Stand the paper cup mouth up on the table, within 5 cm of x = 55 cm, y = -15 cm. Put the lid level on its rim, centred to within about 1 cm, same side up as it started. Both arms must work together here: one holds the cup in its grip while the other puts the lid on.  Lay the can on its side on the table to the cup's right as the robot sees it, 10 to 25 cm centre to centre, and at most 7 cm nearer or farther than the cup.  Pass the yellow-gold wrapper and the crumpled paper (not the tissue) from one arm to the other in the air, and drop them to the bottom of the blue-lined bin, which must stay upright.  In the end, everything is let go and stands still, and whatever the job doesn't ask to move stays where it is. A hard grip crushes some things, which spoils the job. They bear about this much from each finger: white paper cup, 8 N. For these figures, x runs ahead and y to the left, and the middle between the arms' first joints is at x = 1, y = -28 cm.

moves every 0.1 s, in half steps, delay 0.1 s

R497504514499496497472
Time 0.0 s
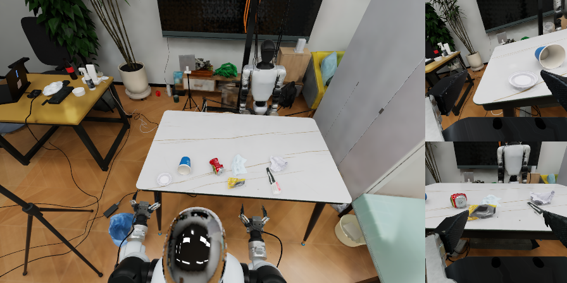C547 R555739365507505600600499493102e544732199 L419733382498504600596527501102e421743216

R493508527496492494473
R490508535493482489480e610534531
R490508535491476484495e648524536
R492508535488472479500
R492508535487470481500
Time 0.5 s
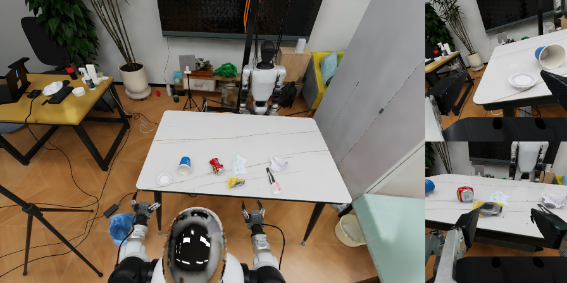C547 R552741371493512599599491508075e562737206 L419733382498504600596527501102e421743216

R496506537490470480500
R497510535490472480500
R497512535488472479500
R497510535487472481500e606492579
R498508537487472481500
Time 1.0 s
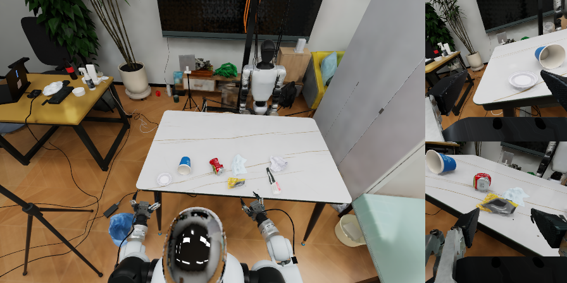C547 R549743380467527591589476539075e590739224 L419733382498504600596527501102e421743216

R498510535488472479500
R500510536488472479500
R500512538487472481500
R500512538487472481500
R500514538487472481500e583422598
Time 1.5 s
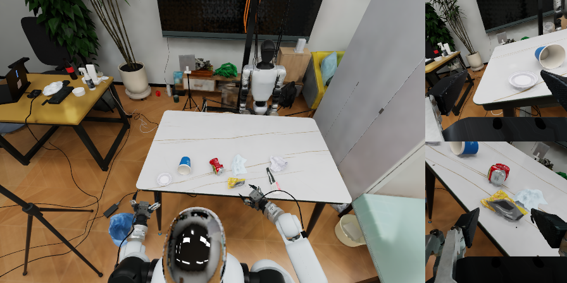C547 R547745389450543575569467564075e613730248 L419733382498504600596527501102e421743216

R501512534487472481500e575410597
R504512533488472479500
R505510529487472481500
R504508525487472481500
R506506525488474479500
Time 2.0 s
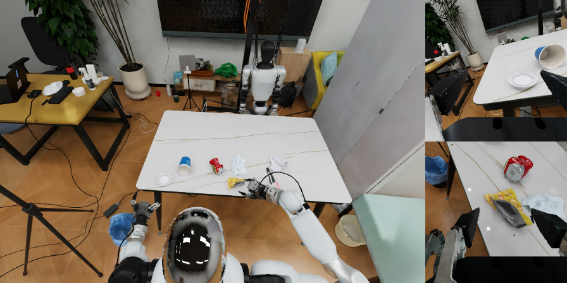C547 R546748395441560554542466584075e625716272 L419733382498504600596527501102e421743216

R504502525489474482500
R502502524489472483500
R502504524487472481500
R502502526487474481500
R500500525489472482500
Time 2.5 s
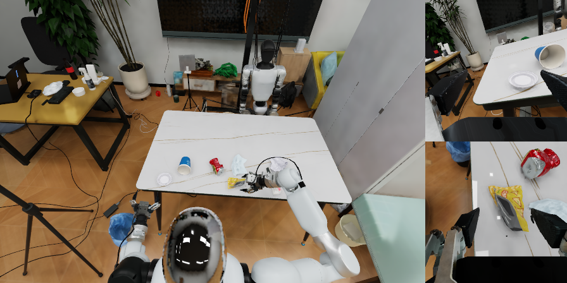C547 R546749399442576531512471595075e622715294 L419733382498504600596527501102e421743216

R502500518493484489500e495468551
R503502516494490492500e500460538
R506508513492484487500
R500504513493484489500
R501502515496490494500e492470535
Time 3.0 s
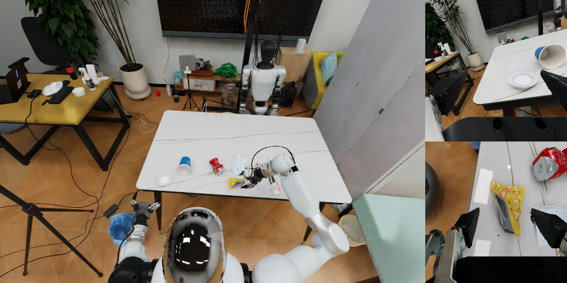C547 R545749402447583516494477597075e618709309 L419733382498504600596527501102e421743216

R503504516496494494500e497464527
R504504514498496495500
R499502508
hold
hold
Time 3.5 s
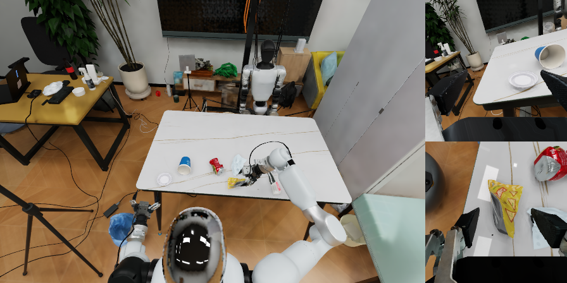C547 R545750405448585513490479597075e616706315 L419733382498504600596527501102e421743216

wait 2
R502520507500492500500
R501540515500486500500
R497552514498494499500
R494550511e500488506
R492540506e506478502
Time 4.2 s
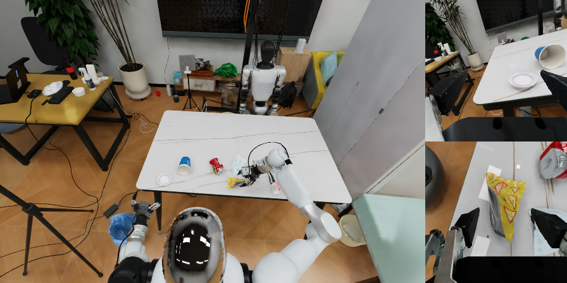C547 R544757407448585510484479596075e614707317 L419733382498504600596527501102e421743216

R496530505
R499516504500500500460
R498506499499500502460
R500502500500500500464e506482500
R500502500500500500483e506482500
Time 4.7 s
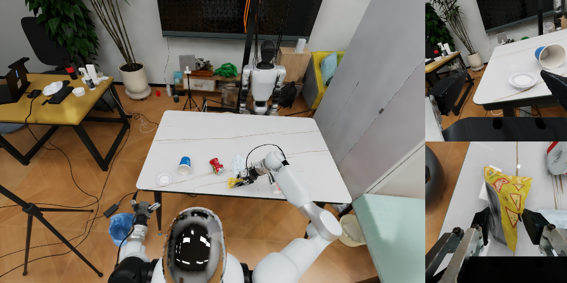C547 R543762408448585510484479596044e615705317 L419733382498504600596527501102e421743216

R504500499500500500486
R503500499500500500486
R502480501500500500486
R500458500
R499440502
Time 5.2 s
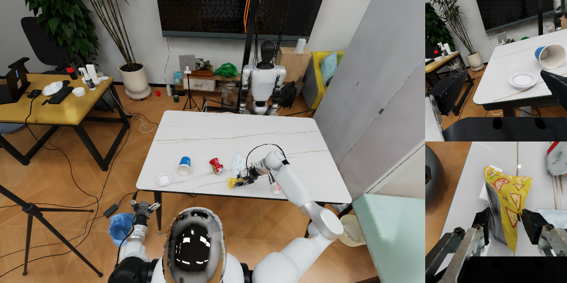C547 R544759408448585509484479596044e615702318 L419733382498504600596527501102e421743216

R497438501e507458504
R497462501e508464503
R502488501
hold
hold
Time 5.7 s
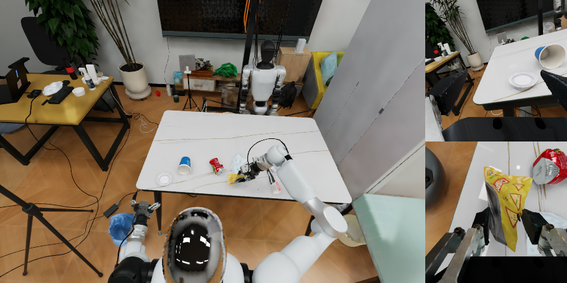C547 R544751408448585510484479596044e616697318 L419733382498504600596527501102e421743216

hold
hold
hold
hold
hold
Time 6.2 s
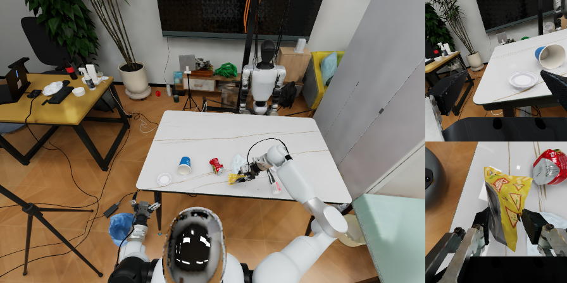C547 R543751408448585510484479596043e616697319 L419733382498504600596527501102e419743217

hold
R478494501499500502490 L513498511499504497492
R456488504498500506490 L526494522499508497492
R435482503496500511490 L535490527498518493494e421504534
R431480504495500513490e487492521 L535492527497526490500e402496539
R433482505495500515490e487490519 L530496529495528490500
R437484504495502515490 L530496529495528490500
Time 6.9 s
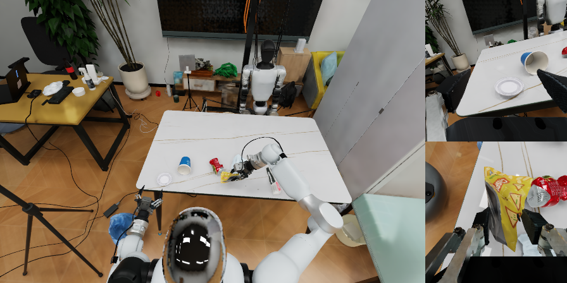C547 R528747408440579507486481597043e613697323 L428732388516506599597520483094e406745224

R439486505494502517490 L528494529495528490500
R435486505494500517490 L528496529496528488500
R434484507494500517490 L526496530496528488500
R435482505494502517490 L526498530495528490500
R437484506494502517490e483504518 L526496530495526490500
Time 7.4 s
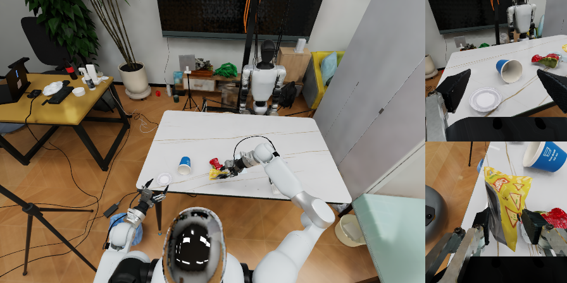C547 R513743409429571504489483598043e608699328 L436730394540507591591510460094e395748237

R435484505494500517490e481504519 L526496530495526490500
R437484506494500517490 L528496529496528488500
R435484505494502517490 L528498531496528488500
R435486505494502517490 L528500531493528489500
R435484503496500518490 L528498531493528489500
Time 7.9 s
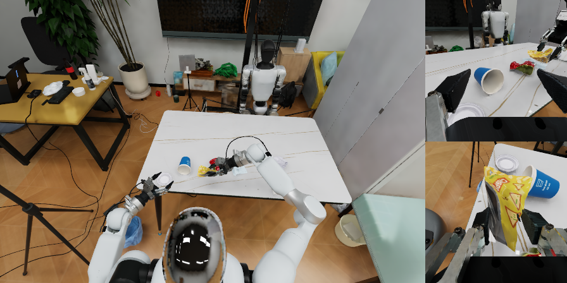C547 R494737410418557501493487599043e603702332 L446728401565504576576498435094e385749257

R448486503494500517490 L524496529496528488500
R459490503494500517490 L521500526494528487500
R473492505494502517490 L514502522494528487500
R480496504494502519490 L509502518495528490500
R482496504495502520490 L506502519495528490500
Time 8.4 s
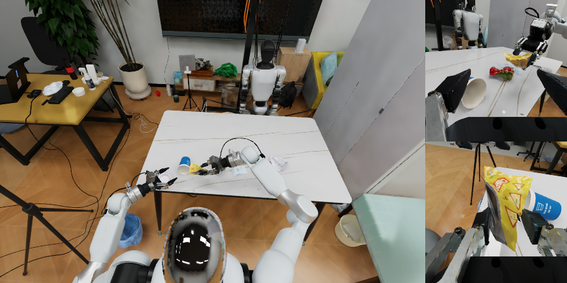C547 R485735410411545499495491599043e598707335 L452726405582500557557488419094e379748274

R482498504494502517490 L508500520494528487500
R480496502494500517490 L509500518494528487500
R482494504496500518490 L507502517494526487500
R482496504494502517490 L506500519493526489500
R482496502494502517490 L509502518493528489500
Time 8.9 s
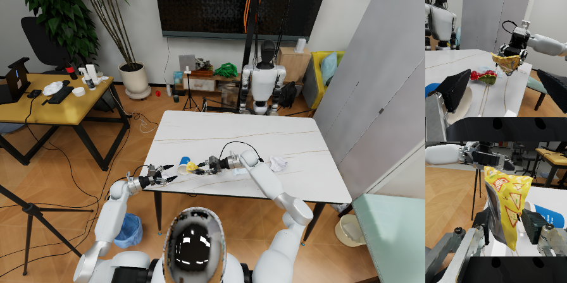C547 R479733411404529498497496600043e595714334 L456725408595491531529479407094e380746295

R482496502495500515490 L509498518495524490500
R486498504495500513490 L507502517495520490500
R490496503496500511490 L506502515496516492500
R489500502497502508490 L506502515498510495500e498480537
R487498502498502506490 L506500513497508497500e492476529
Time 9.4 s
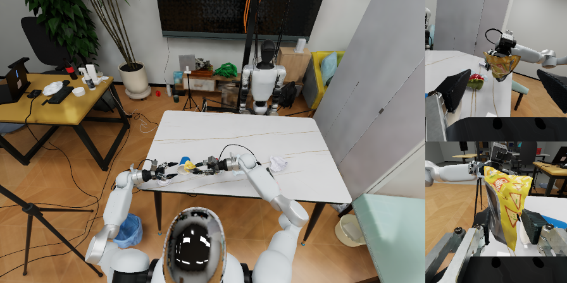C547 R476732411402520498498499600043e592718334 L459725410598485515511475404094e384744309

R485496499 L505502510498506499500
R492496499 L502500507
R496496499
R498498499
hold
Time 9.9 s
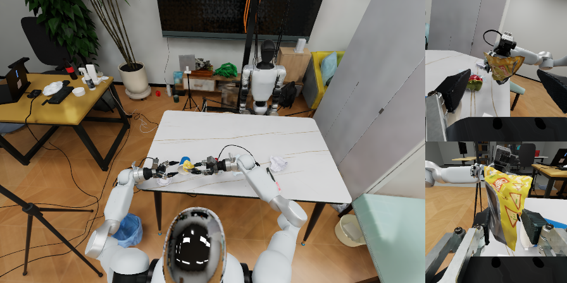C547 R474732411402518498498500600043e592719334 L459725412598484512507474404094e383741313

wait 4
L508500501
L516498501
L521496501
L522494499
L521496501499502497500e492490504
L521496501e490488505
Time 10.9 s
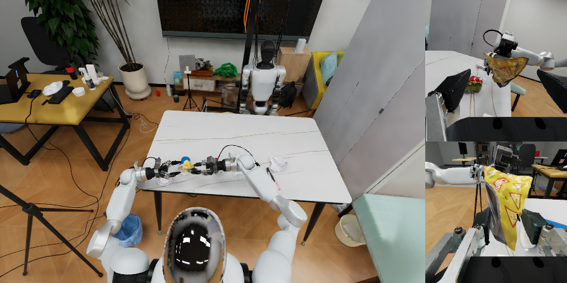C547 R474732411402518498498499600043e591719334 L464724412598483511506474404094e384742314

L518498502
L516494501
L519492500
L521494501
L519494500
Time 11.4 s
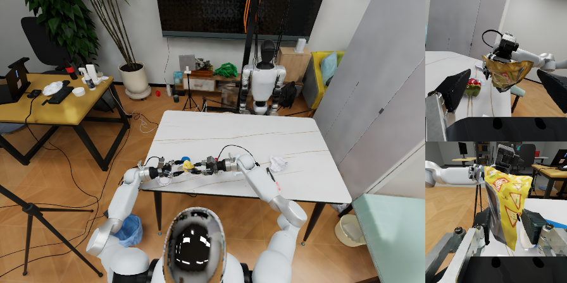C547 R474732411402518498498499600043e591719334 L468723413598483511506474404094e384741315

L519494500e492490504
L515496501e490488503
L513496500502500501482
L512496502500500500482
L513494500500500500487
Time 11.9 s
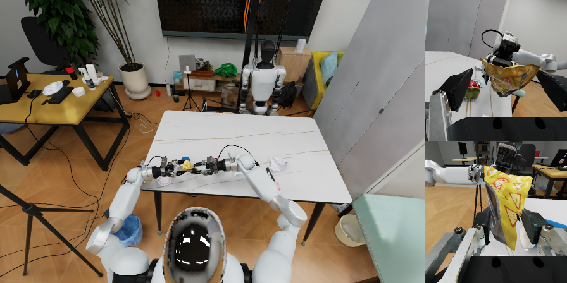C547 R474732411402518498498499600043e591719334 L472723413598483511506474404080e384740316

L509496499500500500464
L503498497500500500467
L501500498500500500477
L500500500500500500483
L500500500500500500483
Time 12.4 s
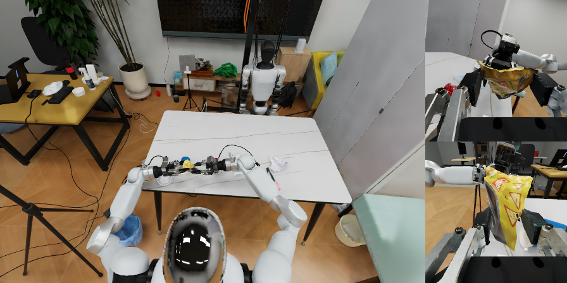C547 R474732412402518499499499600042e591719334 L473722413598483511507474404062e384740316

L501500498500500500483
R499500497499498502537
R499500497499498502537
R499500504500500500529
R504500506500502500510
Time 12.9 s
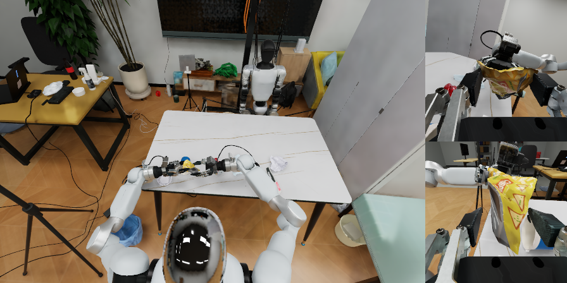C547 R474732411401517497497500600076e592719334 L473722413598483511506474404061e383740316

R523496506 L478504497
R539494503 L456508493
R551492505 L437510493
R553492505 L431512491
R554494508500502500523 L431514487497494503490e459476465
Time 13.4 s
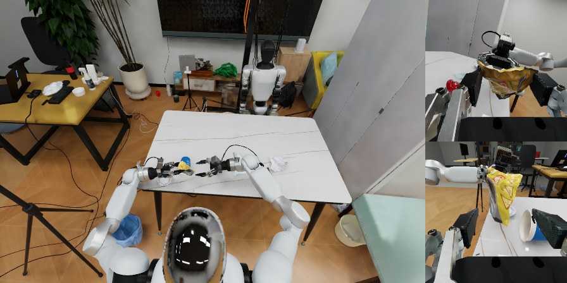C547 R483731411401517497497500600078e595718332 L463724411598483510506474404061e379738312

R554498510500504500523 L429512484494488504490e450472449
R553502512498508499517 L434512477494486506490
R553504512496514499505 L439510473494484506490
R552506509495518496500 L439508473494482506490
R549506506495518496500 L439506473494482506490
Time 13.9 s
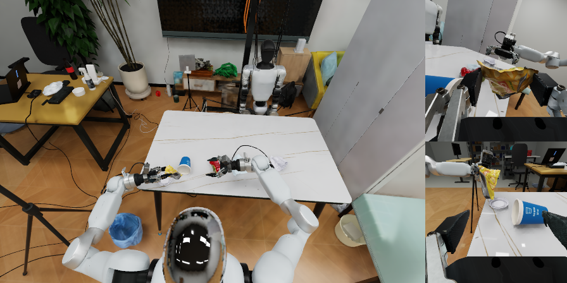C547 R497732414402519507508502600100e603717325 L445727406596489526521469407061e368730298

R547506505496520499500 L439508473494484506490
R547508505494520498500 L439508473494484506490
R547508504495520496500 L439508475494482506490
R546504507495520496500 L439508475493482508490
R547506505494520498500 L439510473493482508490
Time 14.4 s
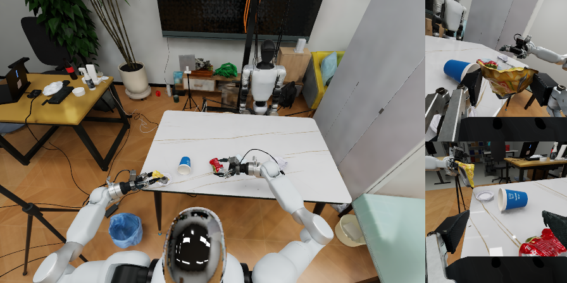C547 R508733417405522523525506597100e611716315 L430729401591496540536465413061e359719282

R547506505494520498500 L439510473493482508490
R549508506495520496500 L439512473493484508490
R547506505495520496500e520502460 L439510475494484506490e502488437
R547508505494520498500e518502460 L436508476494482506490e512512432
R547508505494520498500 L436510476492482506490
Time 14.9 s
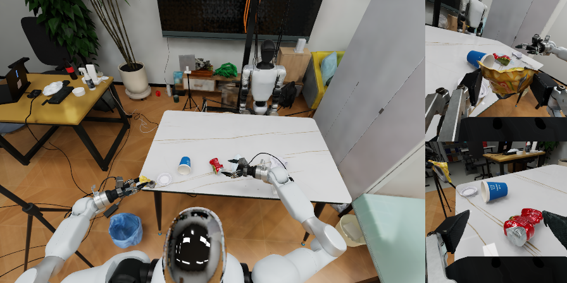C547 R521735420412526540544509590100e618714304 L413732395584505554552464423061e356708266

R548508508495520496500 L436508476494482506490
R546506507495520496500 L436508476494482506490
R547508505494520498500 L436510476494480506490
R549508506494520498500 L436512478493480508490
R548508508493520496500 L437518481493482508490
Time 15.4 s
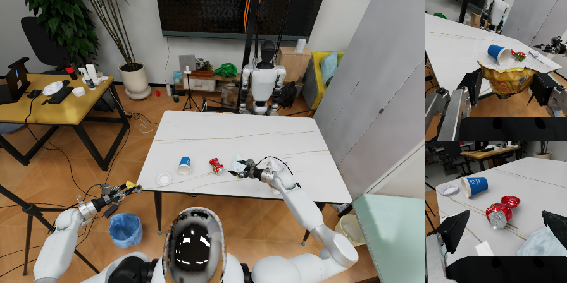C547 R536738422423531556562513578100e623711295 L394736388571514569568462437061e361712250

R548508508493520496500 L436520482494482506490
R548506508494520498500 L437526485494482506490
R549510506494520498500e507498473 L437530487492482506490
R548510508495520496500e507498475 L437534491491482508490
R548508508495520496500 L436540491493480508490
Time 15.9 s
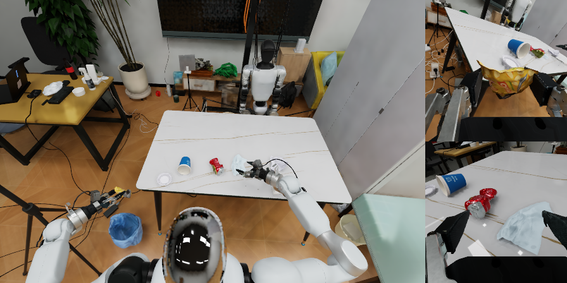C547 R549740425436537568576514563100e626708288 L379742385558523578579464451061e364713242

R548506508495520496500 L441546495494480506490e517516481
R548508508494520498500 L444548498494480506490
R548508508494520498500 L449550502492480506490
R550508509495520496500 L452552505492482506490
R550508509495520496500 L456556506494482506490
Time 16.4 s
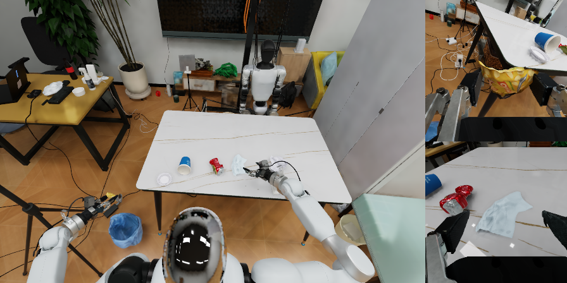C547 R561742428450541576586515549100e628705284 L367753384544531584588466467061e367715238

R549508506494520498500 L457556509494482506490
R549508506492522497500 L463560510494482506490
R550508509493522496500 L463558515493480508490
R547506510495520496500 L468562514494480506490
R550508509495520496500 L473560516494482506490
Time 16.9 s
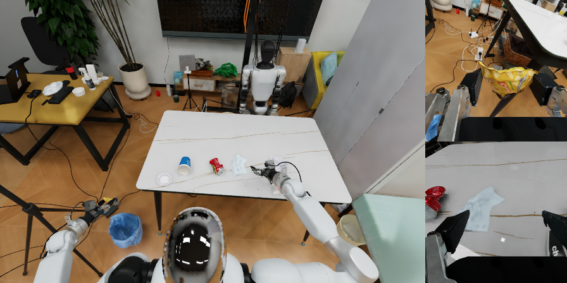C547 R575744431469547582595514528100e629704282 L355770387525540588595471486061e369719239

R550510509494520498500 L473562516494482506490
R550508509494520498500 L471560516494482506490
R552508509495520496500 L471562516494482506490
R551508511495522496500 L473562518494482506490e513538519
R551506513494522498500 L473560516494482506490e515540518
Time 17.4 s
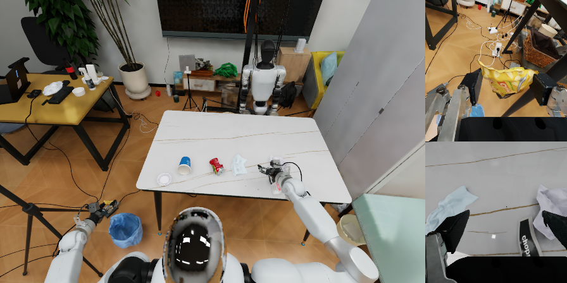C547 R589747433487553584599511508100e628704282 L348786391508546588597477504061e370725242

R545504511496520499500 L476554515494482506490
R531502508498512499500 L484532509497490503490
R521502505496512499500e500494513 L489520507497488503490
R523502506494518498500e498498518 L485520506494484506490
R521502505495520496500 L497520508492484506490
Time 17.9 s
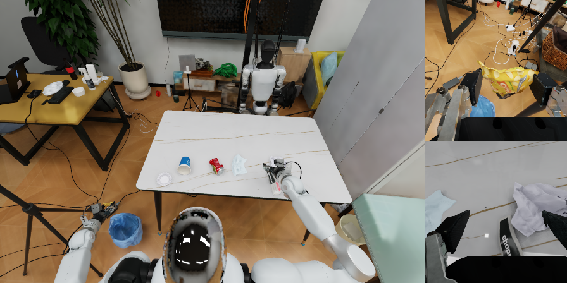C547 R597748434499556583599510494100e628706285 L343795393494550586597482517061e373731245

R513502505495520496500 L497514509494482506490
R511504504494520498500 L499512510496482507490
R511502506496520499500 L501514509494484504490
R513500505497518497500e492504529 L499512508494486504490
R513498506496516499500e493498527 L499510508496486505490
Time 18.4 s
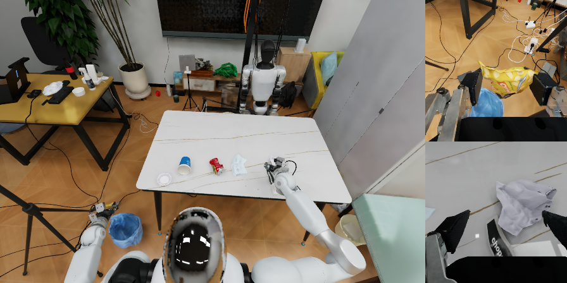C547 R602750435518560578596506474100e625709292 L341800394476555580593490535060e376737247

R513498505496514499500 L500508506497490503490
R511502504496514499500 L502508507497490503490
R511504504496514499500 L496508507496486505490
R511502506496512499500 L502510505495490502490
R507502504498508499500e497492514 L502504505
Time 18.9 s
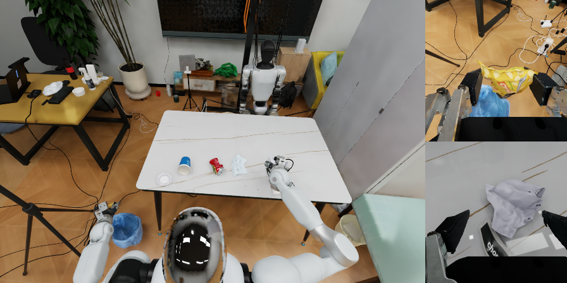C547 R605750436528562574593503462100e623711297 L340803395466557575589494545060e379741249

Re502488505 L501498504
hold
R504498499
hold
hold
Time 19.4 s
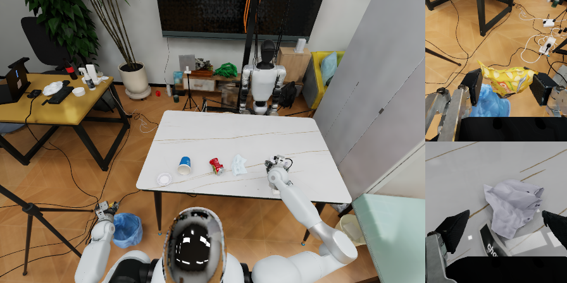C547 R605750436530562573592503460100e622710299 L340803395465558574589495546060e379742250

hold
hold
R506500502500504500500 L497506501499496502490
R512502502499508497500 L495512502497492503490
R511504504496510499500 L495516502497490503490
R511504504496510499500 L492514504497490503490
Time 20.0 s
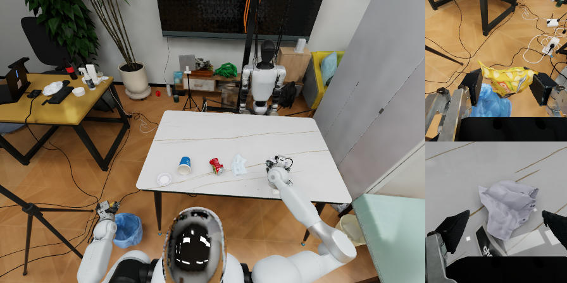C547 R608750437533562571590502457100e622710300 L340804396462558572587497549060e380743252

R513502505498510499500e496492518 L493516502497492503490
R508502503e501486511 L495510502497494503490
L498506499
hold
hold
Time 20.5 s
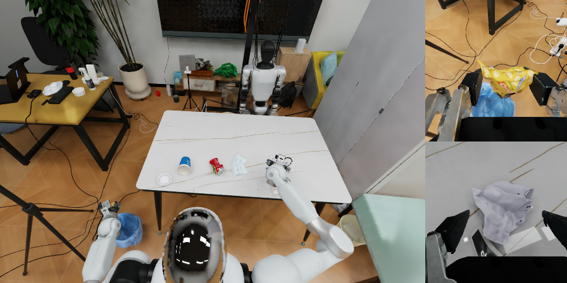C547 R610750437537563568588501452100e621710304 L339806396457559569584500554060e382746255

hold
R501512509500502500500 L498500499500500500531
R504524518500506500500 L498500499500500500531
R506534521 L498502499500500500524
R509534518 L498502499500500500508
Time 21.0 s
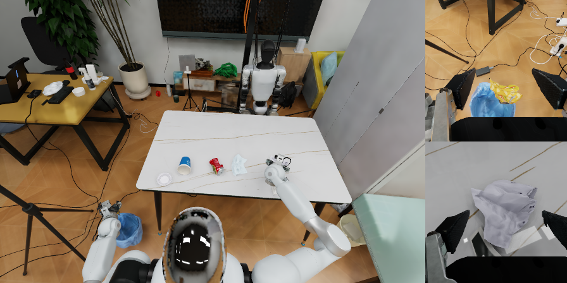C547 R610754440538563567587501450100e619711305 L339807396457559568584500554089e381745254

R512536515 L505476498500506500500
R508540513 L511452498500512500500
R508532509498502499495 L513430498502516501500
R506524506498502499495 L520424498502520501500
R502518507500500500492 L520424496500522500500
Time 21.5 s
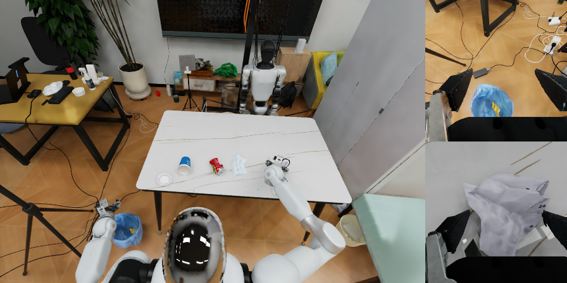C547 R612761443539563567586501449098e617713307 L340797395463559572589500546090e378740251

R502512505500500500492 L513450500500516500500e465450484
R500508500500500500492 L513450500500516500500e465444486
R498504499501500498492 L519442494500520500500
R498504499501498498492e504490501 L518424496500522500500
R496502501498498499492e503488503 L516448497500516500500e472444488
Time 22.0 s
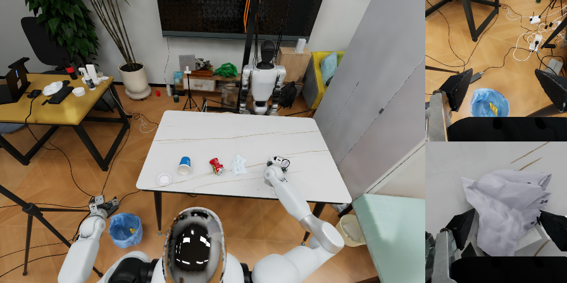C547 R613763444540563567586501449087e617714308 L344782394476559577595499530090e370727246

R498500499498500499492 L513446500502516501500e472438490
R499500502500500500492 L519442494498522499500
R500502500500500500495 L516428495499524502500
R500500500500500500495 L511448498500516500500
R500500500500500500506 L511450498500516500500e483446494
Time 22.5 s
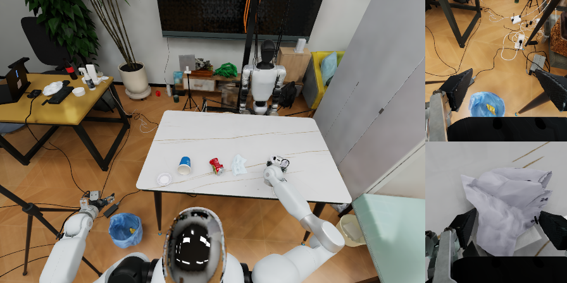C547 R612763444539563567586500449083e617713308 L347766394490559580599499513090e365714242

L516438495500522500500e479436495
L514430496499522502500
L511440493497516501500
L510444497500512500500
L507464498500508500500e490456499
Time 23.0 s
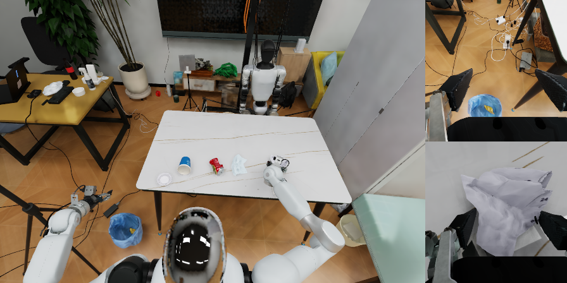C547 R612763444539563567586500449083e617712308 L351752392503560580600499497090e362705241

L503490499e490460499
hold
R500482500
R500468500
R500462500
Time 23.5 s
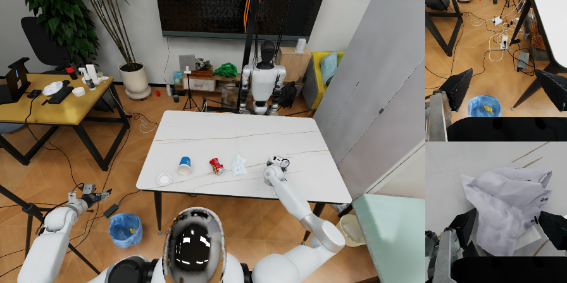C547 R613760444540563567586500449083e617712308 L352749392505560580600499495090e361699241

R497470501 Le494466500
R497476501 Le493460502
R498480499
R498482499
R498482499e506482502
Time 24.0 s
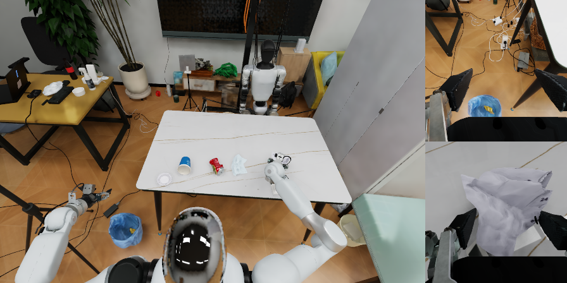C547 R612755444539563567586500449083e618710309 L352749392505560580600499495090e360696242

R497482501e506482502 Le495468502
R502482501 Le495464502
R498492499
hold
hold
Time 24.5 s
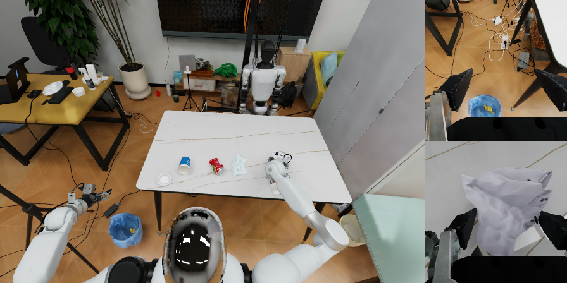C547 R613752444539563567586501449083e619707309 L352749392505560580600499495090e359693242

hold
hold
hold
hold
hold
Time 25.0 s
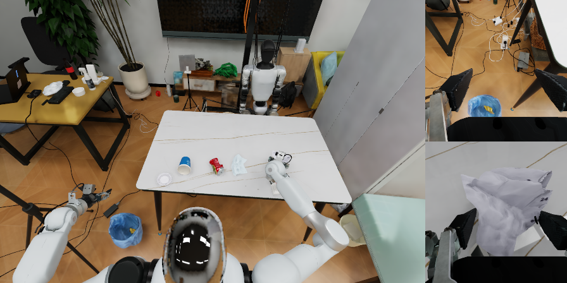C547 R612752444539563567586500449083e619708309 L352749392505560580600499495090e359692242

hold
R479496495501498498500 L522494503501500498495
R457492490503494499500 L544490507501502496495
R434488488507486498500 L568488506503508492492
R432490483508482494500 L571488507502510488492
R430490482509480492500 L573488508503510486492e496488505
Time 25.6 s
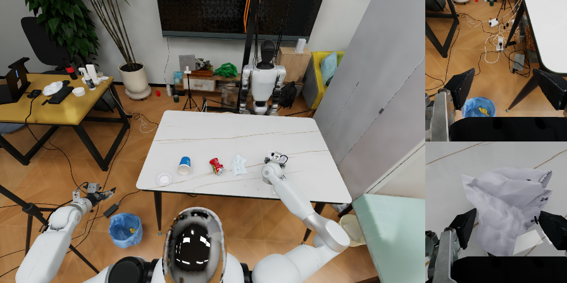C547 R602749441536560572590500456083e620708307 L362747394510559580600494492081e359692242

R427488484509480492500 L573488508503510486493e496484507
R428488482509480492500 L574490506503510486495
R428488482510478495500 L572488506503512486500
R428490482508478494500 L574488506503512486500
R430488482509480492500 L573484508503510486500
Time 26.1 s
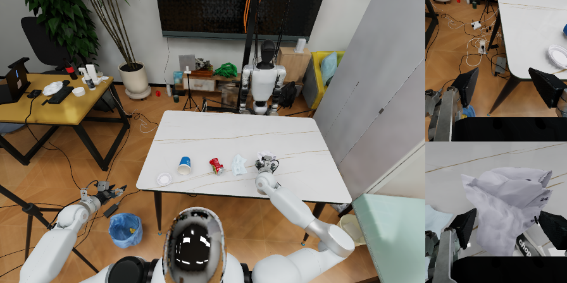C547 R585746437525551582596497472083e622708302 L379744396524555580597482483074e358690245

R426488481511480493500e501512485 L574486506503510486500
R429490480508478494500e501514484 L571486507505512487500
R430490482508478494500 L571488507503512486500
R434484484511480493500 L574486506503510484500
R431490481510480495500 L574484506503510484500
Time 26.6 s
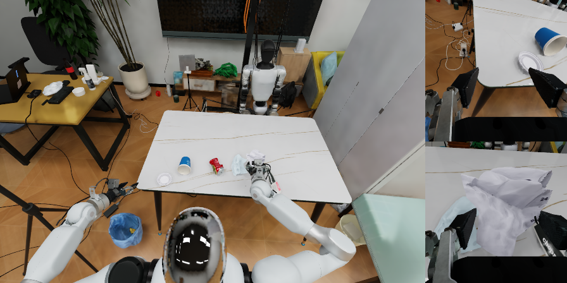C547 R568742433513542590599492490083e622709300 L397741398538548579592470474074e356691249

R429490480508480494500 L572488506503512486500
R431488481509480492500 L572486506505512487500
R430488482509478492500 L572486506503510486500
R431492481508478494500 L573486504503512486500
R432490481508480494500e495516496 L572484506503512486500
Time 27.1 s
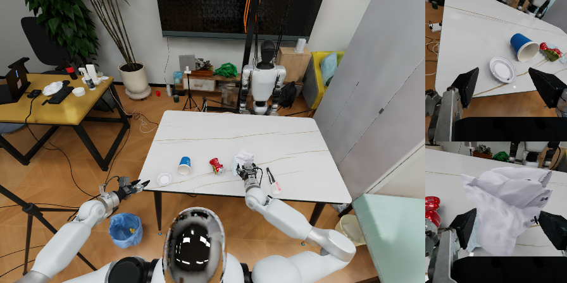C547 R550739429498534594599486507083e622710299 L414737400550541576585460465074e354690255

R431490481508480494500e494520498 L570488505503510486500
R428488482510480495500 L572486506503510486500
R430488482511480493500 L573486504503512486500
R429492480508480494500 L572484506503512484500
R431490481508480494500 L570486505503510484500
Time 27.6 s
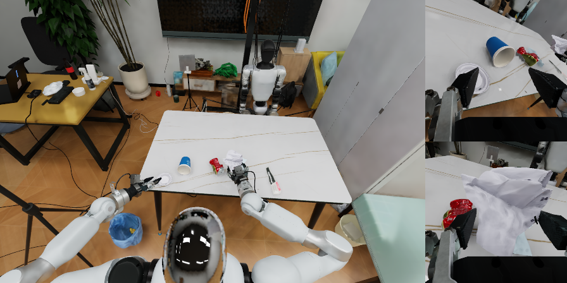C547 R533736424483527595595479523083e621712299 L432734402562531572575450457074e352688266

R430484482508480494500 L568488504503510486500
R430486482508480494500 L569488502503512486500
R430486482511478493500 L571488503503512486500
R432488483511478493500e489518507 L566490506502510488500
R432486483509480492500e487520508 L566492506502510488500
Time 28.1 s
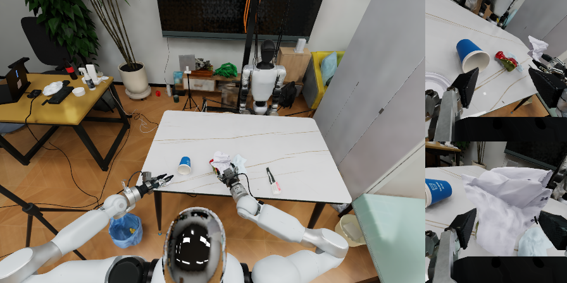C547 R517732420468520593588471537083e620713302 L448730403571522567565443450074e351684278

R438490483508482494500 L562492504503510486500
R438488483510480495500 L560494504501510485500
R453492488509480492500 L543498504501510485500
R470494494509480492500 L529498501502510488500
R484496499511480493500 L516502503502508488500
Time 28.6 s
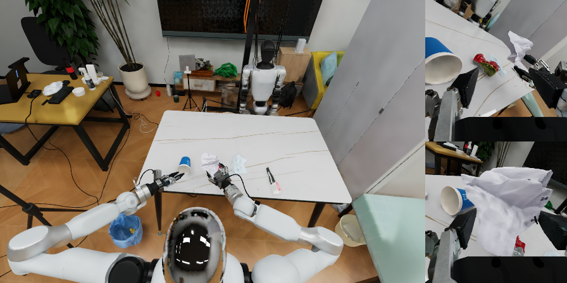C547 R502729416453515587578462549083e618715304 L463727404579510561552437443074e353681294

R487500500509482492500 L516500501503508486500
R487502500509482492500 L516502503503508486500
R485498499509482492500 L516502503502510488500
R487500500509482492500 L516502503502510488500
R487498500511482493500 L513500505503508486500
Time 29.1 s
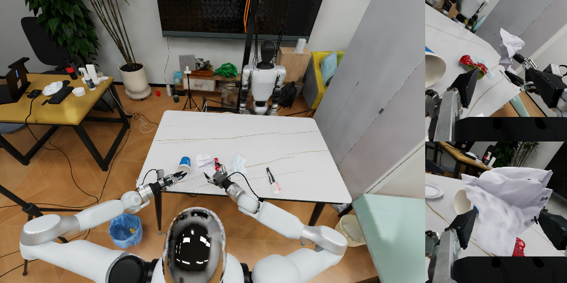C547 R497728414438511578566453559083e620712304 L468726405584499554539433437074e355681304

R487500500509482492500 L516500503503508486500
R488502498509482492500 L516500503502510488500
R489498501509484492500e497504501 L514498503501508490500
R491502501506486494500e497506503 L511498504503506491500
R491498501505488498500 L510498501503506492500e513502530
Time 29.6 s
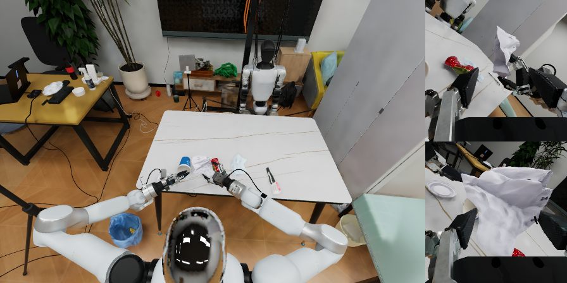C547 R493728413426510567551444565083e620711305 L472725405588486546525430433074e359682314

R491500501505492498500 L509500503502504494500
R489498501503496497500 L509498503
R488500498503496499500 L510498501501502498500
R494500498 L506500502
L502500501
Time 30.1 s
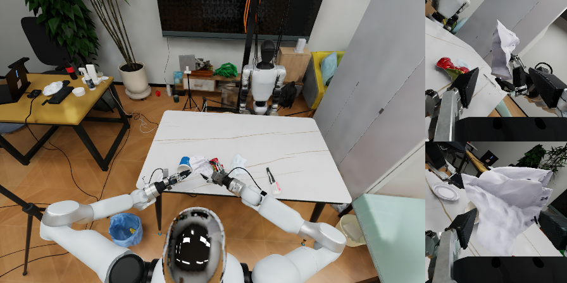C547 R491727413423509564548442566083e619711306 L475725406588484544521430432074e361683319

hold
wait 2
L509496503
L520494509
L526492511
L523492512
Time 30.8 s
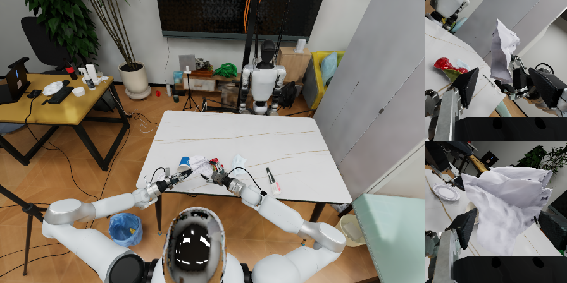C547 R491727413423509563547441566083e619711306 L478724407588484544521430432074e363683321

L520494511
L518494510
L516494510
L516494510
L516494510
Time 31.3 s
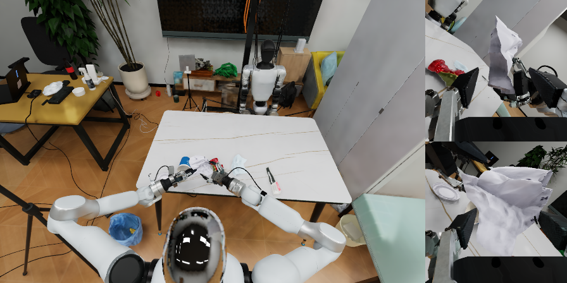C547 R491727413423509563547441566083e619711306 L482724409588484544521430432074e365683325

L516494510
L516496510
L516496510
L516496510
L514496509
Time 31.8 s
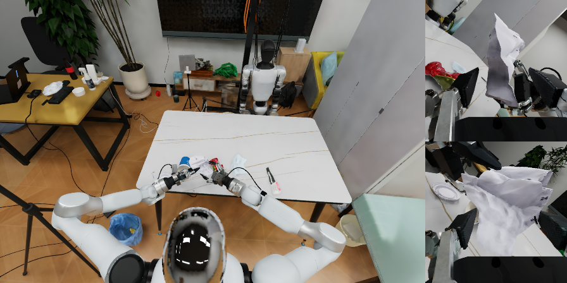C547 R491727413423509563547441566083e619711306 L487722411588483544521430432074e367683328

L510496508
L508498507500500500476
L510498508500500500476
L510498508500500500483
L505498504500500500464
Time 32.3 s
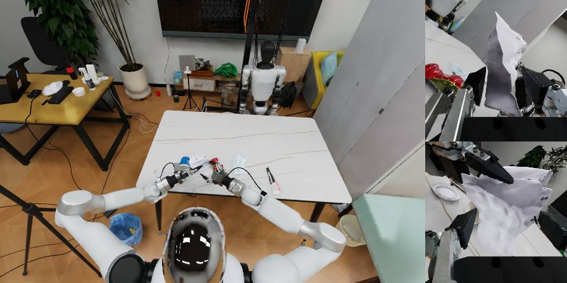C547 R491727413423509563547441566083e619711306 L490722413588484544521430432051e368683330

L504498501502500501467
L502498501502500501476
L500500500500500500483
L500500500500500500483
L500500500500500500483
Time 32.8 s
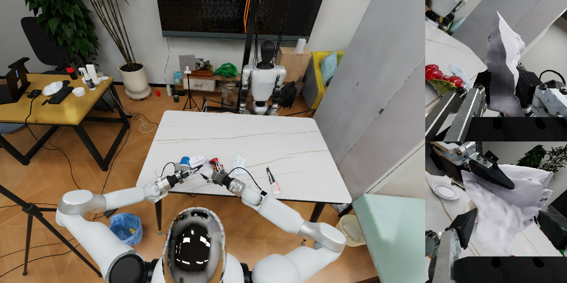C547 R491728413423509564548441566082e619711306 L490722413588483544521430431036e369683330

R498498499500500500519
R498498499500500500519
R498500499500500500514
hold
R510500495
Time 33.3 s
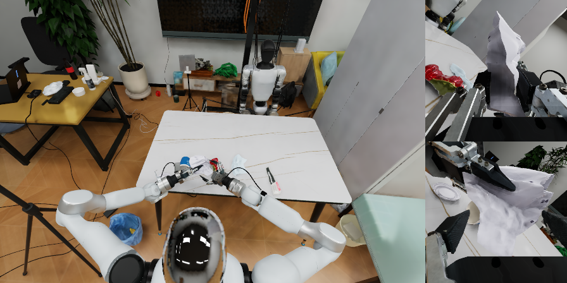C547 R491727413423509563547441566100e619711305 L490722413588483544521430431036e369683330

R519498487
R525498483
R521496482
R522494484 L480504491
R525494488 L462508481
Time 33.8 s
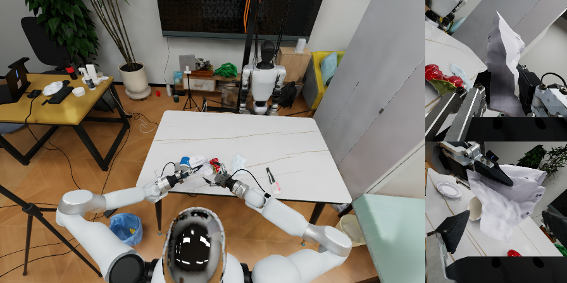C547 R496727409423509563547441566100e622708301 L489721413588483544521431431036e367683328

R527494495500500500495 L445514475
R527496501500500500495 L442512472
R526496511504496493492 L436512476497496503490
R527498520510494484492 L438510479496494505490
R526494528518492479492 L440508477496492507490
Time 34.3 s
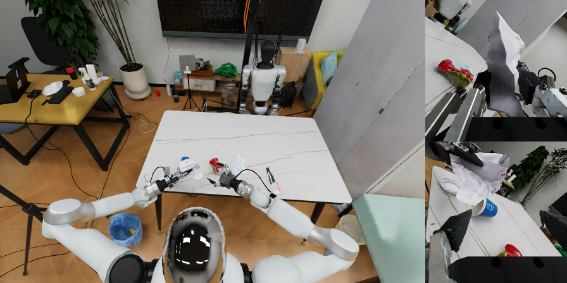C547 R502727409422512561542437566092e624705299 L473725407587486547524430433036e361682317

R522494529520490473495 L439510479494490511490
R521498532520488471500 L439508479492490510490
R517496531520488471500 L441506480493490508490
R521502532520490473500 L439508479493490508490
R518502529520488473500e491504520 L439508481495488509490
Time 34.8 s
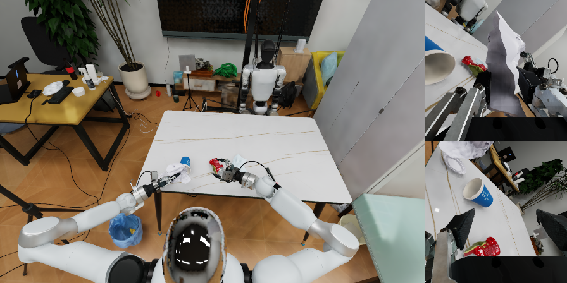C547 R506727415419521555518420556088e623703302 L458728403584496555536429440036e354681299

R518508529520488471500e488504523 L439506481495488509490
R517504531520488471500 L441508480493490508490
R518508529520488471500 L439506481494490511490
R516510529520488473500 L438504483494488511490
R514516526518488472500 L438504483495488509490
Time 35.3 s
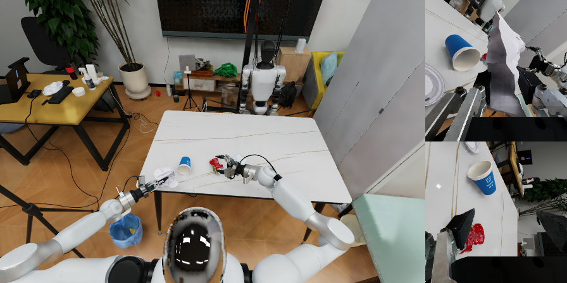C547 R509729421420532550489409541088e621702308 L440731399577507563549429449036e351684278

R514516526520488471500 L441506482495490509490
R513516523520488471500 L440506484495488509490
R512518521518488472500 L437506485495488509490
R510518520520488473500 L438508483495490509490
R513520519520488471500 L436510482494488511490
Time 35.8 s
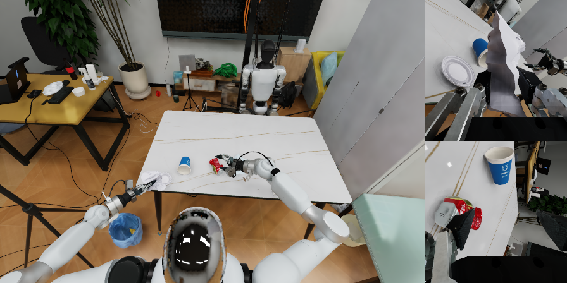C547 R512734427425545548458411519088e618700314 L422734394568517571560432459036e354688258

R511520517519486470500 L436512482492488510490
R509516518519486470500 L439510481492490510490
R509514518520488473500 L438510483494488511490e519518451
R506514513520488473500 L434510484494488511490e519518451
R507514511520486473500 L436508484495488509490
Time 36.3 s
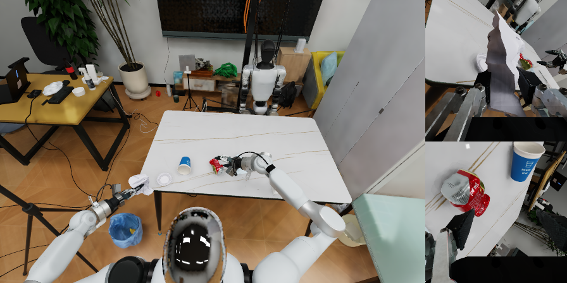C547 R515739432433556549435424497088e615698319 L406737390558529576570436470036e358690245

R503510510520486473500 L433508486495488509490
R504512512519488470500 L432514483492488510490
R503512510519486470500 L431514485492488510490
R501512509520486473500 L432510483494488511490
R503512510520486473500e496470511 L430512482494486511490
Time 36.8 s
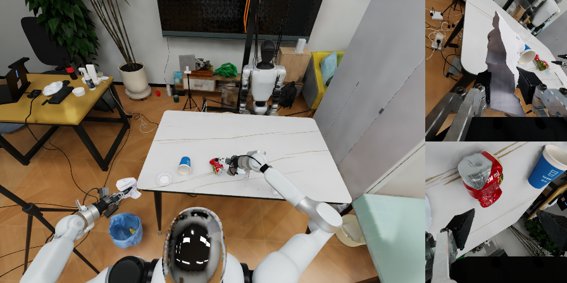C547 R517741435442563552420444478088e614696322 L391739386549536579578440480036e361691238

R502514507518486472500e495464513 L430514482492486510490
R503510510518486472500 L434514482492488510490
R503512510513490481500 L432514483492488510490
R502514507506494487500 L431518485492488510490e503474492
R502510505502498494500e498474506 L434524490494488511490e498472499
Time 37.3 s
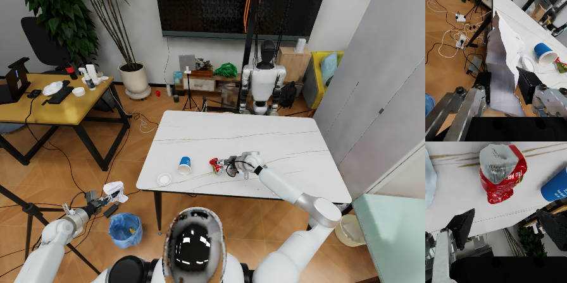C547 R518745437451566556413467463088e613691325 L374742382536545582584447492036e364689233

Re501468504 L437532493492488510490
R505496504 L453530496492488510490
R504498501 L464524500494488511490
L480518502494488511490
Re502476501 L489518501492490510490e499484502
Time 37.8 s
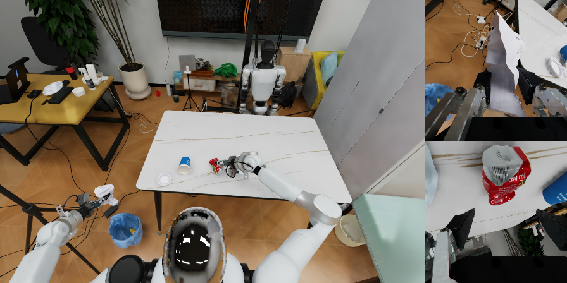C547 R518745438451567556413469462088e612687326 L359749381520554582590456507036e363685233

Re501472503 L495514502492490510490e497482503
R503498503 L494514504492490510490
L499512504495490509490
L496512505495490509490
Re499474502 L499514504493490508490
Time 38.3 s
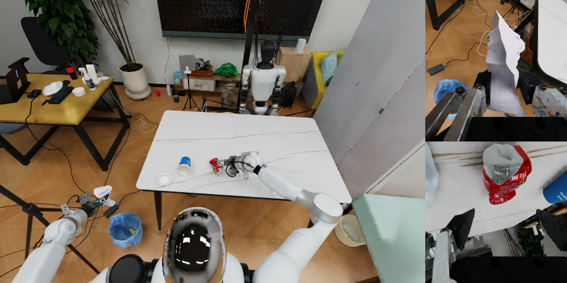C547 R518745438451567556413468462088e612685326 L356752382507559580592465518036e363684234

Re499470502 L498516506493490508490
L503510503498496506490
L503508503498496506490
L497512501496492507490
L503510503496494505490
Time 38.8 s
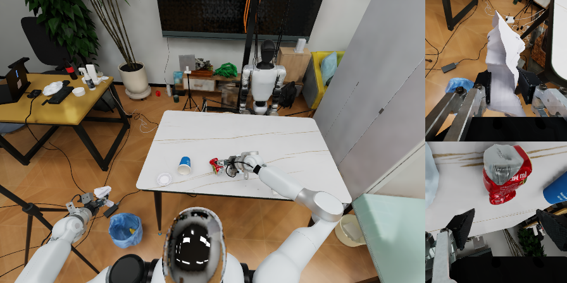C547 R518745438451567556413469462088e612681326 L354755383497563578592472527036e362683236

Re497476501 L503512503
Re497474501 L499514504497498501490
L495514502
L497506501
hold
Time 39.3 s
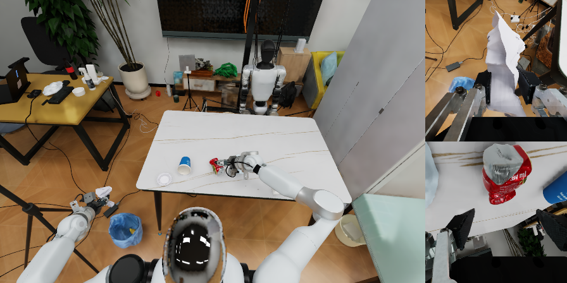C547 R518745438451567556413468462088e612679326 L354758384493564576592475529036e360683238

hold
hold
hold
hold
hold
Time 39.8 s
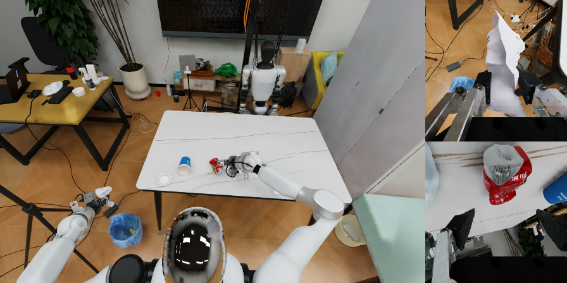C547 R518745438451567556413468462088e611679327 L354758384493564576592475529036e360683239

hold
R493516508 L492522504
R486530516500502500500 L485542507499498502490
R484546516 L478556507497496503490
R486548516 L478558507496496505490
R487546514 L476562509496496505490
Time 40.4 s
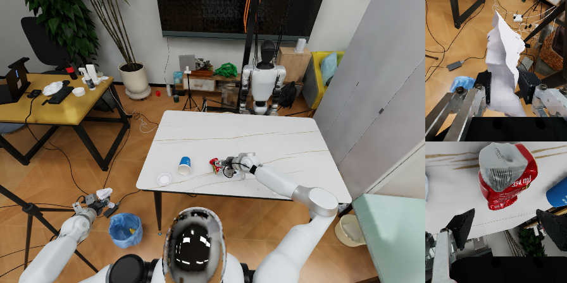C547 R514752441452567557413468463088e608681330 L351768386491565576592476531036e358683245

R485542512 L476562509496494505490
R488536511 L474562508496494505490
R489532509 L476560509496494505490
R496518505500502500460 L474560508496494505490
R502510501500502500460 L475558511497496503490e488508549
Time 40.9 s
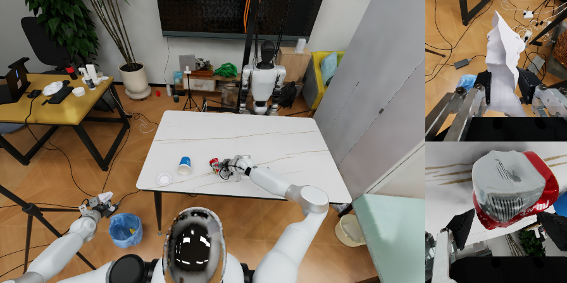C547 R511760444452567557413468463077e604684334 L345783388485567573591481536036e354683257

R503504499500500500466 L475558511497496503490e489508551
R501504498500500500485 L473556512498494506490
R503504499501500498485 L475558512498494506490
R503504499501500498485 L475560511496494505490
R503482499 L473560510496496505490
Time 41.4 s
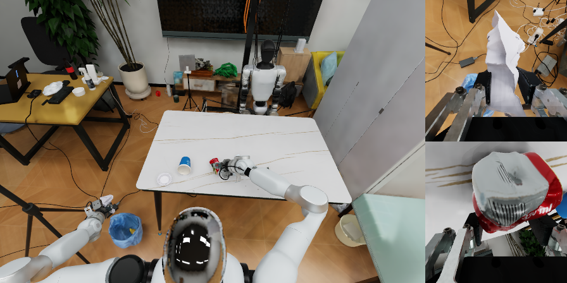C547 R511760444452566557413468463059e605684334 L340798391479567571590485541036e352684273

R503460499 L474560508496496505490
R500440500 L475552504496494507490
R496432501 L480542504496496507490
R496458501 L487522502
R497482501 L489514501499496504490
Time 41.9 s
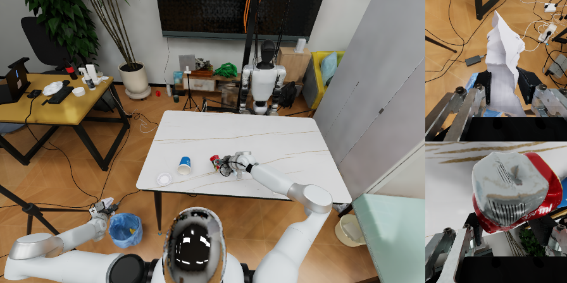C547 R511749444452566557412469463059e606680333 L336810393474568568589490544036e352683291

L493516502499494504490
L497520503497496503490
Re497484503 L491518501497496503490
Re497482503 L489518501496496505490
R497496501 L492518504496496505490e511500542
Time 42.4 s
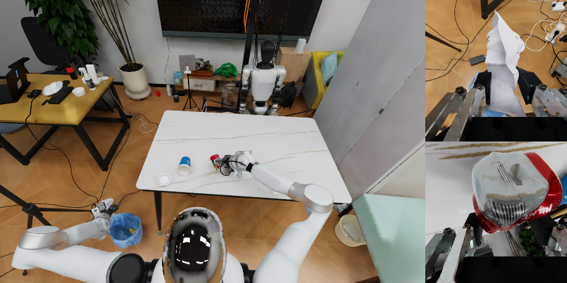C547 R512749443452567557412469464059e606679333 L334814394469569566587493548036e353684297

R496498501 L492516504496494505490e512500544
L492514506498496506490
L494512506499496504490
L493516502
L494510504499496504490
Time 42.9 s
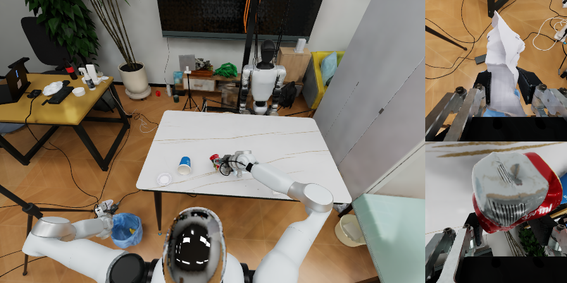C547 R511749443452567557412469463059e605678333 L332818394464569562585498552036e356685306

L494508504
Re497486501 L498510506
Re497484501 L494510504e511500525
L497504503e507498522
L499498504
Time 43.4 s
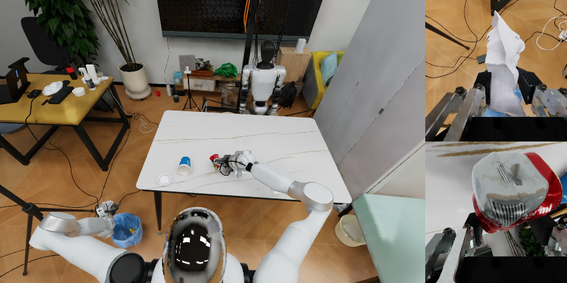C547 R511749444452567557412469463059e605676333 L331821394462569561585499553036e358686311

L499496504
L501498504
L501498504
L501498504
hold
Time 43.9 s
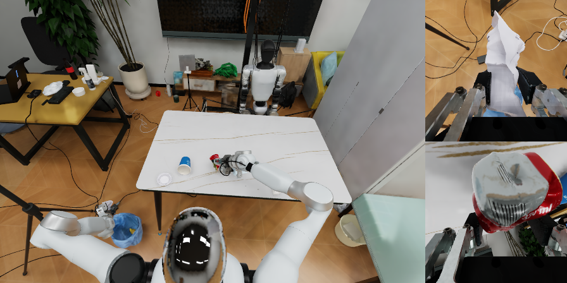C547 R511749443452567557412469463059e605676333 L331821394462569561585499553036e358686312

hold
hold
R496504480500504500490 L501498503500500500540
R491508459500510500490 L501500503500500500540
R483512437497518501490 L500500500500500500540
R478514427497524501490 L499502497500500500528
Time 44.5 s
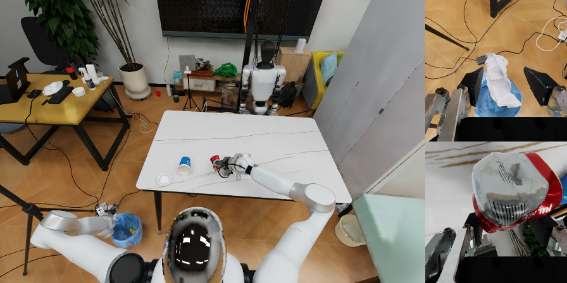C547 R511750438458567562409469472059e607677332 L331821395462569562585499553074e358686312

R475512424500524500490 L499502497500500500515
R473512423500520500490 L499500497500500500507
R476520433497512501490e503528497 L509478499500500500514
R480528442e506530496 L517454499500500500513e488470468
R491528470 L530440500501502498509
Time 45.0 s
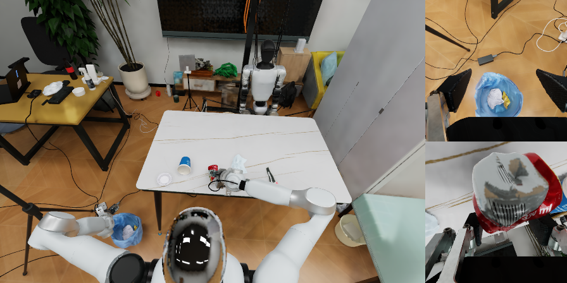C547 R507754422468567567406468487059e608680331 L331816395461569562584500554099e357684308

R498526489 L536436500501506498500
R501526498 L535436497
R503518499 L525462500
R501512498 L528458503501504498500
R500510500 L528444497
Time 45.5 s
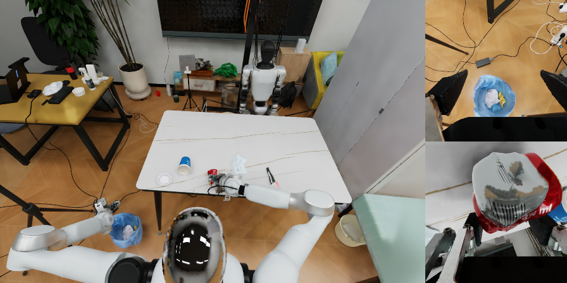C547 R506758421468567567406468487059e608683331 L337803394463569562586501550101e353682290

R500514500 L534430501503504499500
R500510500 L531452508505504498500
R502506501500502500529 L526450509
R503506499500502500529 L527440503500504500500
R501504498501500498524 L532426505
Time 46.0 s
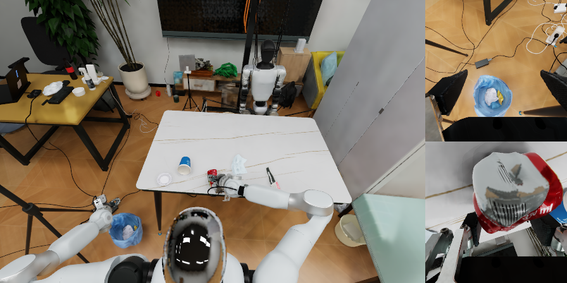C547 R506760421468567567406468488080e608684331 L342789394464569563587500549101e352690270

R501502498501500498508 L526452505
L527454501503504499500
L527444496500506500500
L529430501502506501500
L524452504
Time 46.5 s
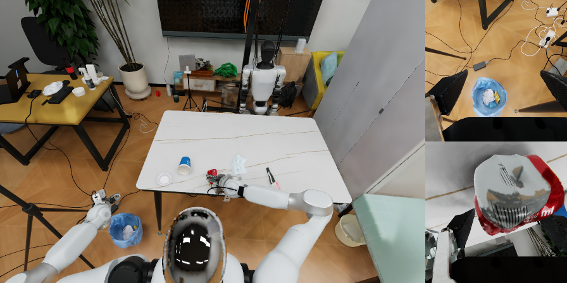C547 R507760421469567568406468487087e608684331 L347776394466568565588499547101e354695260

R506488494 L525456500
R510474489 L530446498500504500500
R513464487 L539432505503506499500
R504474493 L528456503
R508458488 L542450506502504501500
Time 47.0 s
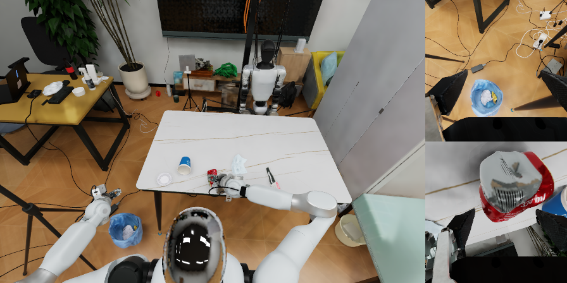C547 R508756419469567568406469488087e610682329 L354761394468567567590499544101e355697257

R515434480 L559434505500506500500
R485432499499500502500e503490499 L573428514503510499500
R452454515e473500531 L571444516504508501500
R461480514 L544472509
R467486523493500502500 L547478512502506501500
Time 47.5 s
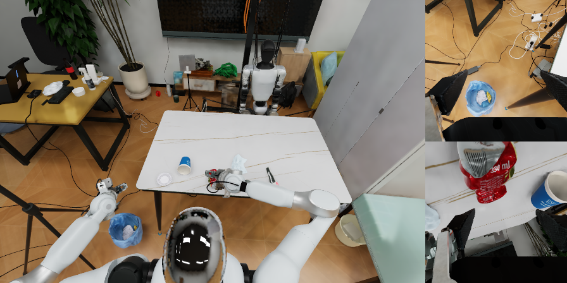C547 R504745418468567567406468488087e608679330 L366750396470567568591499541101e354696260

R454486531488500504500 L555478512500506500500
R439474543489500507500 L576478518502508501500
R445480543487502506500 L575484517502508501500
R446480541488502504500 L576496518500508500500
R448480539488502504500e445506538 L574498519502508501500
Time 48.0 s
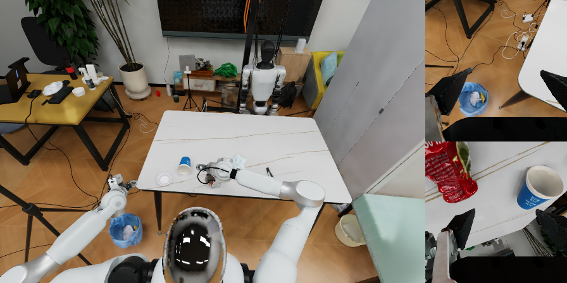C547 R491742424465573559408463491087e598678340 L381745400473566570593499536101e352691270

R463484534485502506500e459508528 L575506517502508501500
R475490525485502507500 L573514514500506500500
R487492521487502506500 L573518514500508500500
R486492516485500506500 L571518516499508502500
R487492514486500504500 L569520515499506502500
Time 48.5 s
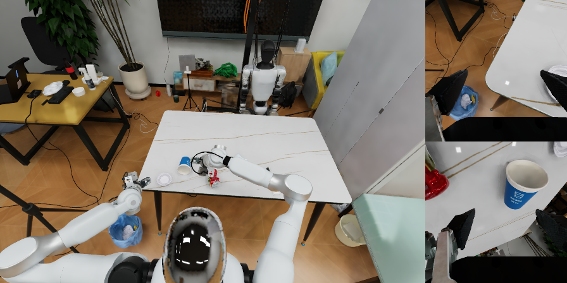C547 R481740430461579547410457496087e587678346 L401747406478565573595499531101e352680290

R488490517488502504500 L571518516500506500500
R487490514487502506500 L567520514500508500500
R489492515485502506500 L562518517499506502500
R489492515485500506500 L547516512499506502500
R486490516487500506500 L535510510500506500500
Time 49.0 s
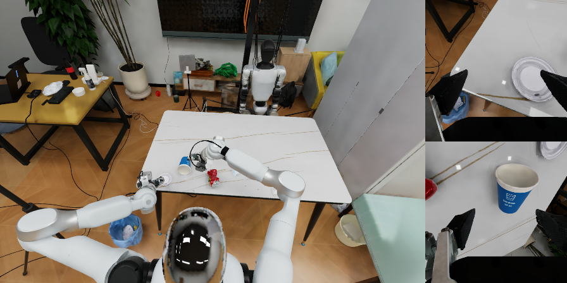C547 R477739431457582538411454501087e582678349 L416751410481564574597499525101e357672307

R488490517487502506500 L523508508500506500500
R487492514487502506500 L521504507502506501500
R488492517490502503500 L519504506502506501500
R489492515495502502500 L520506505500506500500
R492492510 L518506504500506500500
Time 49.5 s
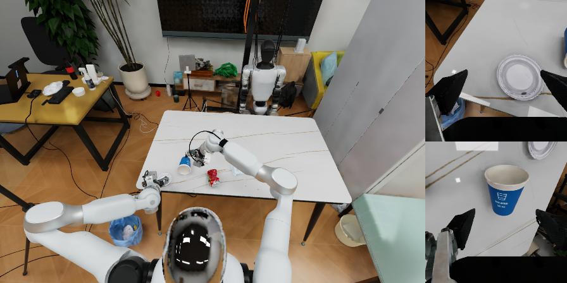C547 R473738434454584529413450507087e575678352 L423752412485564576598499520101e360671313

R498494506 L518506504502506501500
R499494502 L519506506502506501500
R497494501 L520506505499506502500
R497496501 L509504503
R499496502 L509504503500504500500
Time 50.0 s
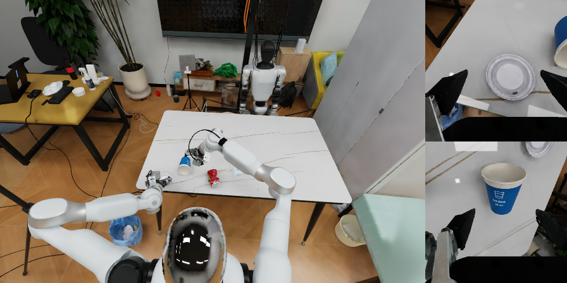C547 R473737435454584529414450507087e574677352 L427753413488563577599499516101e361670316

L511504504
L512504502502504501500
L512504502
L514506503
L514504503
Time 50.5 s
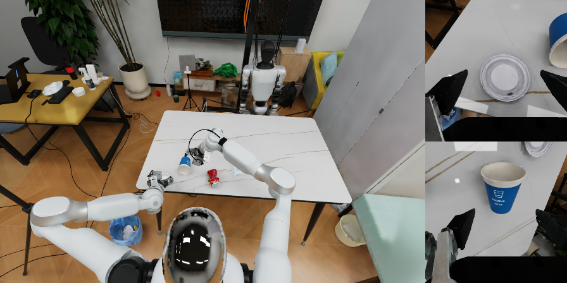C547 R473737435454584529414450507087e574677353 L429753414490562578599499513101e362670318

L506502502
hold
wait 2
R491518501500502500500 L499516504
R482538504500506500500 L497532509
R477556505498508499500 L495540513
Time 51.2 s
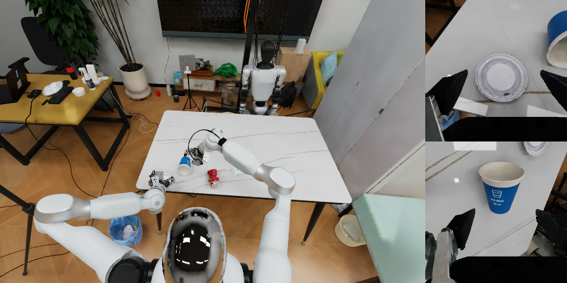C547 R470739436454583530414449508087e572679353 L431756415490562578599499513101e364670321

R477560507499506497500 L495538515
R477556511 L495532515499502502495
R475556512 L495530513499502502495
R480554514 L497518508500500500495
R483550511 L499506502500500500495
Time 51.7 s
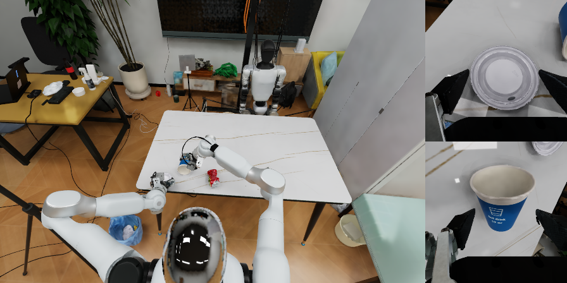C547 R464751437455584531414450510087e566684355 L430764418491562578599499513097e365672324

R488540511500502500495 L502500501500500500495
R491532508500502500495 L502500501500500500495
R498520506500502500495 L500500500500500500495
R501510503498500499495 L498500499500500500495
R503506503500500500495 L500500500500500500495
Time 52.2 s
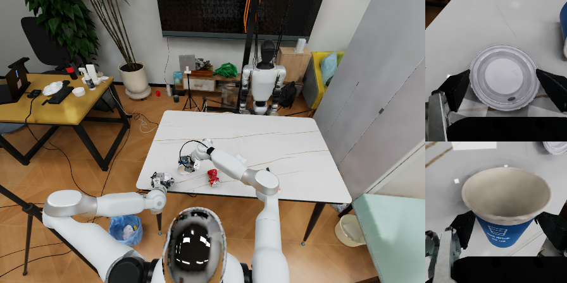C547 R461758439455584531414450511081e562687356 L430764418490562578599499513089e366672325

R504504501501500498495 L500500500500500500495
R503504499501502498495 L500500500500500500495
R503504499500502500495 L500500500500500500495
R501502498500500500495 L500484500500500500495
R504502501 L500468500500500500508
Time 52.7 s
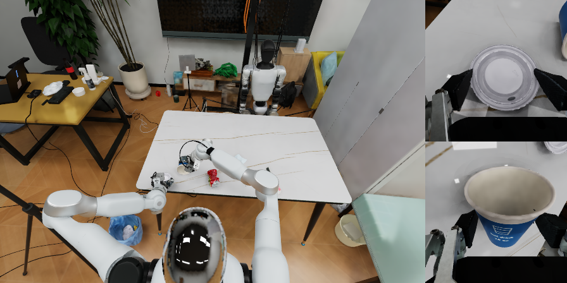C547 R461758439455584531414450511075e562687356 L429764418490563577599499513087e365671324

L502454501
L504454499
R502484501 L504456499
R502464501 L504456499
R498458499 L503472499
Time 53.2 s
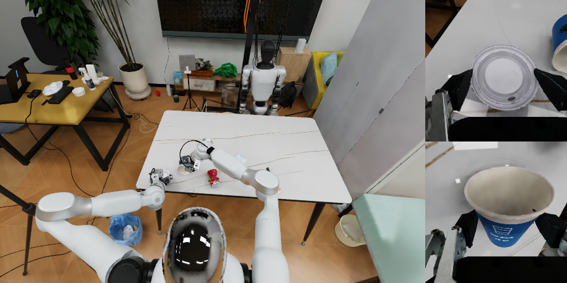C547 R461757439456584531414451511074e562687356 L429754418490563577599499513087e364669321

R496466501 L503488499
R496480499
R496480499
R496478501
R497478501
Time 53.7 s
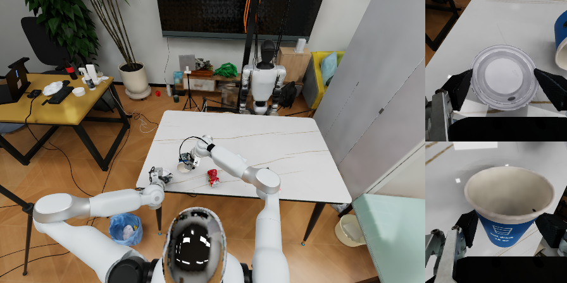C547 R461751439456584531414450511074e562684356 L430752418490562578599499513087e363669320

R497482501
R497488501
R497492501
R498494499
R498494499
R497494501
R496494501
R497496501
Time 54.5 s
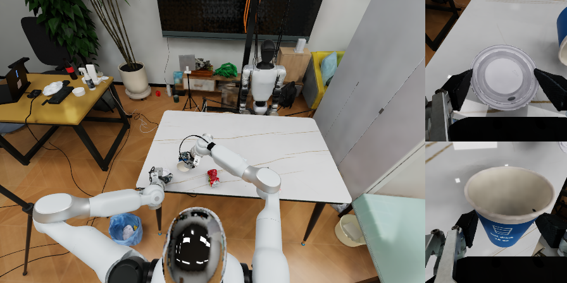C547 R461749439456584531414450511074e562683356 L430752418490562578599499513087e363669319

hold
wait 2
R501498492495502502500 L503496499500504500500
R503498484490504503500 L505494498500508500500
R508500482482510509500 L510490497500516500500
R506500481477514513500 L510490497500524500500
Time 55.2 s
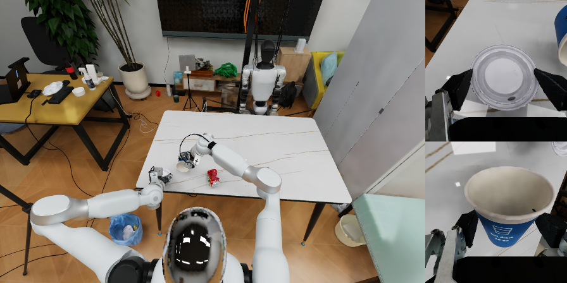C547 R461748436453584526416448517074e563684356 L431751417495563578600499506087e361669315

R510502484474516514500 L507490498500526500500
R510502484472518514500 L506492496500526500500
R511504485470518515500 L505490498503526499500
R511504485470518515500 L503490499503526499500
R513504486470520515500 L503492499500526500500
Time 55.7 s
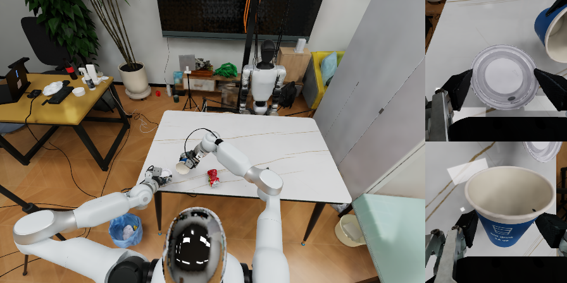C547 R462748431445582513427445540074e564687355 L434749416514563577599499483087e356672304

R510502484470518515500 L502490501500526500500
R510502484470516513500 L499490502502526501500
R510504484470518513500 L497492501502524501500
R510504484471518516500 L499492502500524500500
R510504482470518515500 L502490501500526500500
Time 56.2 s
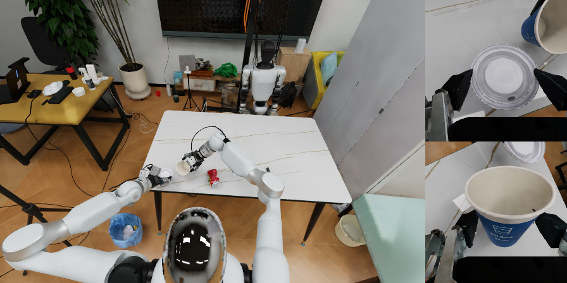C547 R463747425434575500444451567074e567693354 L436746414535563570590499457087e353677294

R510504482470518515500 L497490501502526501500
R508502484470518515500 L497490501502526501500
R510504482470516513500e520516490 L497492503500524500500
R508502482470516513500e522514491 L497492503499524502500
R510506482470518513500 L499492502501526503500
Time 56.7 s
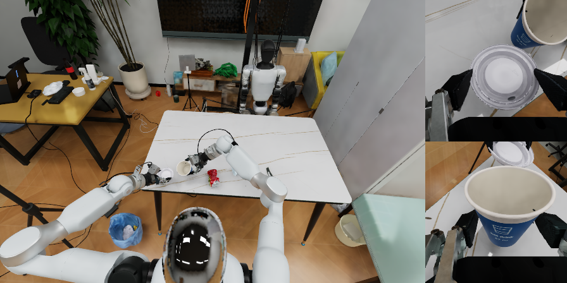C547 R464746421424565492460464584074e571698352 L438744413550562561578498438087e352677292

R509508480470518515500 L499490502502526501500
R506504477471516516500 L499490504500524500500
R503500478471516516500 L499492504500526500500
R503500478470516515500 L499490504502526501500
R505502479470514515500 L497494503501524503500
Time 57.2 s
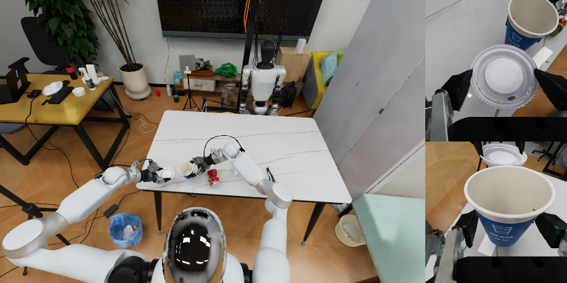C547 R466746416414550489480487597074e578705348 L440741412564562545558499419087e354673298

R505504479477512511500 L500496500499526502500
R505506479482510509500e527514482 L500496500500526500500
R503508480490504505500e521506488 L495498502500526500500
R504520482 L496498499499526502500
R502522488 L497496501501526503500
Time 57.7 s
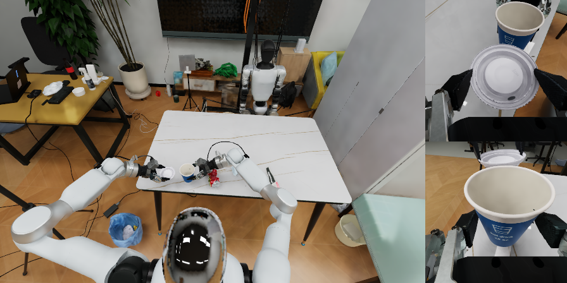C547 R467747412410542490488499599074e582710344 L442739410574562527536499407087e358668307

R501524492 L499496502501526503500
R499518496 L497500503499514502500
R501518498 L496498505500510500500
R501518498 L501498498500516500500
R501520498 L502496501502516501500
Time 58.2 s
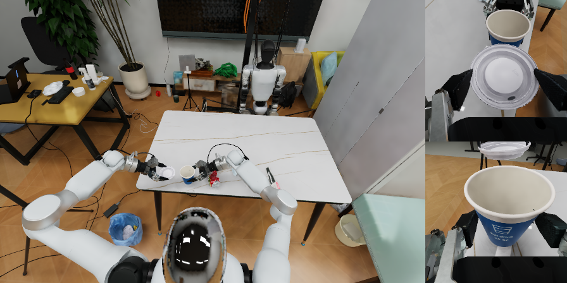C547 R467750411410542489488499599074e582711343 L443738409577562514519499402087e361665315

R501520498 L499496502502510501500
R501520498 L500498500500508500500
R501520498 L503498499500506500500
R501514498
R501508498
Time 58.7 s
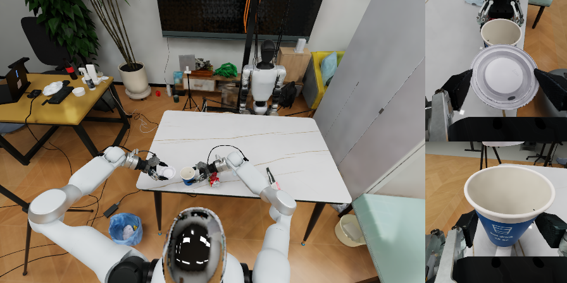C547 R467753411410542489488499599074e582712343 L444737409578562510513500401087e363664318

R501506498
R501506498
R499504497
hold
hold
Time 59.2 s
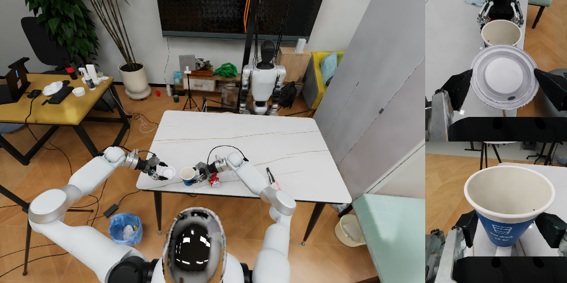C547 R467753411410542489488499599074e582712343 L443737409578562510513500401087e364664319

hold
L520498503
L542498506
L560496504
L563498500
L565500501497502501500
L564500503
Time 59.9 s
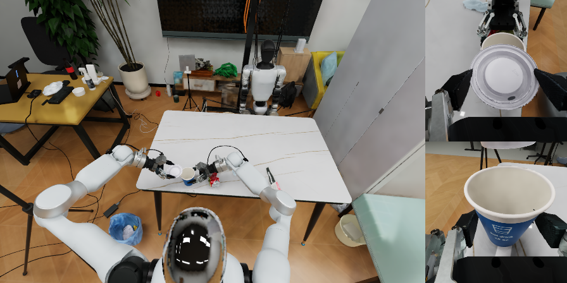C547 R467753411410542489488499599074e582712343 L455736411578562510513500401087e367662323

L564498505
L560498504
L551504500
L540508499
L520516498
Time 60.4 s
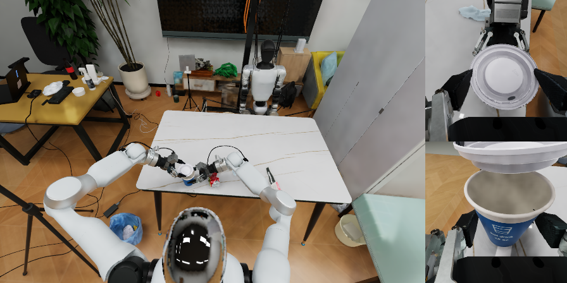C547 R467753411410542489488499599074e582712343 L470736413578562509512500401087e372660329

L508520496
L501518498
L501516498
L501510498
L498506499
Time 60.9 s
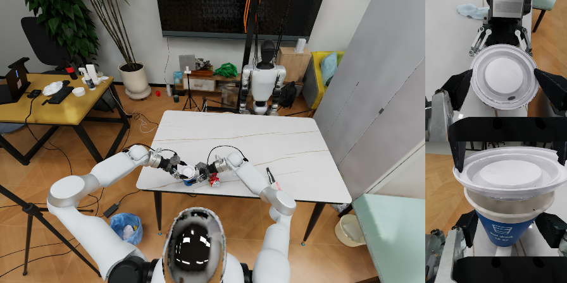C547 R467753411410542489488499599074e582712343 L471739413578562509512499401087e373661331

L500504500499500502515
L500504500499500502515
L498502499499498502511e495508496
L496502501e493508496
L496480499
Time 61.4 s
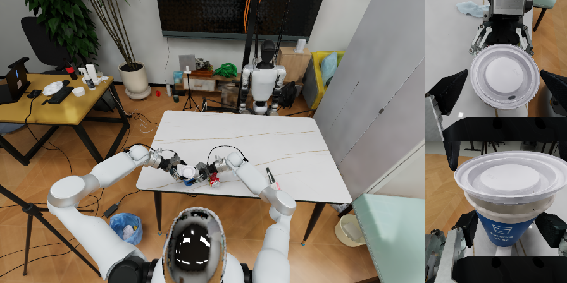C547 R467753411410542489488499599074e582712343 L471739413577563510513499401101e372661330

L492460497
L490444499
L489442501
L494464500
L497484501
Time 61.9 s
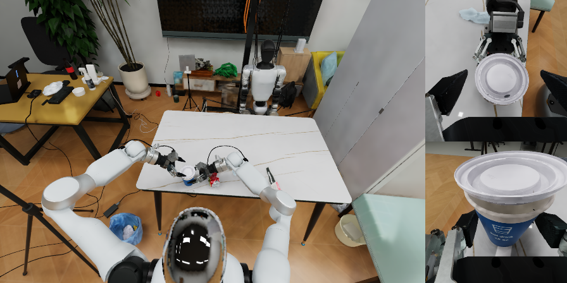C547 R467753411410542489488499599074e582712343 L469729412577563509512499401101e371659328

hold
hold
hold
hold
hold
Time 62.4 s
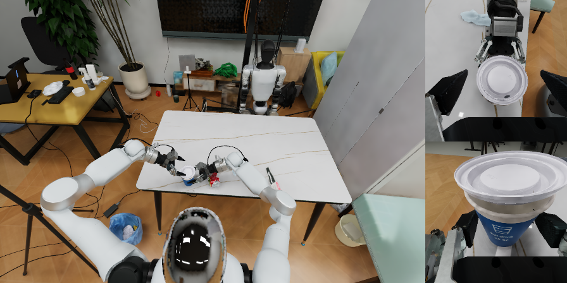C547 R467753411410542489488499599074e582712343 L469729412577563509513499401101e371658327

hold
hold
R500500500500500500527 L491490497
R500502500500500500527 L482480496
R500502500500500500520 L477474500
R500500500500500500506 L475474500
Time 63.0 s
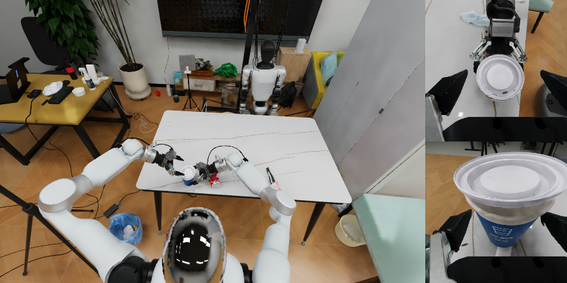C547 R467754411410542489488499599100e582712343 L466726411577563509512499401101e370658325

R520492503 L472474501
R539482505 L474474502
R554474510 L474474502
R556466511 L472474503
R550460509 L472474503
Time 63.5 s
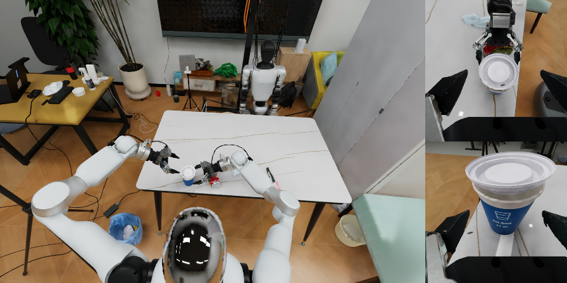C547 R476750411410543489488500599100e586710342 L460720410577563509512499401101e368657322

R545454509 L474474502
R523468506 L484484503
R516468503 L484486503
R513466500 L483486501
R516460503 L482482504
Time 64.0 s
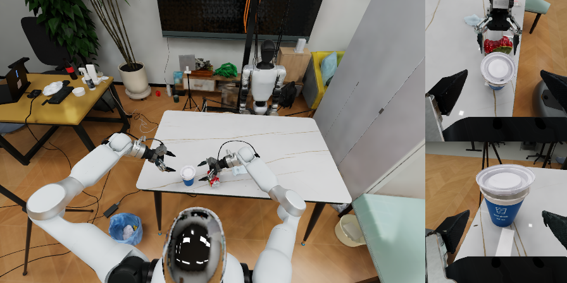C547 R483742413410543489488500599100e590706341 L456715410577563509512499401101e367657320

R509472503e510476501 L488490504
R508478501e510476501 L492496504
R510482501 L497498503
R508482503
R506484500
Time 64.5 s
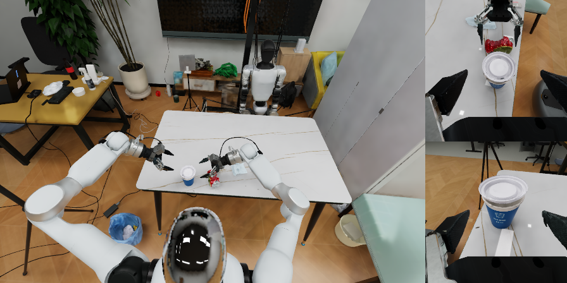C547 R485737413410542489488499599100e592702341 L454714410577563509513499401101e366657319

R506482500
R508482501
R508480503
R506486502e506484500
R503492503e504486499
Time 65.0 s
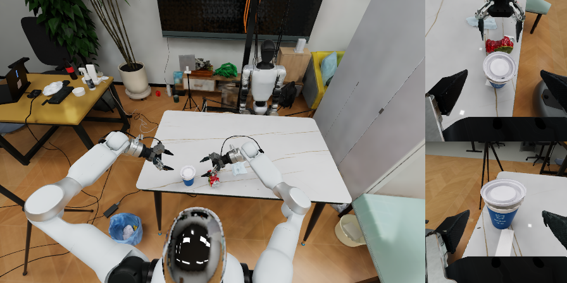C547 R486734413410542489487500599100e592701341 L454714410577563509513499401101e366657319

R504500501
hold
R501496503
R501496503
hold
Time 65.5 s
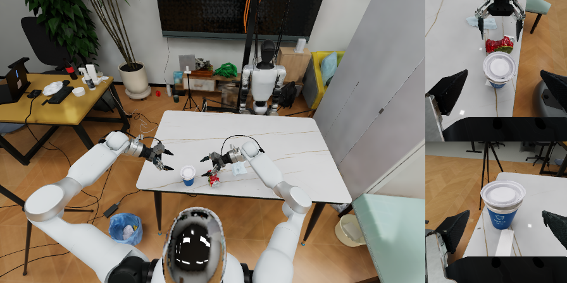C547 R486734413410542489488499599100e593700341 L454714410577563509513499401101e366657319

hold
hold
hold
hold
hold
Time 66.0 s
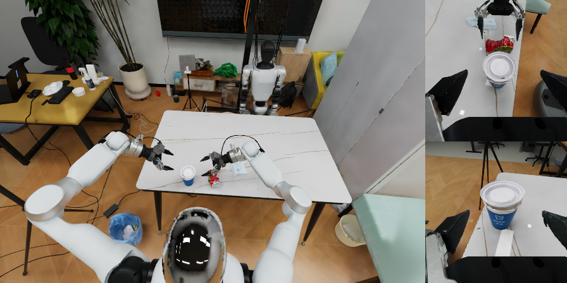C547 R486734413410542489488499599100e593699341 L454714410577563509513499401101e366657319

hold
hold
hold
hold
hold
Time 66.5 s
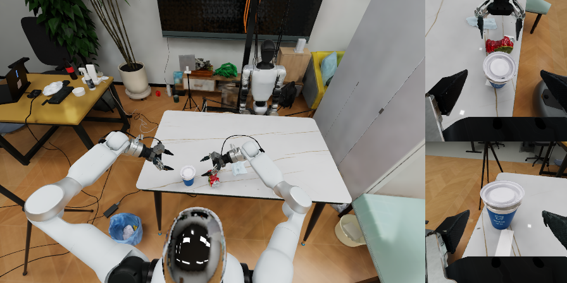C547 R486734413410542489488499599100e593699341 L454714410577563509513499401101e366657319

hold
hold
hold
hold
hold
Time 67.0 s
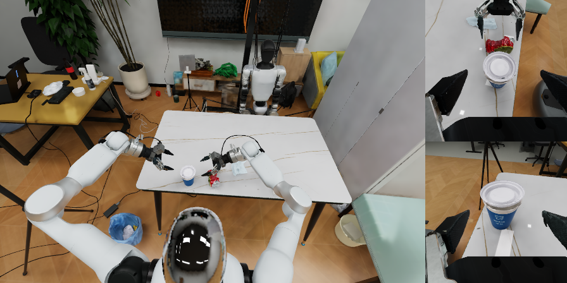C547 R486734413410542489488499599100e593699341 L454714410577563509513499401101e366657319

done
